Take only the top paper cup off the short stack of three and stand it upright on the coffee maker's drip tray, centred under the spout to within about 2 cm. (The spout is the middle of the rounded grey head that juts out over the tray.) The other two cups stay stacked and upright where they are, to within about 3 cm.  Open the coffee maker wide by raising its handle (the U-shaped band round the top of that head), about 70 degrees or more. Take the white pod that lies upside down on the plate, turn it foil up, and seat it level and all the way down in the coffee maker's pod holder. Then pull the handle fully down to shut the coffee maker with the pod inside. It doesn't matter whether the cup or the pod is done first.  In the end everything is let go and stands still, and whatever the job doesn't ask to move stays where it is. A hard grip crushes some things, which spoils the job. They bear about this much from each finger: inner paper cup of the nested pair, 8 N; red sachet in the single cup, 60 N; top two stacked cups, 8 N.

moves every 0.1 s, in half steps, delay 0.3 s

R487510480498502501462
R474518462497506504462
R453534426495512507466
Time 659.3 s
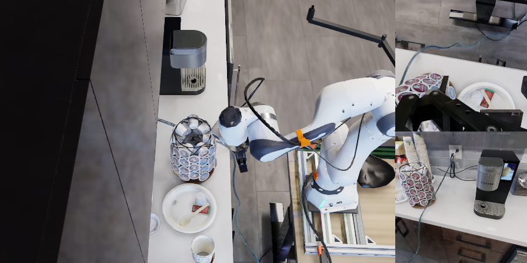C557 R541873464519597516514513402088e647791467

R436544398491516509476
R434544395491516509486
R437538405492516507500
R435534406492518507500
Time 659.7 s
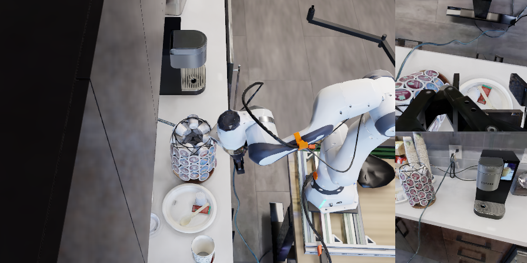C557 R538876459517598514512512401059e644791466

R430534401490518507500
R432532405490518507500
R437530409491516505500
R436532407491518505500
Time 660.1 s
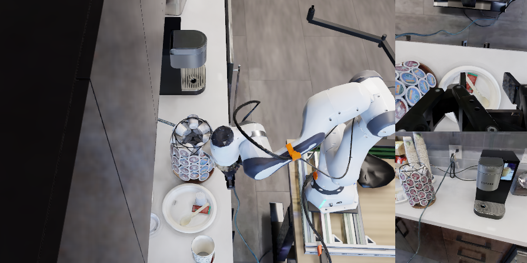C557 R530883446514599510505509401050e636790465

R432534400489518506500
R432534400489518506500
R437532405489518506500
R437532405489518506500
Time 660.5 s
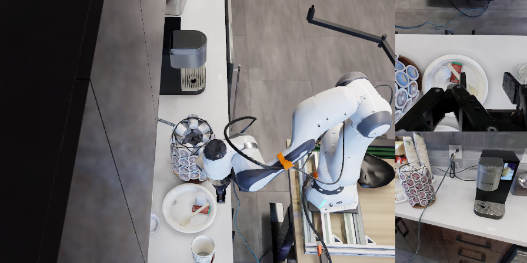C557 R522888434510599506498506400050e626790464

R435534401489518506500
R435534401489518504500
R436534403489516504500
R429538395489518504500
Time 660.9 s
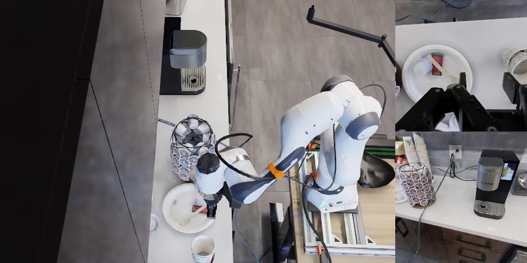C557 R514894421507600501491502400050e616792462

R424542389489520506500
R430536401491518505500
R438530420493514504500
R455516451497510504500
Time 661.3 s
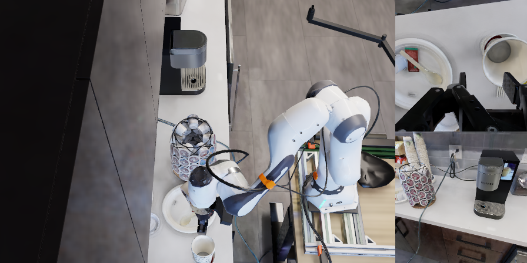C557 R506900408504600495484496401050e606794460

R468504474499506503500
R477496487
R485492492
R487494493
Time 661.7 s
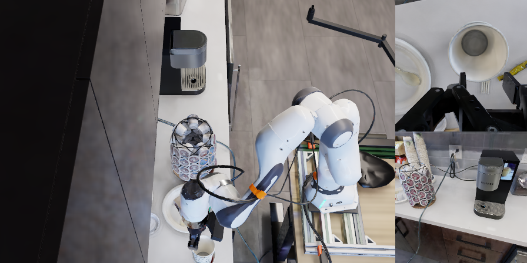C557 R500905397503600491479492403050e597798458

R490494494
R493496495
R495500496
hold
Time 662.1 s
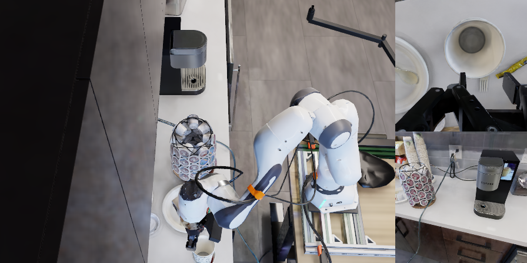C557 R498905397502600491478491403050e596799458

hold
hold
hold
hold
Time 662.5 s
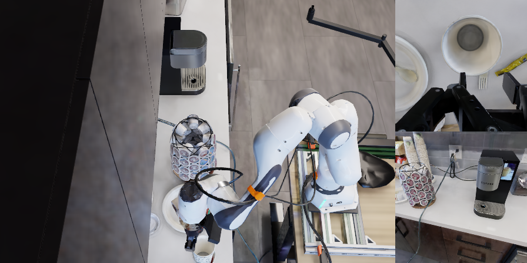C557 R497905396502600491477492403050e595799458

hold
R515508503500502509500
R531518506501502518500
R548528508499502528500
R564530517499504532500
R563526523501504527500
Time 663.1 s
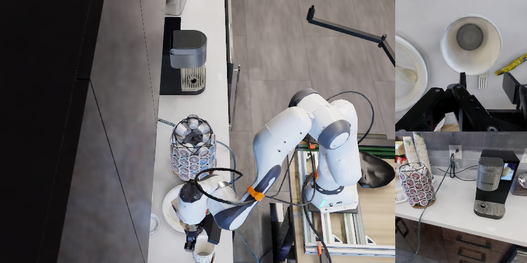C557 R497905395500600491477491403050e596799458

R556520527502502520500
R538516525502502512500
R523516522500502509500
R516516516499502507500
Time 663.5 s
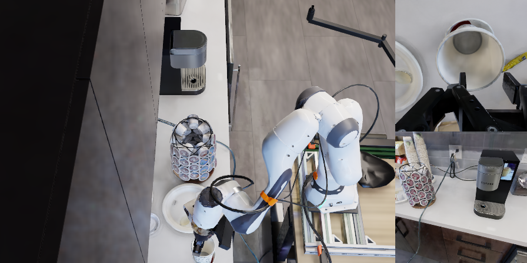C557 R502911394488599490477488403050e601797458

R512518514
R511524512
R507528510
R507534508
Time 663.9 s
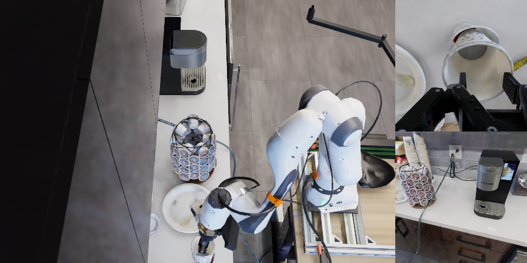C557 R504914395485598491478488403050e603796458

R505538504
R505536504
R505534504
R505528504
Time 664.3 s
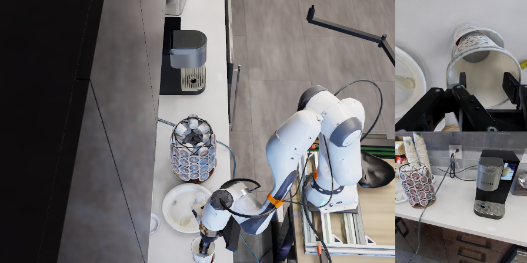C557 R505917395484598491477488403050e602796458

R505524504
R506524506
R508528507
R509528509
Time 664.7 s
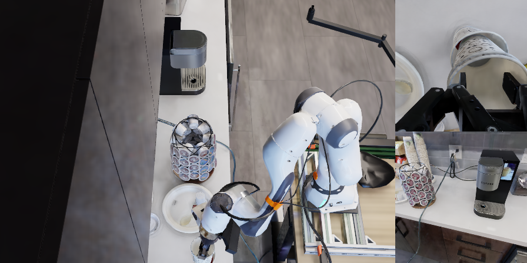C557 R505921395484598491478487403050e600797457

R509526509
R511510512
R512494514
R511480517
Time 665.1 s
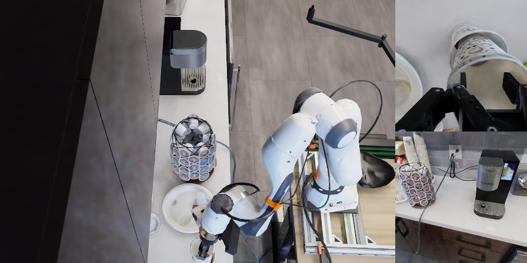C557 R504921394483598491478487403050e599797457

R512464518
R513450520
R513438520
R512430523
R514426522
R513414525
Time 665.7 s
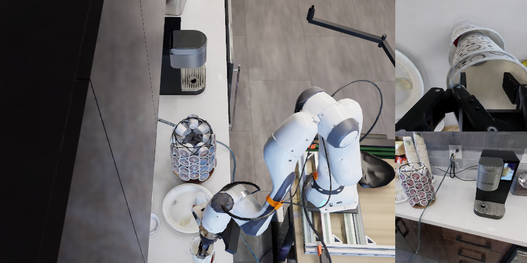C557 R504918395482598491477487404050e601797457

R513402525
R513394527
R513390527
R514408526
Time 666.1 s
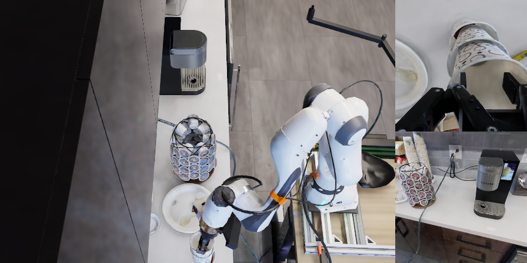C557 R504908396482598492476487404050e607794458

R512426523
R512456518498496496500
R513478516498496496500
R511492512497496495500
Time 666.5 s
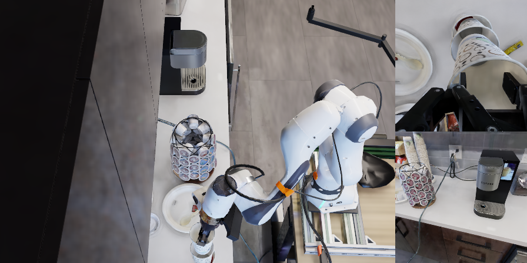C557 R504893398481598492476488404050e614792460

R511496512497496495500
R510496510495496496500
R508494511495494496500
R507494510
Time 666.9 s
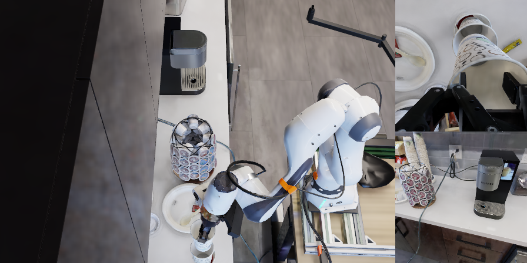C557 R505890399481598493475488404050e617792460

R507494510
R507496505
R505500502
R505502502
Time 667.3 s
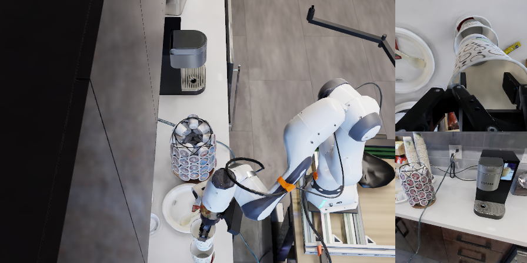C557 R505889400483598491477487404050e617792461

R504504503
R503504501
hold
hold
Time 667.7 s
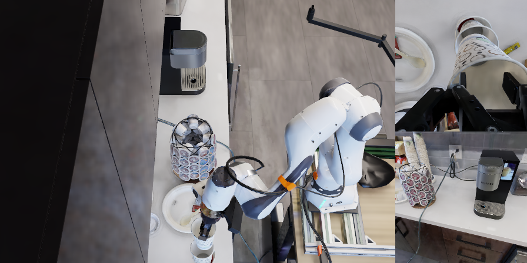C557 R505888400484598491478487403050e618791461

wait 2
R509496520
R520492541
R541482584501502502500
R558474619
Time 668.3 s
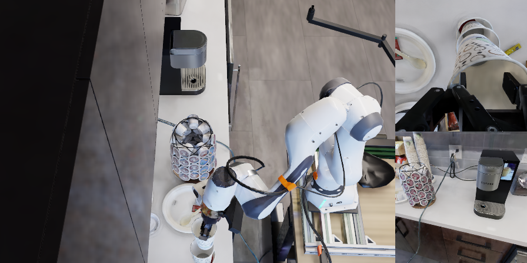C557 R506889400484598491478487403050e619791461

R575470646504500503500
R586470663
R592476669
R593482670502500504500
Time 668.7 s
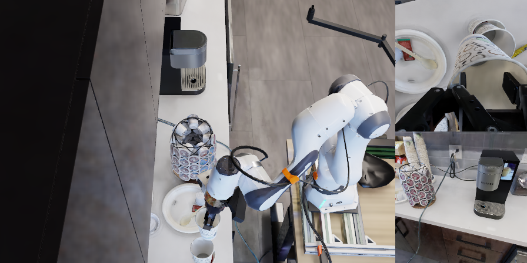C557 R510887411484598491477487404050e627790463

R588490671
R586496670502500504500
R578504669
R570508671504498503500
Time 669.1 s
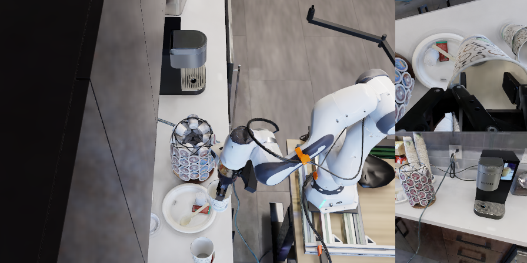C557 R521884437483598492477488403050e646791468

R562514673506498503500
R555518677508498502500
R546520659510498501500
R537522644509498500500
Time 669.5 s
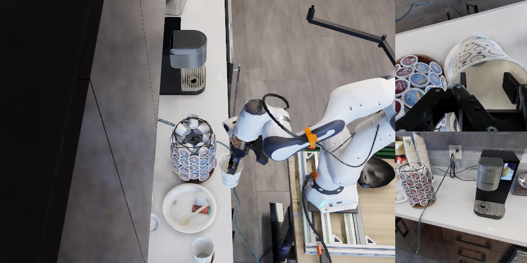C557 R532884463482598490477486404050e661795470

R528522631509498500500
R519522626509498500500
R512522619509500500500
R505524613509500500500
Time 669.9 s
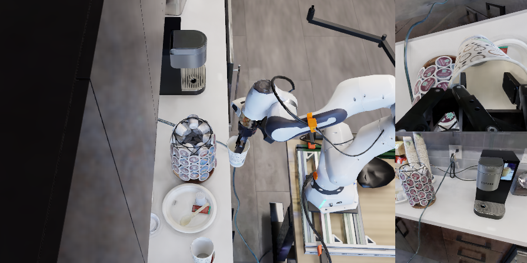C557 R539888486481598491477487404050e667798470

R501532632509500500500
R499540653511500499500
R496550677511500499500
R492554695511500496500
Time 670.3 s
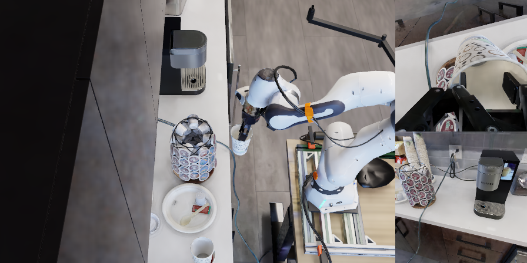C557 R543891501480598491477487404050e667798470

R486556704511500494500
R480560711512500493500
R472562711511500492500
R462564707511498492500
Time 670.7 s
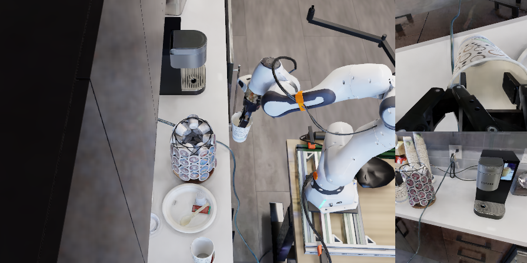C557 R545897522477597492477486404050e659795474

R453564706511498492500
R447566709513498491500
R443566713514498488500
R440568717516496487500
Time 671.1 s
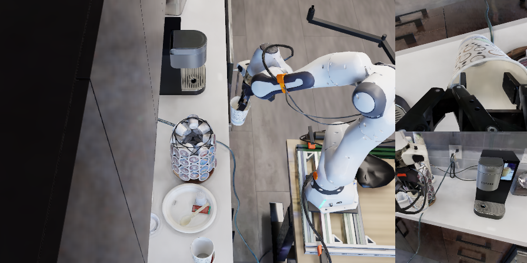C557 R545905548475597492477486404050e641792481

R439570713515494485500
R437574710510494485500
R434576705508494486500
R431576699505494488500
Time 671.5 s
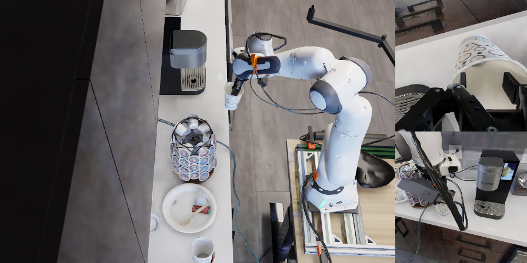C557 R539913575473596495475489404050e612795488

R431574674503494489500
R434572650502494492500
R443580604501494493500
R450588566499494494500
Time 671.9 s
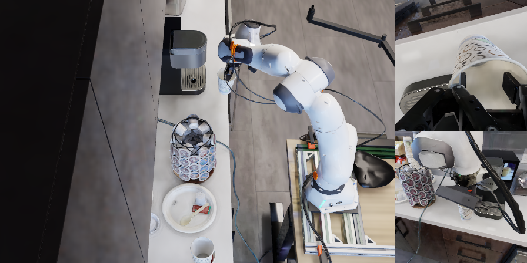C557 R533920602476597499475493403050e589809499

R459580538500496496500
R467566523
R476548518
R482536517
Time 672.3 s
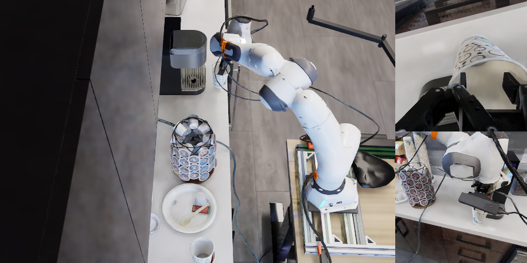C557 R527929616478597500476494403050e580822510

R484526516
R485522515
R485520515
R485518515
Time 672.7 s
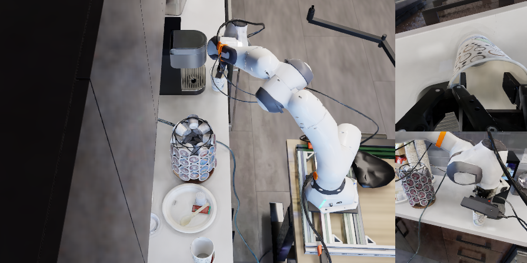C557 R526935616478598498476493403050e578827512

R485518515502496499489
R485518515502496499489
R489518513502498499492
R492514511
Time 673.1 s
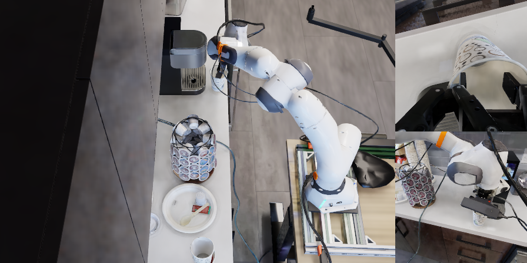C557 R526935616478598498476493403048e578827513

R497508506
R500500500
R500500500
hold
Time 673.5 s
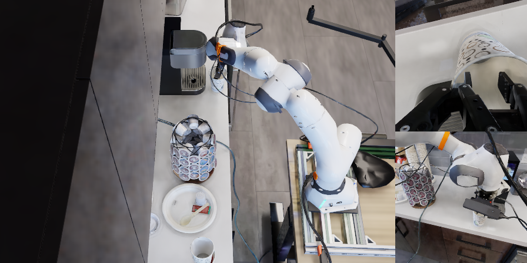C557 R524938618478598499477494403039e577830514

hold
R501474497
R503450496
R509428495501500506523
R517410489501502511523
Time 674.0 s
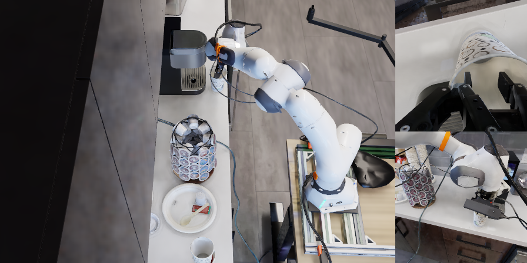C557 R524938618479598499478494403039e577830515

R539424479507502533519
R560446467510502552510
R577472453514502572500
R588486441517500582500
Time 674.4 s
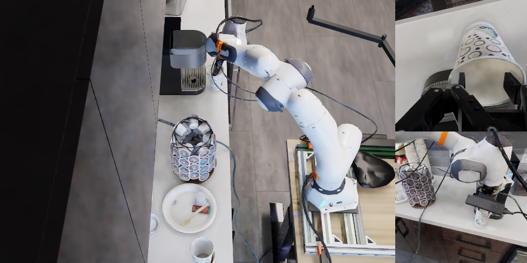C557 R522931621474597502478496403056e580827514

R584496434520500587526
R576502434523500588526
R560514438525502589523
R547526445526502590514
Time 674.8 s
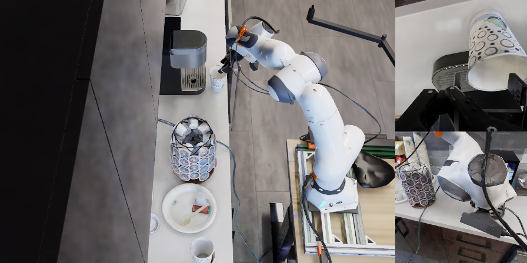C557 R530928622442581510477496403063e590818516

R529532457525502580500
R515540469523502567500
R489542481518500549500
R468540488513498536500
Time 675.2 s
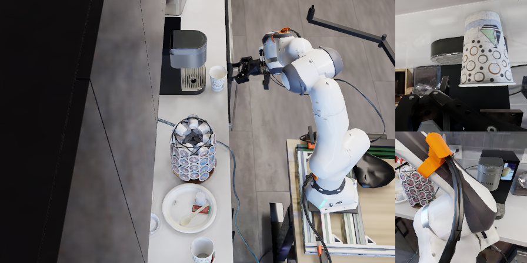C557 R539932617412544519477497403088e602817523

R466522491507498521500
R472506495504498511500e481526511
R484492495504498507500e484508500
R492488493
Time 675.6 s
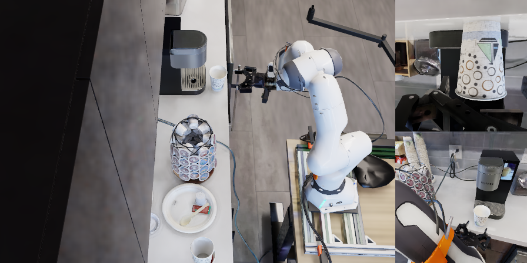C557 R540939615405518523476499403088e605827533

R494490489
R497494486
R497498486
R498500488
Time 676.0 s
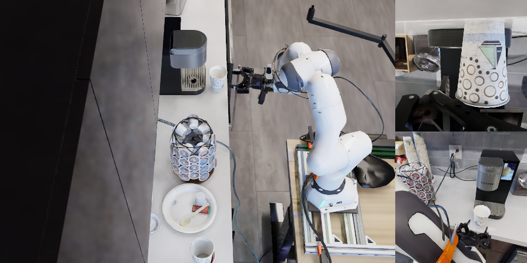C557 R538940616404514524476500403088e604830534

R500502488
R502500492
R504500495
R504498498
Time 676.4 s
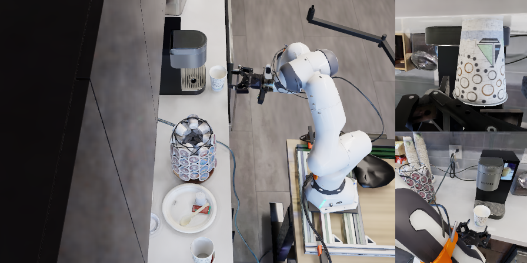C557 R537939615404514523477500403088e603830534

R502496499
R500496500
R500496500
R500496500
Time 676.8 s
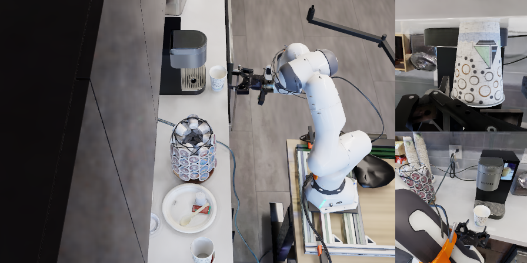C557 R538940615404514523477500403088e603830534

R500496500
R500496500
R500496500
R500496500
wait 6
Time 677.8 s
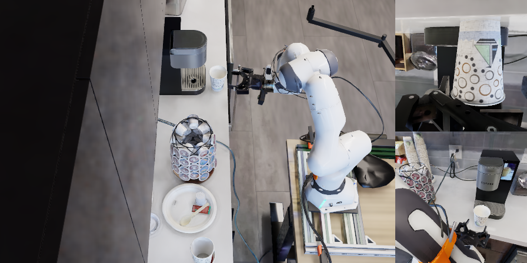C557 R537939615404514523477500403088e603830534

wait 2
R487518505
R475534509
R456542515
R443550520
R430550527e450558509
R425546529e443560504
R431542528
R444538526497496495500
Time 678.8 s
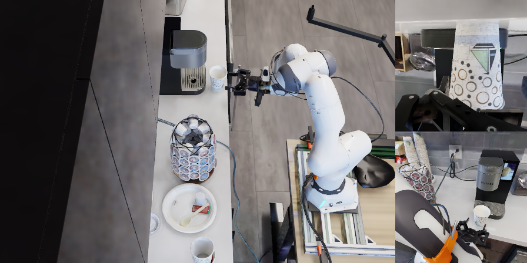C557 R533941614404512524476499403088e601832534

R457530526497496495500
R467526527495498496500
R477524524495500496500e467534498
R484524520494500497500e469532497
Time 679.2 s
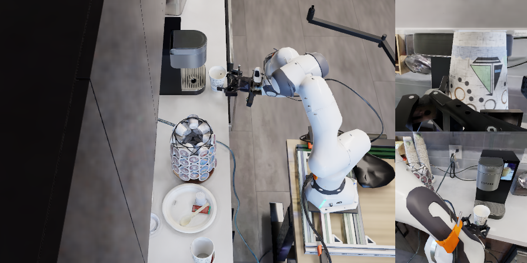C557 R524944616404512523477501403088e596836534

R485526515494498497500
R486524512495498498500
R489522513495498498490
R491520512495498498490
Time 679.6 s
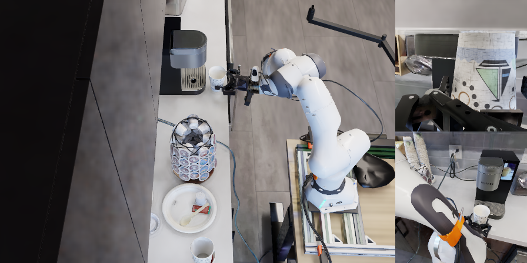C557 R522944617404513524476502403088e594837533

R491518509496498500493
R492512507
R495508503
hold
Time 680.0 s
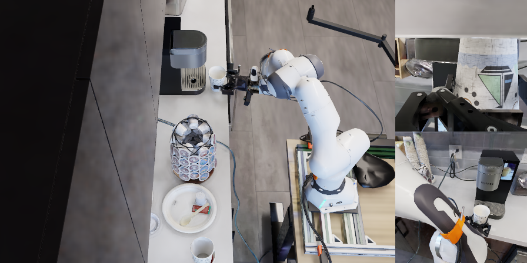C557 R521945618404514523476500403077e592839533

hold
R503494501
R502494499
R502494499
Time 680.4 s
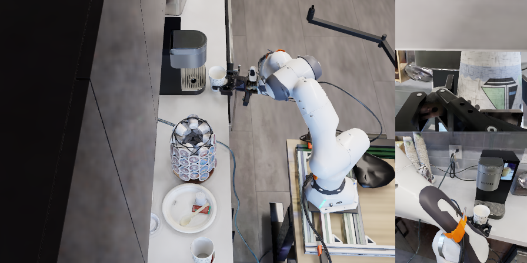C557 R520947619404514523477499403078e591841534

R501482497
R502468499
R502454499
R503444496
R502436492e494450469
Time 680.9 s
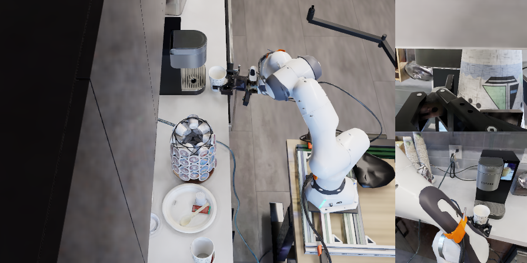C557 R520947619404514522477499403078e591841534

R504436486e494444464
R506426481
R507414480
R509418479
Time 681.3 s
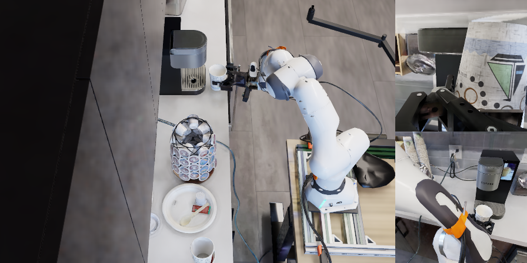C557 R519940621403512523477500403078e591838532

R512428480
R513456477499500494500
R512480475498498492500
R511496474497498490500
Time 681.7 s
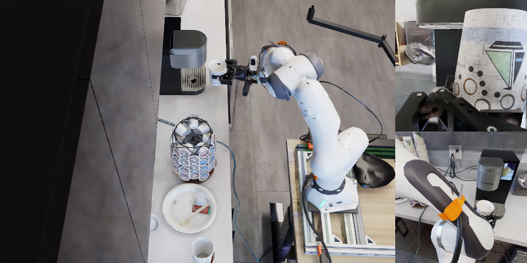C557 R519929622403511523477500403078e591832528

R510504476497498490500
R510504476498498492500
R509502479498498492500
R507496483499500494500
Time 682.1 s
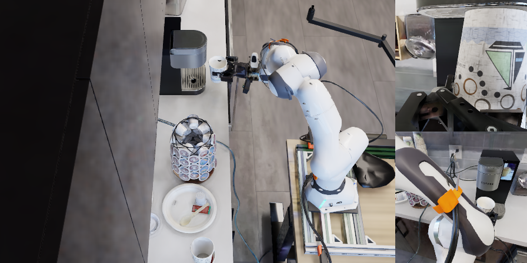C557 R519925622403511523477500403078e592828526

R505494488
R502494492
R500498496
hold
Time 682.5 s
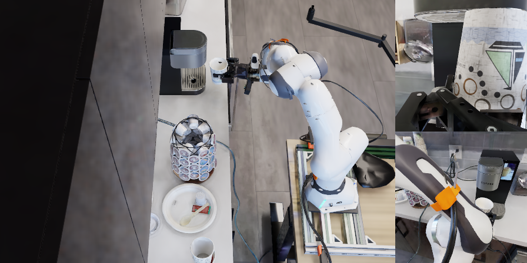C557 R520925620404514523477500403078e592827526

R499504503
R497504504
R497504504
R497504504
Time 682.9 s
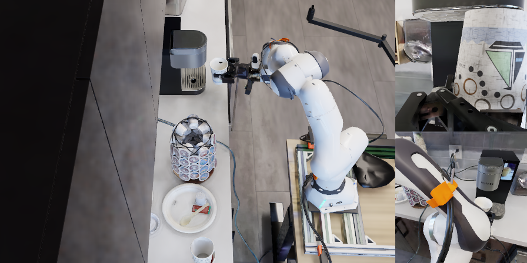C557 R520924619404515523477499403078e593825524

R497504504
R497504504
R498504505
R500504504
R500504504
R477504508
R453506510
R421506513
R396508518
R382510521
R377514521
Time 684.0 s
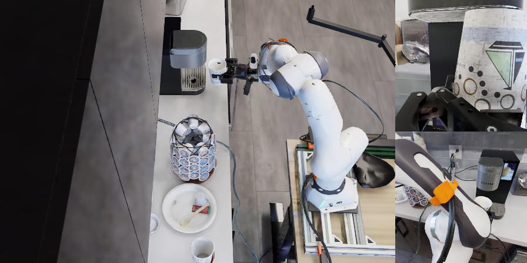C557 R517925618404515522478500403078e592826524

R387514523
R401514524
R434520525495502503500
R460528522495502503500
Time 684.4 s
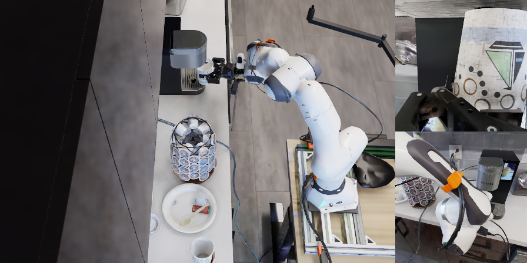C557 R501926619404515522478502402078e587830524

R481534519495504503500
R490536515495504503500e477540503
R492534511495504503500e478536501
R490530507
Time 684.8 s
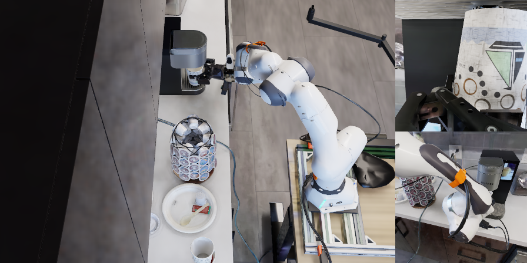C557 R492928620403515521479502402078e583836525

R489518506
R489506506
R491498505498500505510
R492494507498500505510
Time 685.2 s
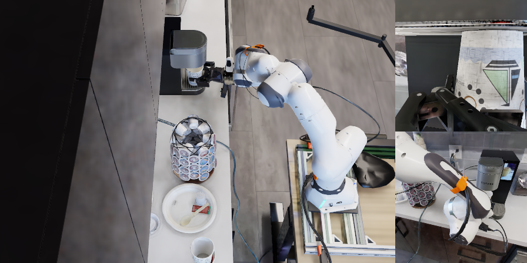C557 R491934620404516522477501403078e582839526

R495496503497500504507
R496500500
hold
hold
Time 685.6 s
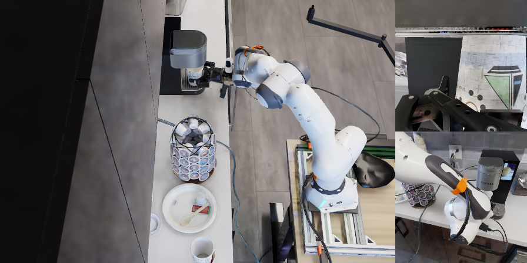C557 R491934621404515523477500403088e581841526

hold
hold
hold
hold
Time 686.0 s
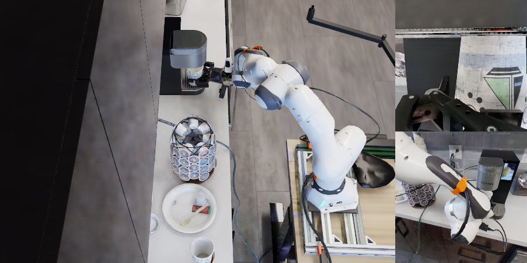C557 R490935621404514522477499403088e580842525

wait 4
R520498496
R540498490
R567496482
R590492474
R611476465
R625462457
R626430459504496495460
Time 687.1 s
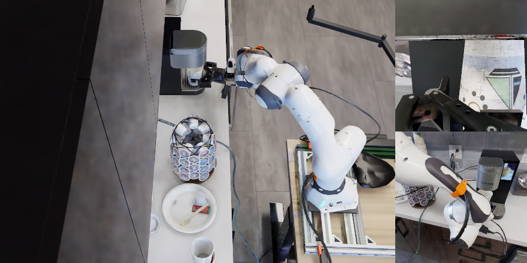C557 R495936621404514523477498403088e581841526

R622402465503494494460e553392464
R606376472503492494460e557386453
R590362474501492493460
R556364469499492494460
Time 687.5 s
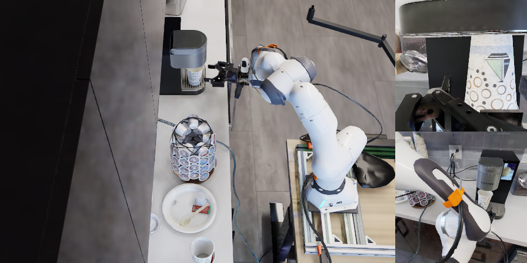C557 R511932621404514523477498403079e586834526

R527370467497494495460
R503380464497496495460
R489390467496498493466
R488414470496498493476
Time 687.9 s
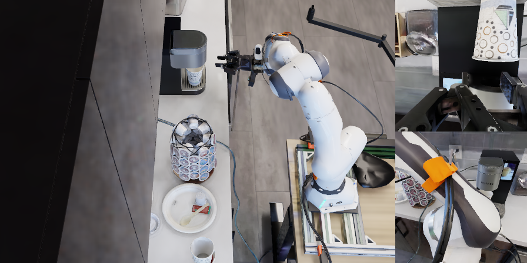C557 R524913623403515521479501402039e592822521

R494434472496498493486
R503466476497500495500
R510488476499500494500
R511502478498500492500
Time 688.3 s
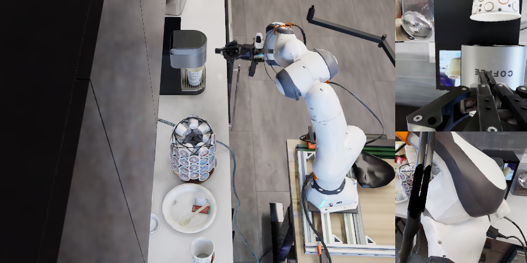C557 R521896622403515519481500402002e596813515

R511506478498500492500
R509504479498498492500
R508502477499498494500
R506498481
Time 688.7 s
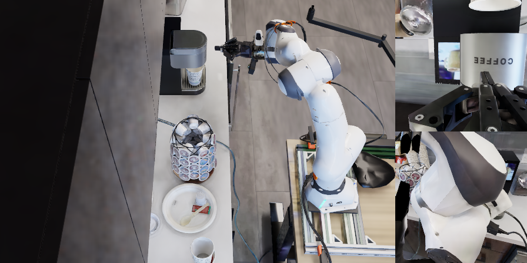C557 R521892622403515520480500402000e597811513

R504496486
R502498492
hold
hold
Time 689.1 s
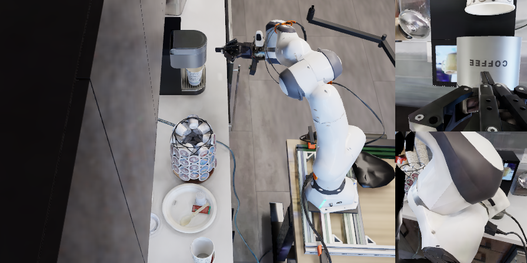C557 R522893620403517519481500402000e598810512

hold
R499502503
R499502503
R499502503
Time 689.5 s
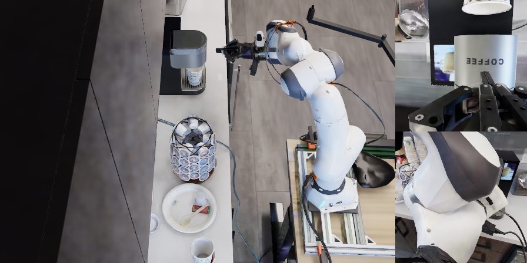C557 R522892618403517519481500402000e599809511

R499502503
R499502503
R499502503
R499502503
R482488505
R466476505
R457470505
R454468507
R463474507
R470478507
R477484508
R479486507
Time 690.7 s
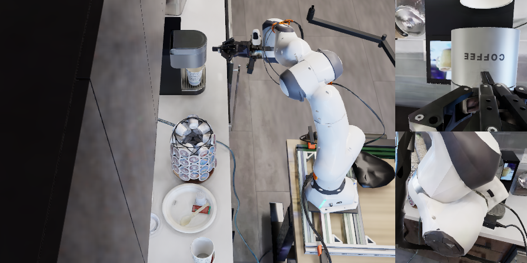C557 R517890618403518518482501402000e598809510

R479488507
R477490508
R481490508
R484490509
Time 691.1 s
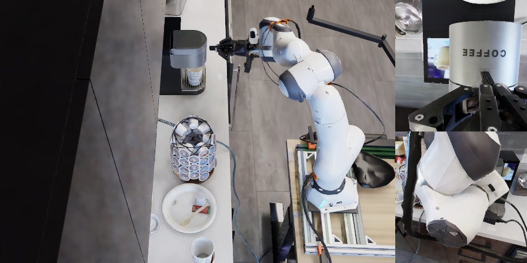C557 R515889618403518517483501402000e597809510

R490492510
R490492510
R491492509
R491492509
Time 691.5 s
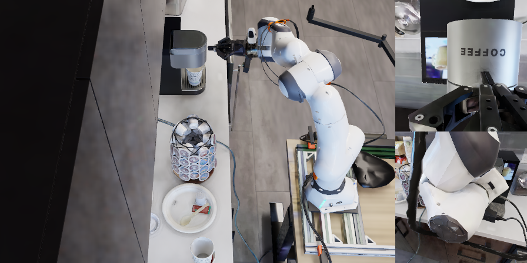C557 R513888618403518517483501402000e597809509

R491492509
R495496507
R498498505
R500500504
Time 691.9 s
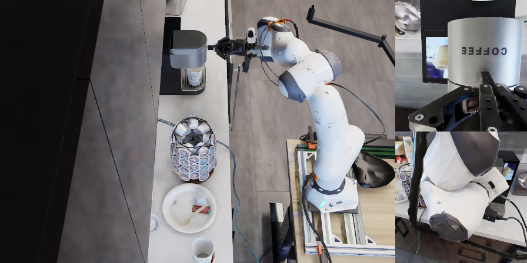C557 R513888618403518518482501402000e597809509

hold
hold
R499496503
R499492503
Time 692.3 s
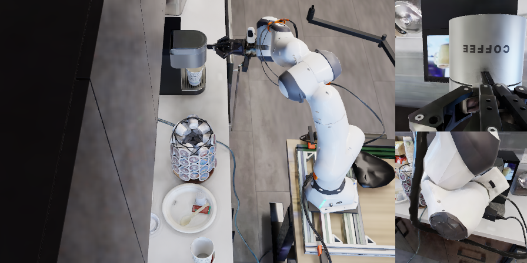C557 R512887619403518519481500402000e597809509

R499488503
R499482503
R498478501
R499476498
R498472496
R498470496
R497466495
R496462493
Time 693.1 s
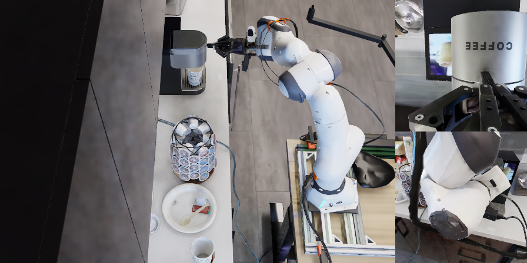C557 R512886620403517520480500402000e597809509

R496454493
R495450491
R492444489
R486440487
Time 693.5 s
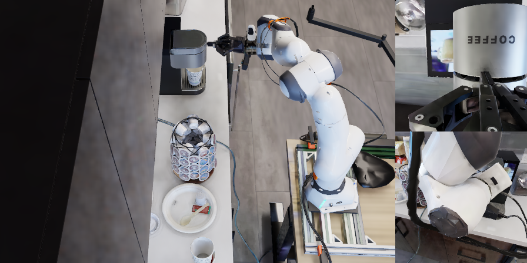C557 R512884620404517520479499402000e597808509

R481430485
R475424484501494497500
R469414485500494496500
R464406483
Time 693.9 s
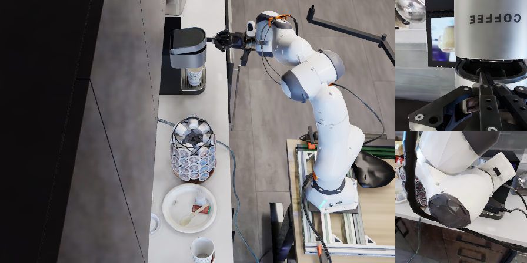C557 R511877621404516521479499402000e599807507

R455400484
R448402485
R450416484
R453430485
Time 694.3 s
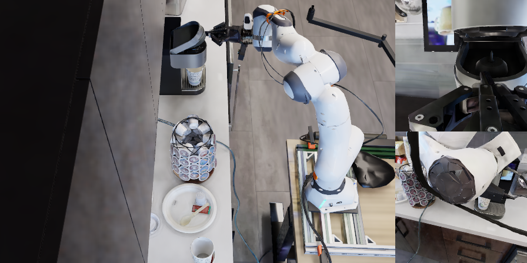C557 R506867621404517521479499402000e600805505

R466454484
R481472485
R490484485
R495490487
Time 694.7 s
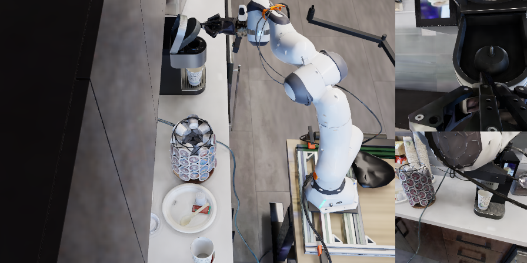C557 R500856621404517521479499402000e600804503

R495492487
R495492487
R495492487
R498494488
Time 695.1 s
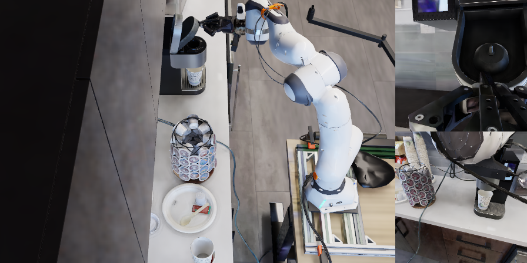C557 R499855621404517520479499402000e599804502

R499496489
R501498493
R502500495
R503502496
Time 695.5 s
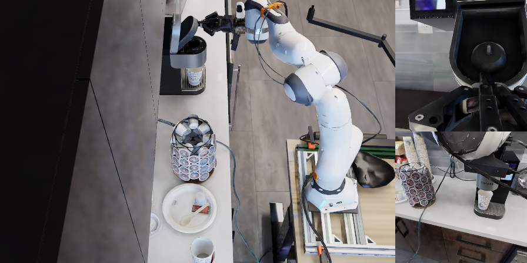C557 R498854620404518519481500402000e600804502

R503502496
R503502496
R503502496
R503502496
R503502496
R503502496
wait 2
R504502503
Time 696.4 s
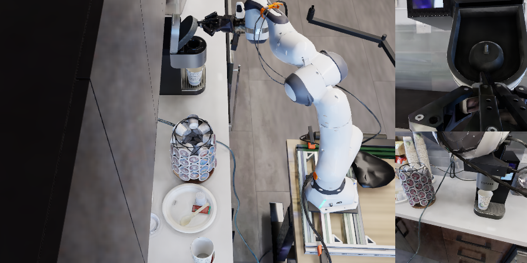C557 R498853619403518518481500402000e600803502

R504502503
R502502504
R527506504
R552510504
R590518494501500497540
R617524484503496496540
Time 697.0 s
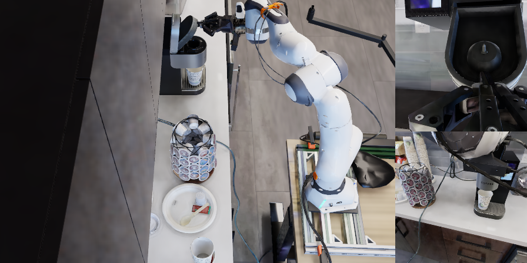C557 R498853619403518518482499402000e600803502

R588532432502482483540
R549536380504468470540
R502534337506458460539
R476526317507452458530
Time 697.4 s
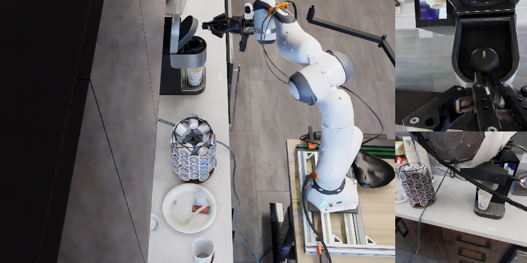C557 R509856618403521516483498401017e604801500

R466520311508452457521
R469518317511454458511
R473516321516456459500
R476514326521456459500
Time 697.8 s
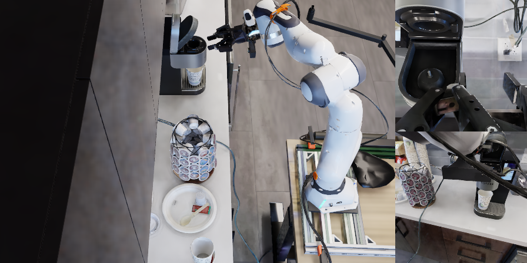C557 R511862595408539494507501400055e612796493

R480512329526456461500
R482510330531456460500
R486512332536456462500
R489512333540456465500
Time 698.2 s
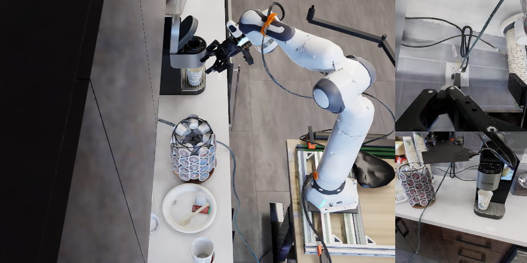C557 R506865564425560473535503406061e619792486

R492512336545454466500
R496514338548454467500
R498514362549460473500
R497512386546464480500
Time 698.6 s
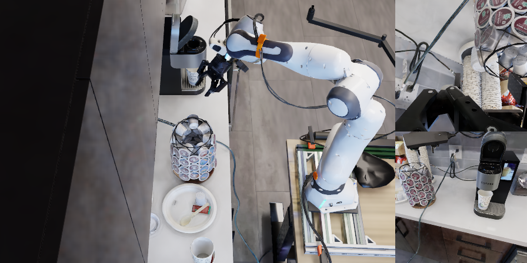C557 R504868536449579467561506421061e625791479

R499512410542470484500
R498512426539474488500
R495512437536476492500
R492512439536478494500
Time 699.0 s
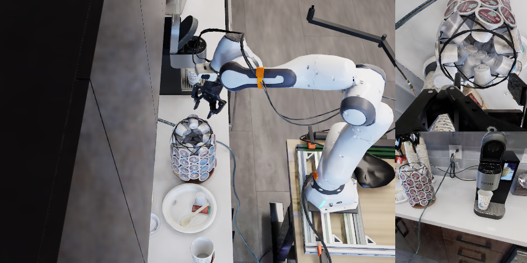C557 R505871511471593477580510441061e630790473

R490514432540476494500
R488518424546472493500
R489528408558464494500
R486536394566456496500
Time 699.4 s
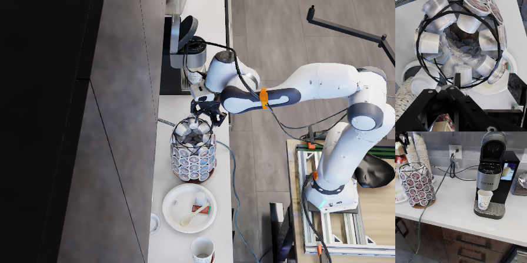C557 R507874500482598491589512456061e632790470

R483550389572452499500
R481558390574448503500
R478574396573444508500
R475588400571442509500
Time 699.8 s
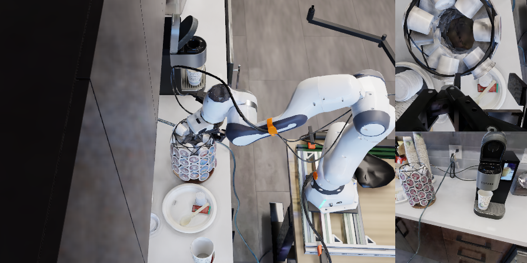C557 R508879486488598518597515480061e633790465

R475604409559444509500e436502491
R475614413549446507500e418504499
R484638416542442502500
R492658413538438500500
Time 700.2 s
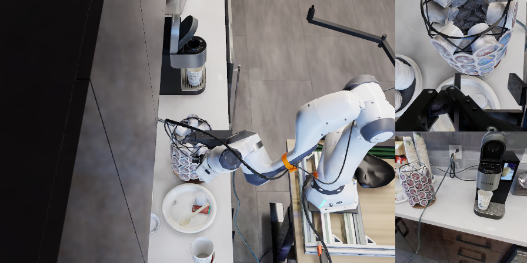C557 R508889471477581553597517516061e631790460

R508674418529440495500
R522680424520444491500
R516660446510460490500
R505636463507472492500
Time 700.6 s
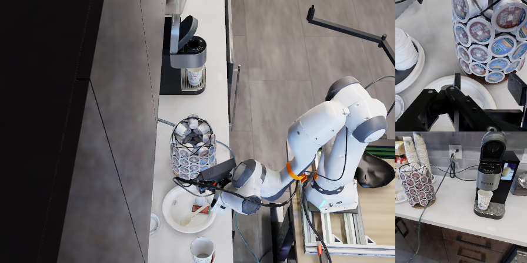C557 R508907461456563564586509550061e620791460

R486604478500486496500
R475586488496494497500
R473558488495500498500
R474538485493502499500
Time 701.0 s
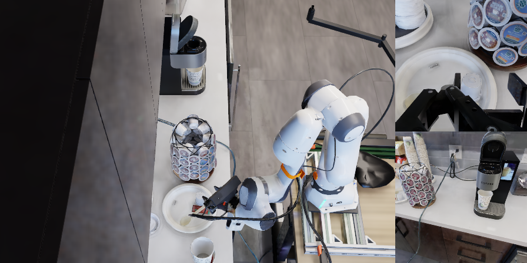C557 R512928457445558559573499568061e605795462

R477524483493502499500
R481516481493502499500
R483512482493502499500
R484512484493502499500
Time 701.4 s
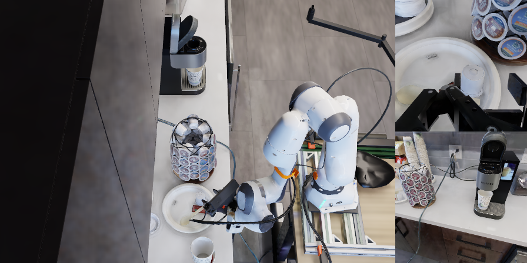C557 R511935457444558559571498570061e596798463

R488514486493502499500
R492514489495502498500
R496510493
R500506496
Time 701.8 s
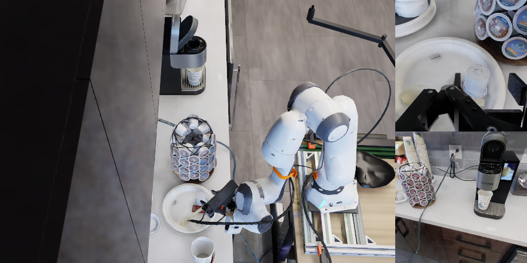C557 R510936456444559558571499570061e595798463

hold
hold
R501496502
R501496502
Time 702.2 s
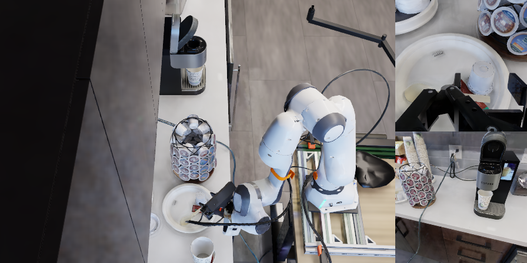C557 R509938455445560558572499570061e593800464

R503496501
R503496501
R502496499
R503496501
R503496501
R503496501
R503496501
R498512513
R495530523
R489544531
R487560534
R485562531
R480560527
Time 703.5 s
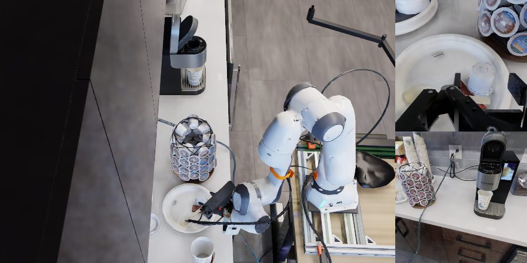C557 R508938456444560557572500570061e592800465

R475554521
R469550519
R469546519
R472544520
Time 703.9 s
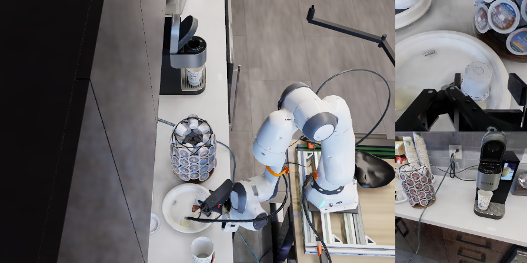C557 R507944461445561557571499570061e587803467

R478536514
R482528510
R487522505
R489516504
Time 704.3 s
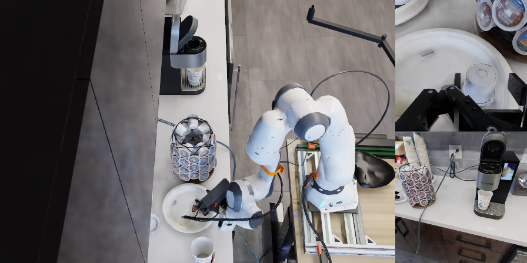C557 R505948463445561557571500570061e583805468

R489514506502500504460
R489514506502500504460
R493514504502500504460
R495512503503502501460
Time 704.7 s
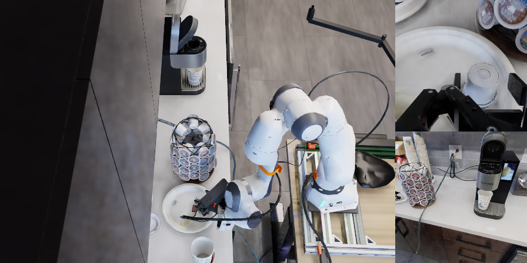C557 R504950464445562556572500570060e581807469

R497508499502500499462
R502506499500500500466
R504506498499500498466
R504506498499500498466
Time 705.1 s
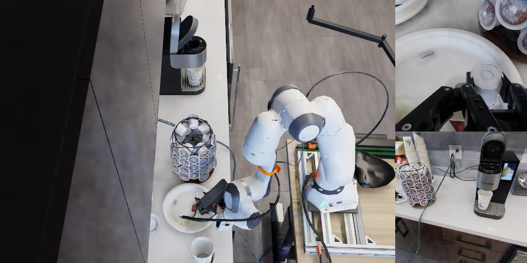C557 R503951464444560557572500570034e580808469

R504506498
R504506498
R504506498
R504504498
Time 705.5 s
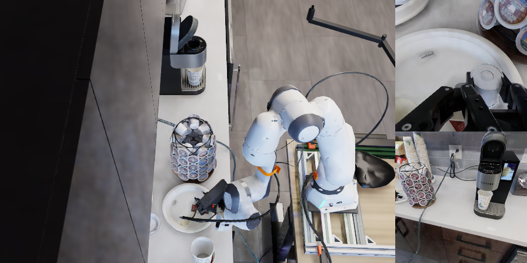C557 R502951464444560557572500570034e580808469

R504488498
R504472498
R504450498
R504428500
R503418501
R503412505
R509426509
R515442510
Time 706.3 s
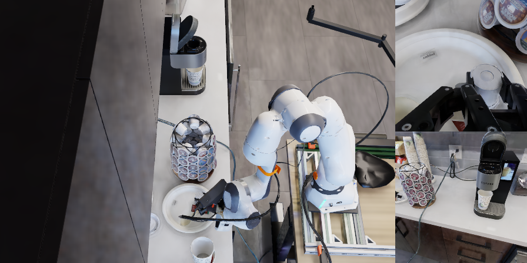C557 R502949463445561557572501569034e581807469

R516456509
R516464509
R514466508
R511466508
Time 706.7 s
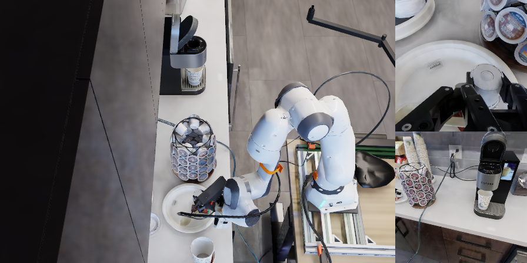C557 R501944463444561556572502569034e586804468

R504470507
R500478504
R498488501
hold
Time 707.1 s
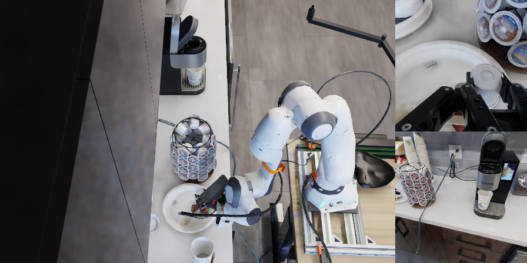C557 R503941464445561557572500570034e588802468

R499504498
R497506499
R497506499
R497506499
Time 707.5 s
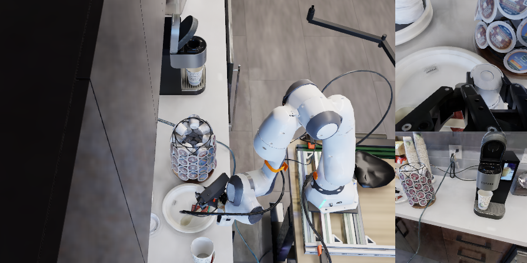C557 R503938464444560557572500570034e591800467

R497506499
R497506499
R497506499
R497506499
R496506497
R496504497
R495502498
R495500498
R495500498
hold
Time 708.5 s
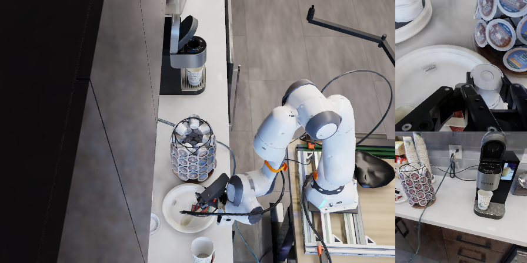C557 R503939464445561557572500570034e591801467

hold
hold
hold
hold
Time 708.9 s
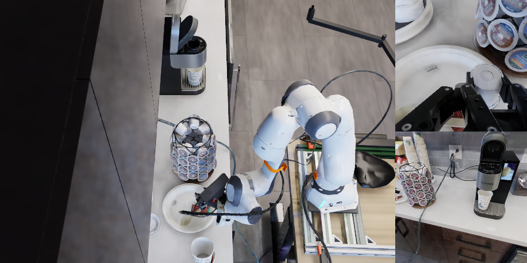C557 R503939464445561557572500570034e590801468

R507496492493500492490
R510492481488500482490
R521486463474498464490
R525472450465494453490
R529464445462492450490
R531462444463490454490
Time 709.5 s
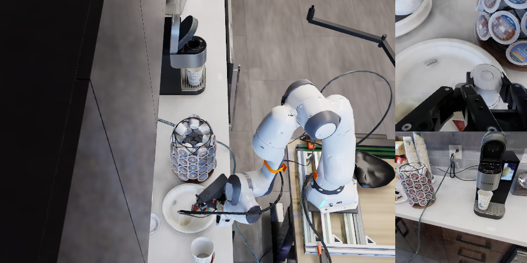C557 R504941462449567554572499569034e591800468

R534472450469490460490
R536482453472490465490
R544492451470488462490
R549498448465488457490
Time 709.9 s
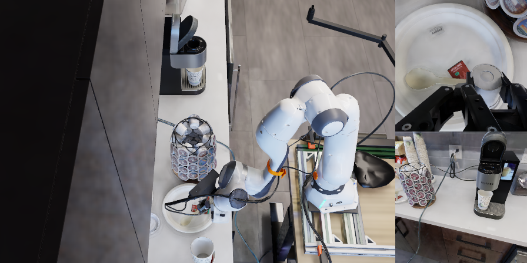C557 R508938454470588538571494570034e597797469

R545500453466488459490
R537502459471490463490
R537508459470490462490
R540516448466490455490
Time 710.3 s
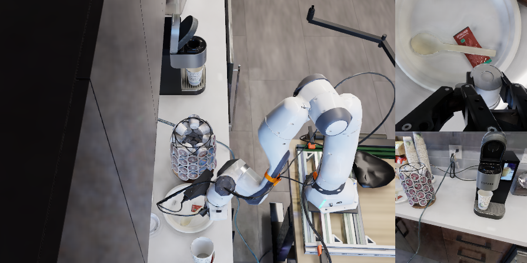C557 R513938445489597520568493573034e599796469

R536522449463490454490
R528524451464490458490
R523530454460490456490
R522534452456490453490
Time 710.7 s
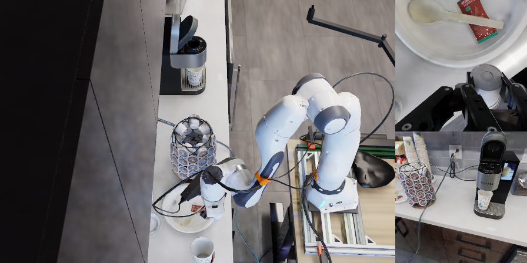C557 R518939439507600504564493576034e597797471

R516540450451490447490
R509546450445490446490
R503544455451492452490
R498544462457494459490
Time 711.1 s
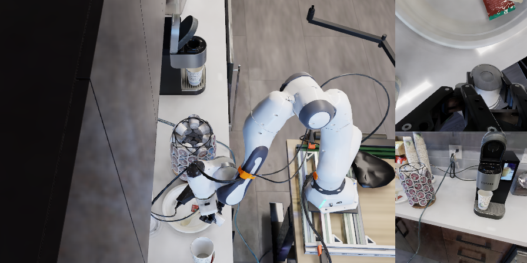C557 R522942434528595487560493580034e588804479

R498540471471496472490
R501534477481496481490
R507526483489494488490
R508522489493492492490
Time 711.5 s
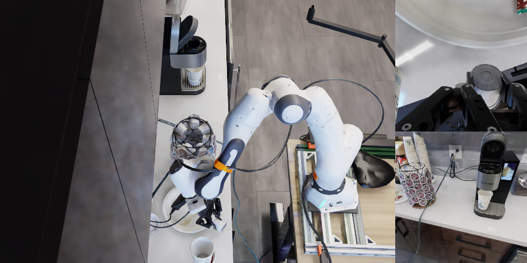C557 R522949430547583469558498582034e574817490

R509512495497492495490
R510506497501492497490
R511502499501492497490
R511502499502492499490
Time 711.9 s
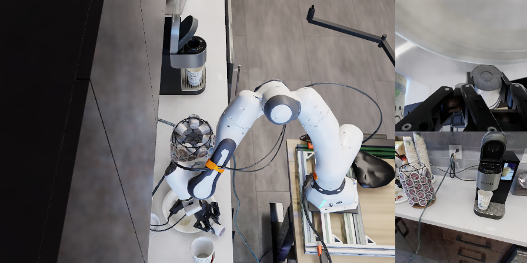C557 R521954428551578462559501581034e569824494

R512502500502492499540
R512502500502492499540
R512502500502492499540
R508500502502494499535
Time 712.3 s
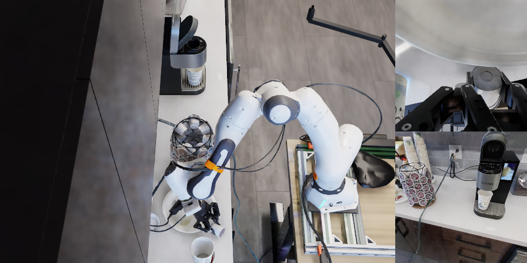C557 R521955428551577462559501581034e569825494

R505498504502496499525
R501498506502498499516
R499498507502500499507
R499498507
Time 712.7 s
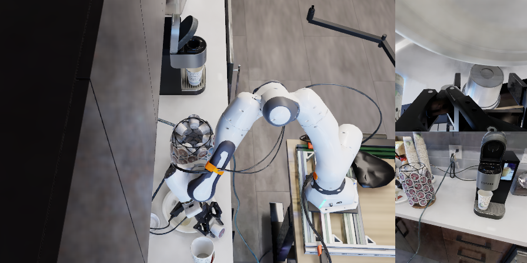C557 R522955427552577464556501583066e568825493

R500498504
hold
hold
hold
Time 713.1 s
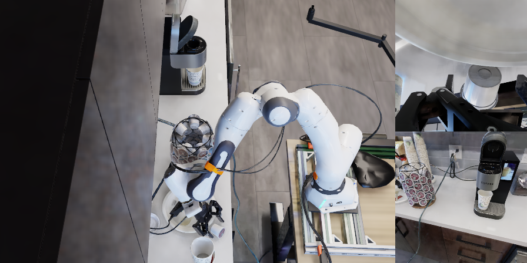C557 R522955428553577464556500583078e568825492

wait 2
R502496499507500510500
R504494498512500518500
R506492494523500533500
R514490492531502545500
R520486491539502554500
R527480495544504560500e599386401
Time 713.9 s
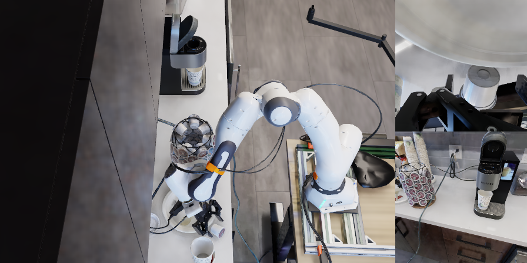C557 R521955428550580466555501583078e570823491

R531480499545504562500e603394392
R530478504545504562500
R527480508540506558500
R524482507534506554500
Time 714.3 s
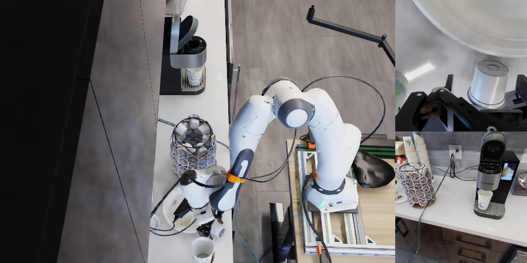C557 R521954425528594481554501584078e577812482

R523486504529508553500
R522488499525508550500
R525492491524508548500
R526492486521506548500
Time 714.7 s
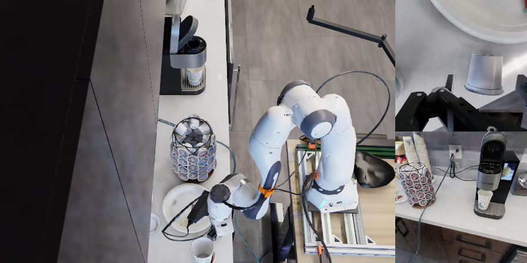C557 R523952426499600504553497585078e588802468

R526494481520506546500
R526496486521506543500
R524498489517508536500
R522500490511506528500
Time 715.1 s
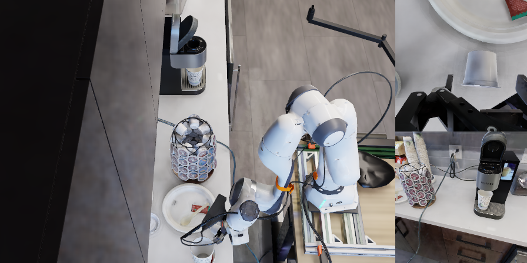C557 R524951426473594520553497585078e594799460

R520504496504506516500
R518506499499504507500
R519510501
R519510501
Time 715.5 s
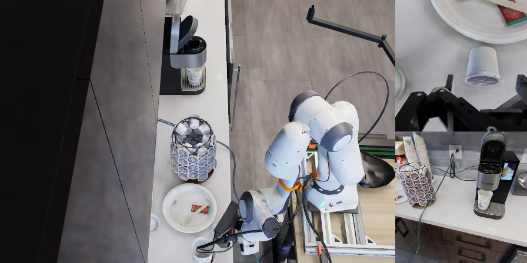C557 R525949424456585530554498584078e596799455

R519510501
R521510500
R519510501
R515508499
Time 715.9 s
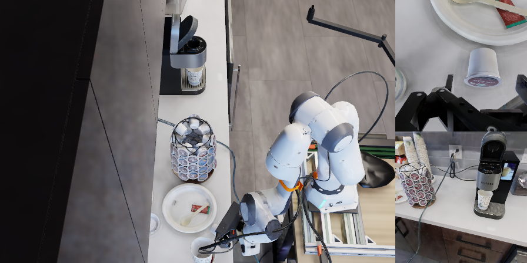C557 R525949424454583531555499584078e596799455

R509504495
R505502493
R502500495
R500500496
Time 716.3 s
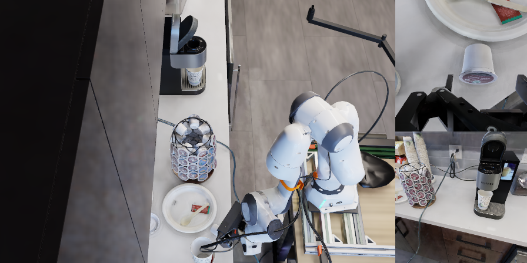C557 R527950425455583531556499583078e596799455

hold
hold
hold
hold
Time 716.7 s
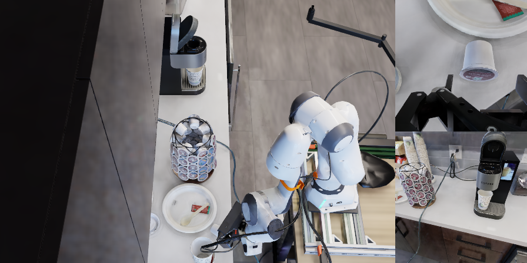C557 R527950424455584530556500583078e596799455

R494508501500504500500
R488516502500508500500
R483524502500510500500
R479530503502510499500
R479530503502508499500
R480526502504506498500
R483522502504506498460
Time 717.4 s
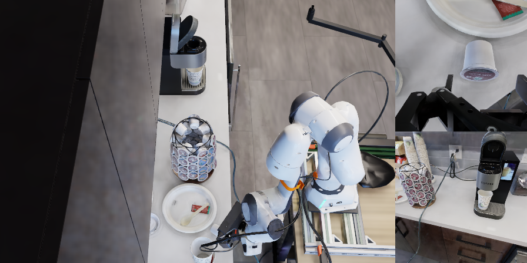C557 R527950424455584530557501582078e596799454

R484518504504504500460
R487516505504504500460
R489516504504504498460
R489516501502504499460
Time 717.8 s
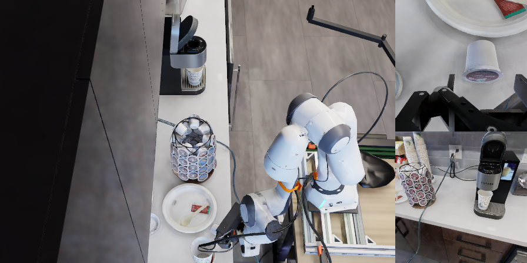C557 R526952424456584531559501581069e594800454

R493514499502502499460
R495512498501502497460
R495512498501502497460
R495512498
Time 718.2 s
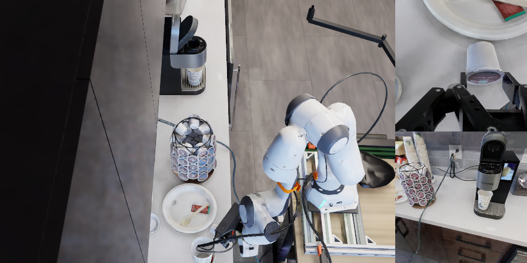C557 R525952425456584532560501580049e593801454

R495512498
R495512498
R495512498
R496492497
R496472497
R497446499
R498422501
R501414502
R506416506
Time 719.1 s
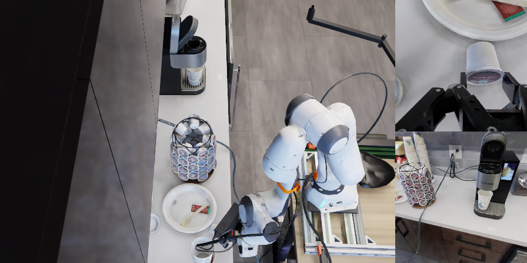C557 R524952424456584533561501579049e594801454

R516440512
R520462516
R523478517
R520486516
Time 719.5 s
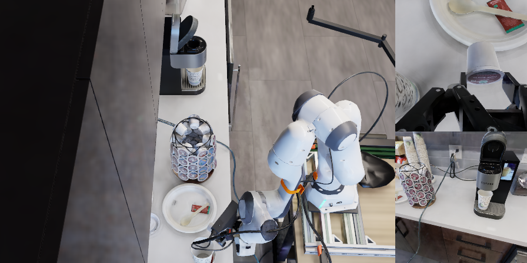C557 R522943422456584532561502579049e599798455

R518486513
R516486512
R512484509
R509488509
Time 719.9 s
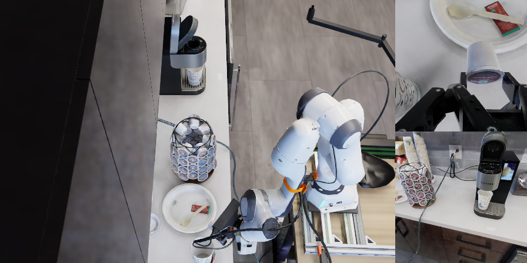C557 R523941423456584532561501579049e602796456

R505492504
R504498503
R500500500
hold
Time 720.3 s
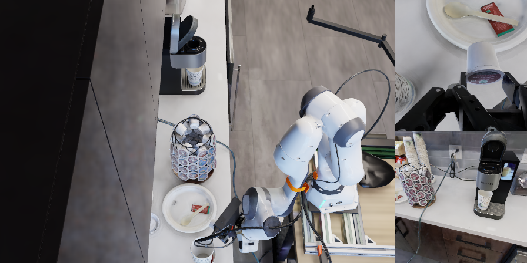C557 R524939424457584533560500580049e604795457

R498504496
R498504496
R498504496
R498504496
R496504497
R496504497
R496504497
R496504497
R496504497
R496504497
R496502497
R496502497
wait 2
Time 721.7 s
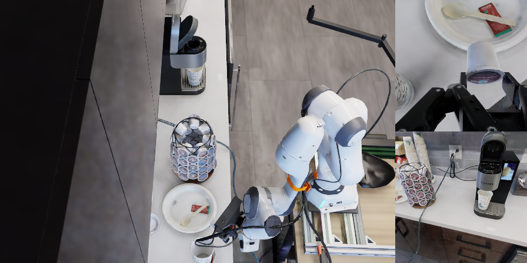C557 R525939425457584533560499580049e605795457

hold
hold
hold
R486480508498504505490
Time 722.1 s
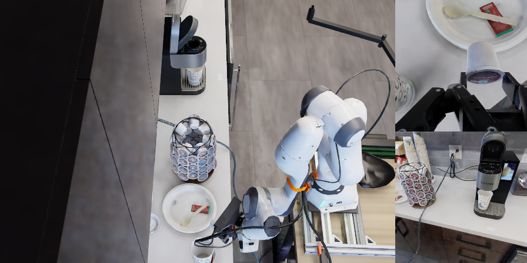C557 R524939424457584533560499580049e605795457

R474460514498510508490
R447422529495520516490
R429390541494526522490
R419360556491532525490
R417344566490536528490
R425338575488538527490
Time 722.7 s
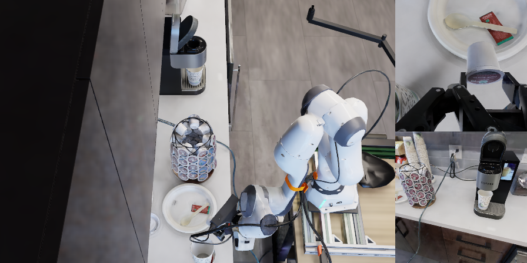C557 R519934426456583534565503576049e606795458

R431336583487538526490
R443340592483540523490
R450344600482542521490
R462350610479546520490
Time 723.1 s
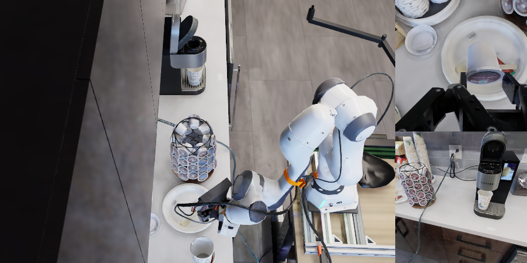C557 R505914435452579538577517561049e615792461

R467356616476546518490
R479366625470548516490
R486374633467550515490
R494388644462552514490
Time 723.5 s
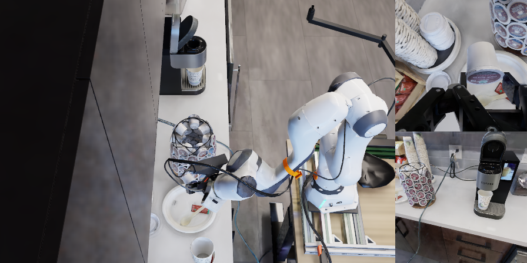C557 R495891450453577542586532539049e625790465

R502400649459552513490
R507422647458550511490
R510438640458546511490e525502530
R512458614464538508490e518502529
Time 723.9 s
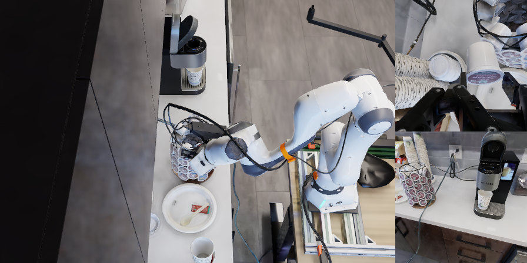C557 R492873472457581540590544507049e632790468

R514472593467532507490
R517482593464532506490
R518486604461536508490
R524492633456542510490
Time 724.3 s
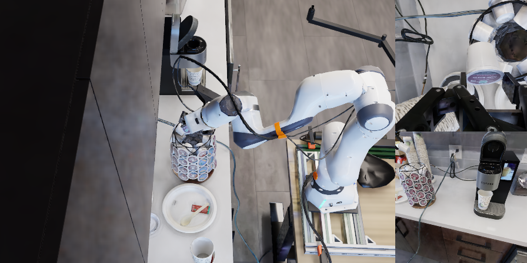C557 R492864495462586533584547475049e635790471

R527498654452548512490
R529508666452550512490
R529516671453550514490
R530522668458550516490
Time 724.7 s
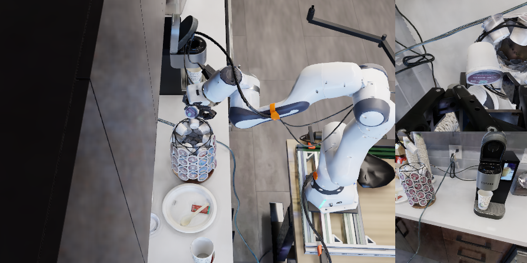C557 R495863512464590523574543448049e635790474

R532526667461552517490
R534526666465552519490
R537526669467552523490
R545524671469552523490
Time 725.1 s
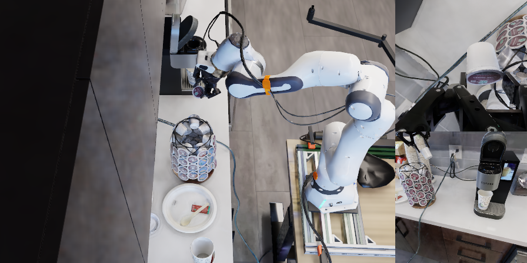C557 R503865539462592510552531420049e633790479

R551520673472554524490
R558514673475554525490
R560508672479554528490
R559500664481550528490
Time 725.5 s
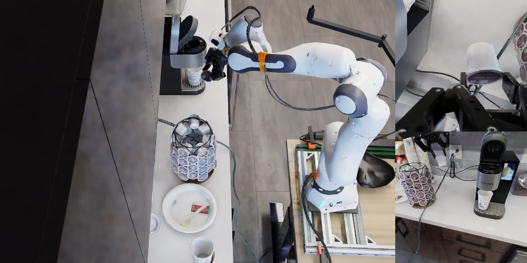C557 R511869564454589504524517404049e628791482

R557494656484548529490
R546488630488538525490
R535484606491530521490
R508486594492522515490
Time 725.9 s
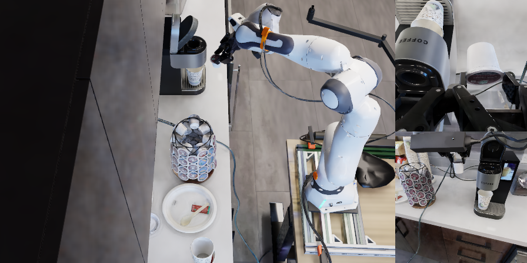C557 R522870588442581507493504400049e622792486

R487490589495516512490
R465498587498508505490
R452506588
R449512578
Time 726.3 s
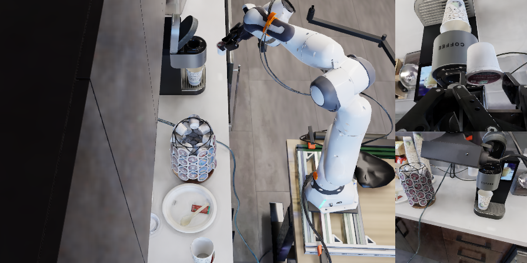C557 R527868604434574513476496403049e615794489

R451512572
R467510552
R481504536
R494498522
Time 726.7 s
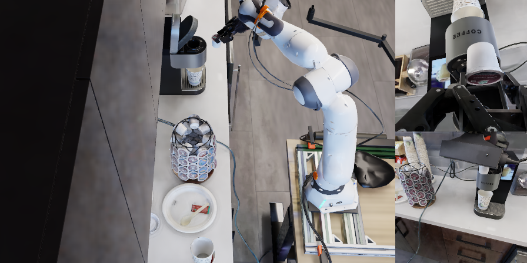C557 R521868614432572514473494404049e604798493

R499492514
R500490509
R501490506
R501494506
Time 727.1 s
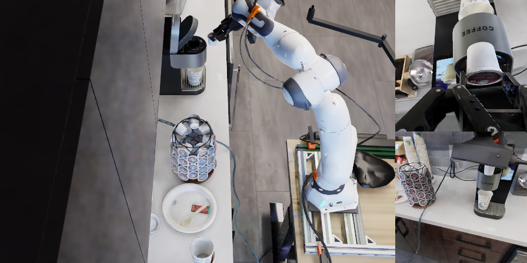C557 R518870618434574514474495404049e598802497

R499498503
hold
hold
hold
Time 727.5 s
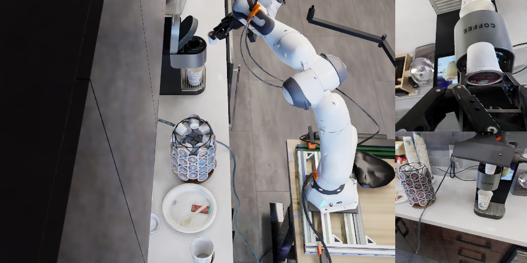C557 R518868619433573514474495404049e598802497

hold
hold
hold
hold
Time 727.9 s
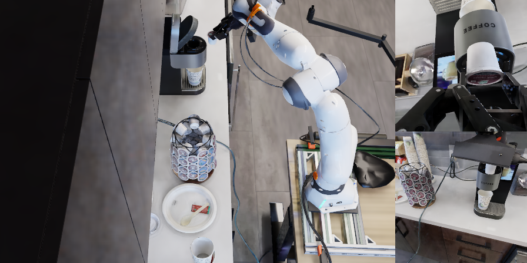C557 R518869619433573514474495404049e597803497

R484500500
R466500500
R448502501
R438506504
R433508507
R432508510498506496490
R433506511498508496490
R434504513498508496490
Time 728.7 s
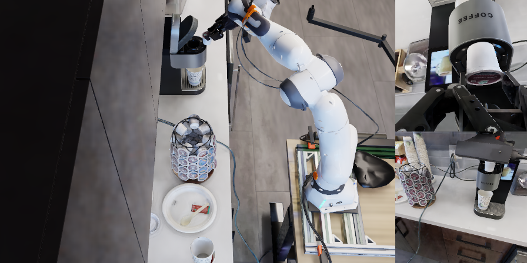C557 R511869618432572513477496403049e595804498

R449506514499510498490
R460508515499510498490
R478512514499510498490
R487512514500508500490
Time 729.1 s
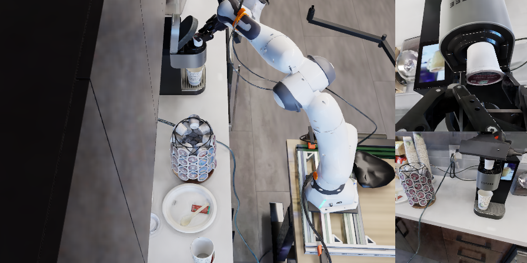C557 R501870617433573513477496403049e590808499

R493514513500508500490
R497514511500508500490
R498518508500506500490
R497522506500506500490
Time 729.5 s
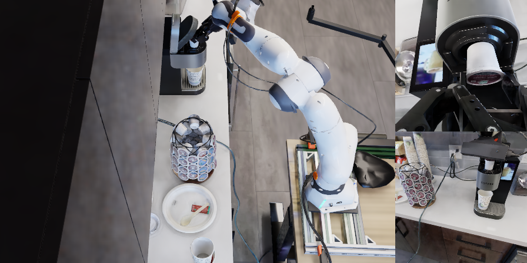C557 R497872618434574513476496403049e587810500

R497526506
R498528505
R498528505
R500526504
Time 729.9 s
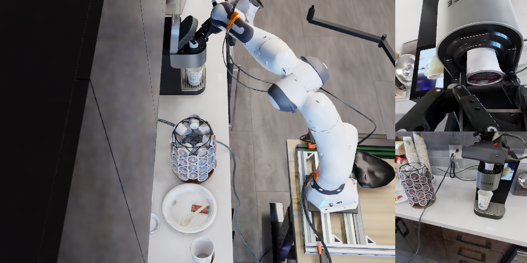C557 R497876618434574513475495403049e586811501

R502518504
R504508503
R504502500
R504498500
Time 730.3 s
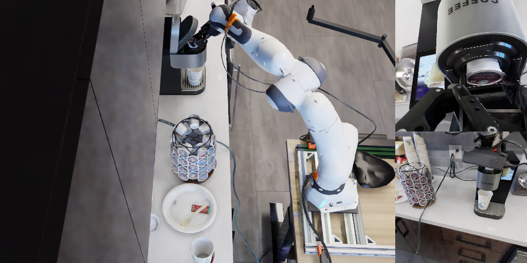C557 R496880619434574513475494403049e585813502

R504498498503504501514
R504498498503504501510
R503500496503502501510
R503498494
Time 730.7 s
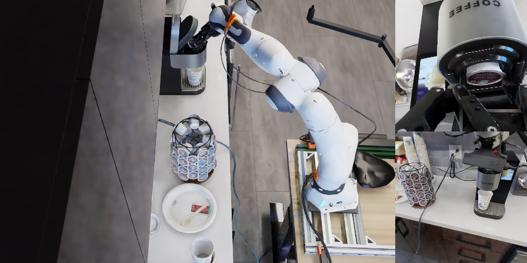C557 R496881620435574513474495404049e585813502

R502498492
R502496492
R502494492
R501494493
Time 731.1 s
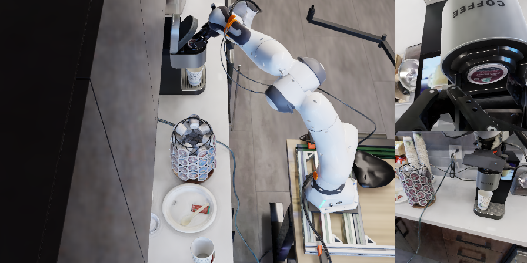C557 R496881620435574515473496404059e585813502

R502498495
hold
hold
R505484502
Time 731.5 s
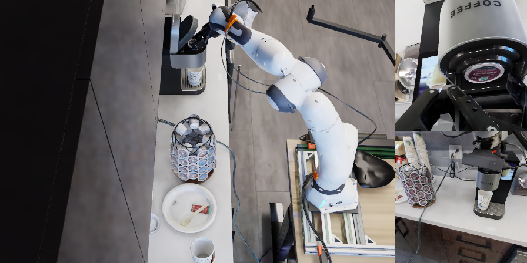C557 R497880619434574515473496404059e585812502

R513466502
R531450503
R551442502
R577444499
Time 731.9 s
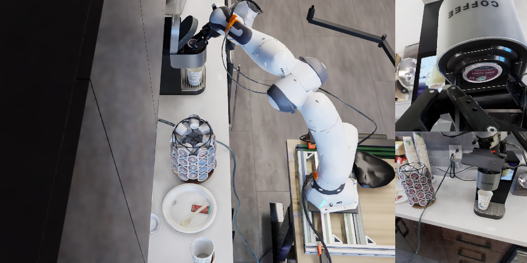C557 R497880619434574515473496404059e586811501

R589448492
R583460489495498496500
R569470485495498496500
R546486484495496496500
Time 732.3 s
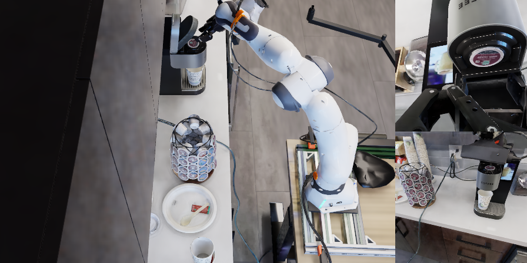C557 R503871621433572517472498404059e590808500

R527496487495496496500
R515504490496496493500
R511506494496496493500
R509506495498498492500
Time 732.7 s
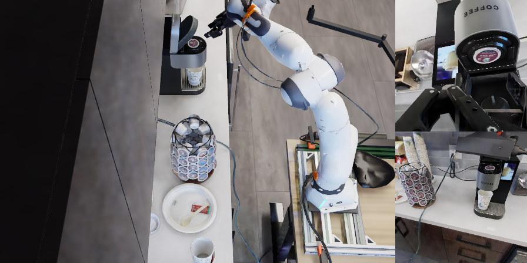C557 R512866620432572517472497404059e596803498

R508504498498498492500
R508502498
R505498502
R502496504
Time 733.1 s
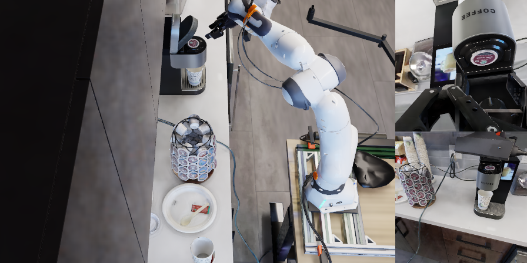C557 R512866619433573516473496404059e597803498

R499496503
R495496503
R495496503
R497498504
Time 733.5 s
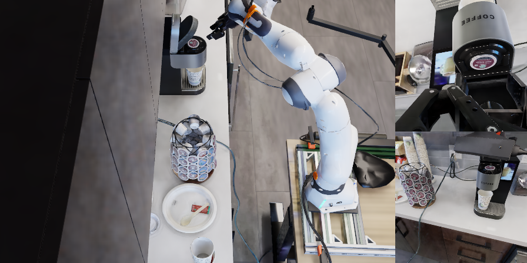C557 R514867619435574515474497404059e597803498

R497500504
R500502504
R500502504
R500502504
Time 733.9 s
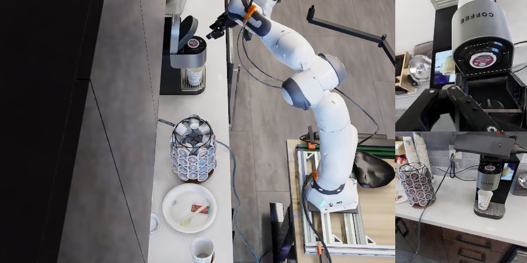C557 R513866619435574515473496404059e597803497

R496480505504500507460
R491458505506500515460
R484418504513500527460
R478382505517500539460
R455360502520498546465
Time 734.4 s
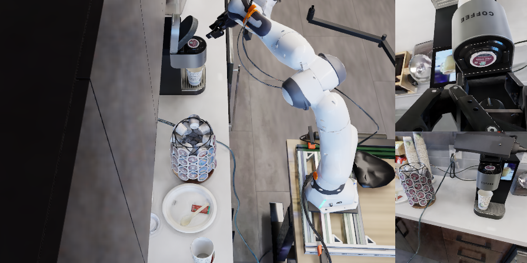C557 R513865619434574515473496404050e598803497

R435354497520498546475
R407380496518498538484
R386408500514500531494
R369452505511500519500
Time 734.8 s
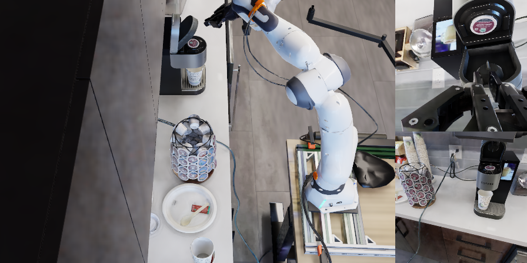C557 R509850620424562519473497404010e600801496

R360484515507502510500
R357506526506504503500
R353514532504506503500
R371520536502506499500
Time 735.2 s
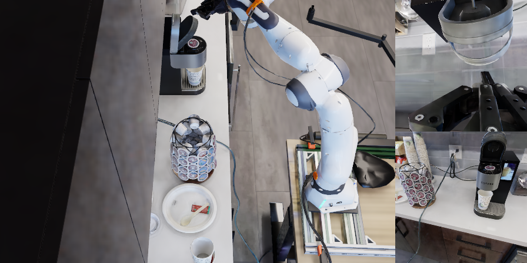C557 R493835616416550520476498403000e598802496

R392524536499506494500
R420536537499506485500
R438546532497506477500
R454548528496504475500
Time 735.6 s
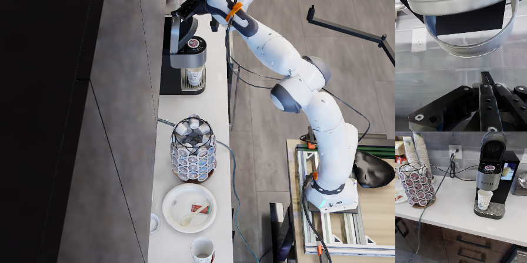C557 R473837615416551520476499403000e587810500

R464544526497502477500
R478530526499502485500
R486516524501502493500
R494506522
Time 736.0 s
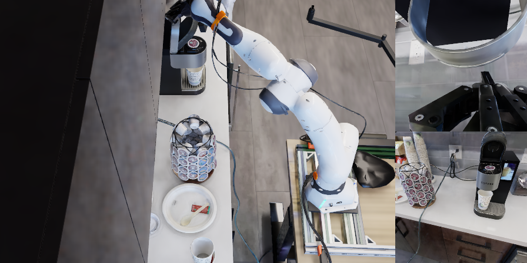C557 R464843617423561520475499403000e579820505

R498500517
R500498513
R502498512
R501500511
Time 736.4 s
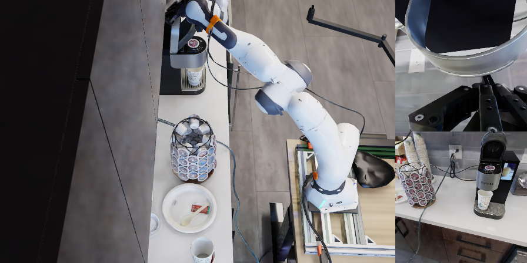C557 R461846618426564519474500403000e577825509

R501502506
hold
hold
hold
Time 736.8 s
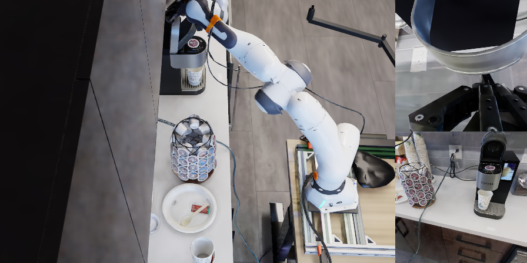C557 R462846620426564520474500403000e577826510

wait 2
R520498498
R538500500
R561500499
R577500495
R594504488
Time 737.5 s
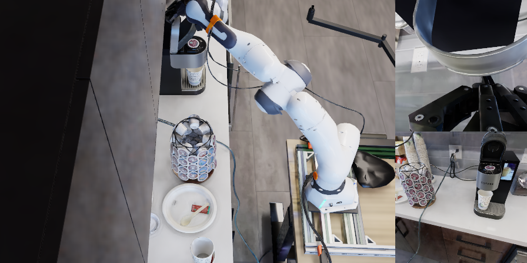C557 R462846620426565520473500404000e577826510

R605510479
R613526473
R620540469
R614554467
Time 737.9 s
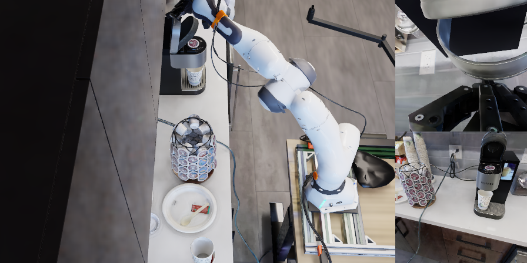C557 R471845623427565521472500404000e580821508

R608562464
R595570462
R584574461
R576584461
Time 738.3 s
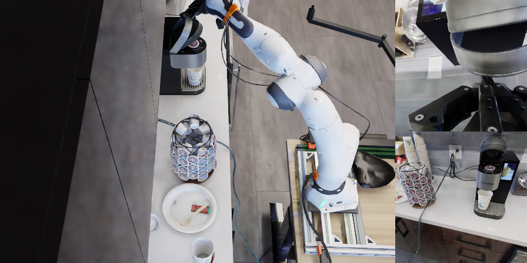C557 R486848624427565521472500404000e587813504

R575590462500496504500
R564586463501496506500
R555578463502496508500
R540562465503496510500
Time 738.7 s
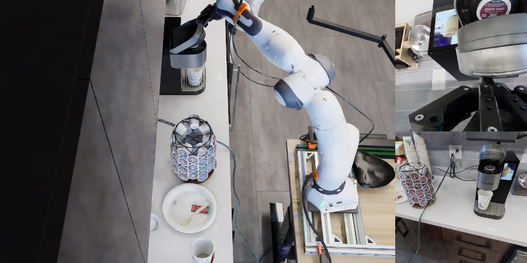C557 R498858624428566521472500404000e592808502

R533550468504496511500
R525540470505496509500
R521534472504498507500
R517532473505498504500
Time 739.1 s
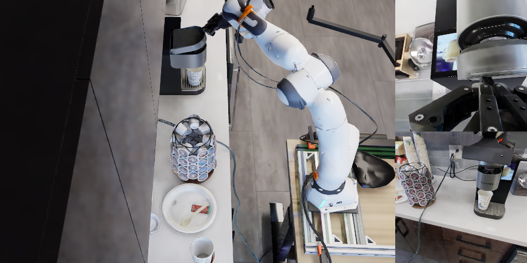C557 R504868623427565520473499404000e594806501

R515532474505498504500
R513528474
R512524475
R512518475
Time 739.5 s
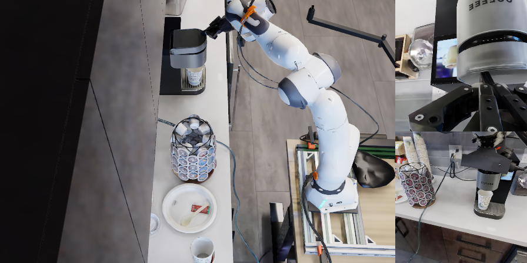C557 R506871623425563520473499404000e594806501

R510516476
R510516476
R510516476
R510514476
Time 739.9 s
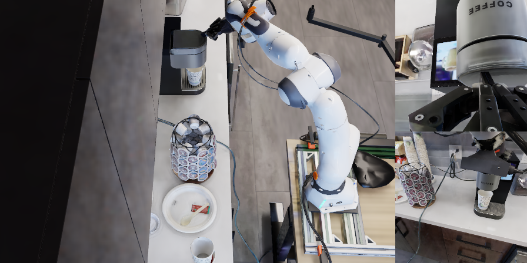C557 R506873623425563520473499404000e595806501

R509514479
R508512486
R505510493
R504510498
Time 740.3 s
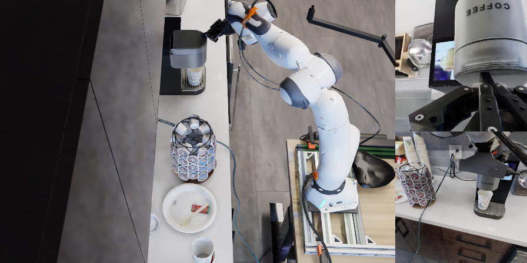C557 R507873621424562521473500404000e596805500

R501510502
R499510503
R499510503
R499510503
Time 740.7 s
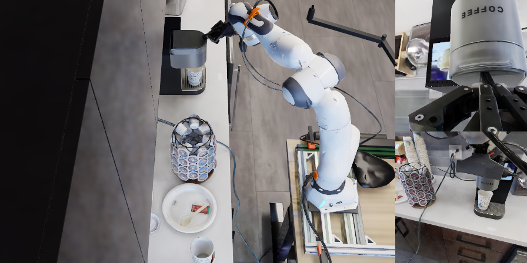C557 R508873619423561521474500403000e597803499

R499510503
R499510503
R499510503
R499510503
R499510503
R508490502
R515472503
R545458498499500498540
R573446497499500498540
R601438488498502501540
R614428479496500505540
R597428472497498506540
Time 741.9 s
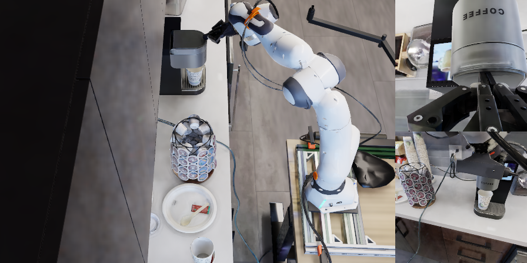C557 R510873620425562521474501403008e599803499

R578432471497498506540
R545444473498496505540
R523454479498496505537
R509462484498496505528
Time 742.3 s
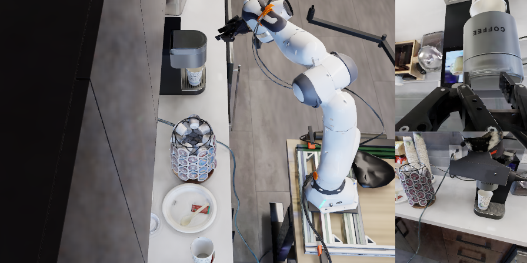C557 R525870620426563522472501404046e606799496

R504464491500496504519
R502464492500496504509
R502460495
R503464496
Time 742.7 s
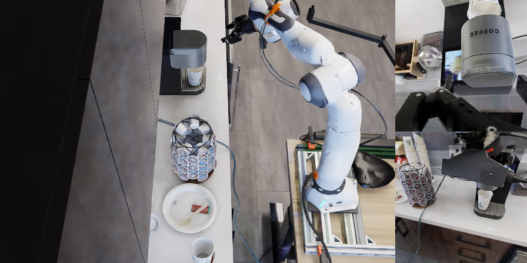C557 R529868618425563522472500404083e611796494

R504472498
R503484501
R499494503
R496502502
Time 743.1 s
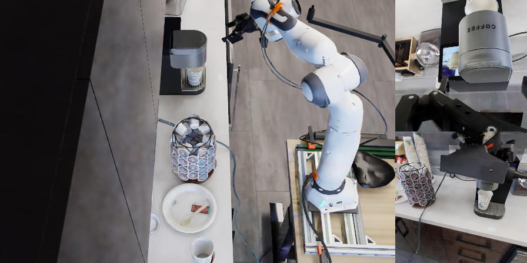C557 R529865617424562521474500403088e612796493

R495506503
R496506505
R498506505
R499506507
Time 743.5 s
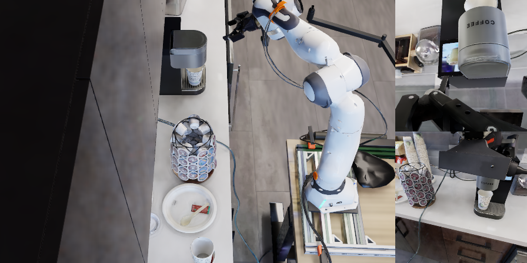C557 R529863616423561520475500403088e613795493

R499504507
R498504505
R498502505
R498498505
R498498505
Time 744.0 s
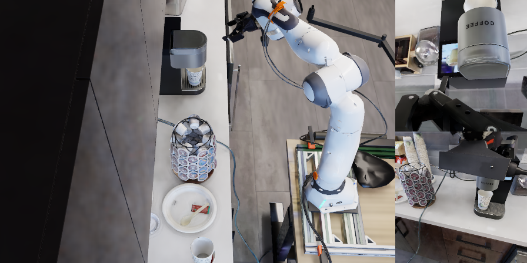C557 R529863616424561520474500403088e613795493

R499498503
hold
hold
hold
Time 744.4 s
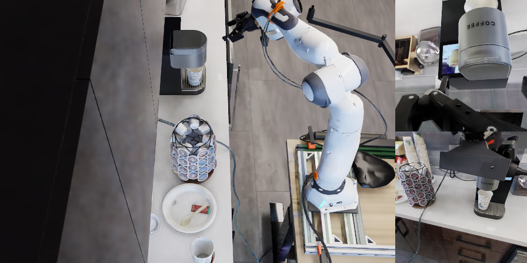C557 R529863617424561520474500403088e612796493

hold
hold
hold
hold
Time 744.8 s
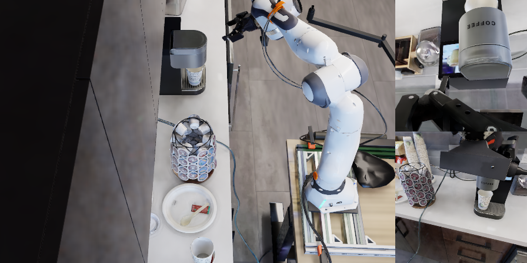C557 R529863617424561520474500403088e612796493

hold
hold
hold
hold
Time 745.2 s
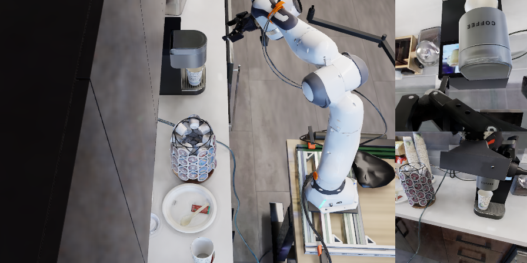C557 R529863617424561520474500403088e612796493

hold
hold
hold
hold
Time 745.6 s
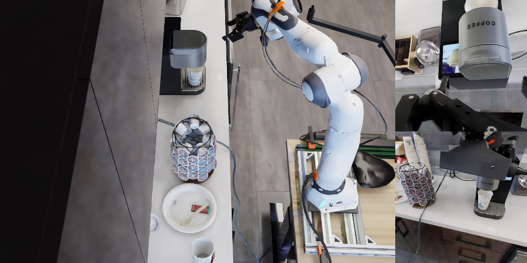C557 R529863617424561520474500403088e612796493

done
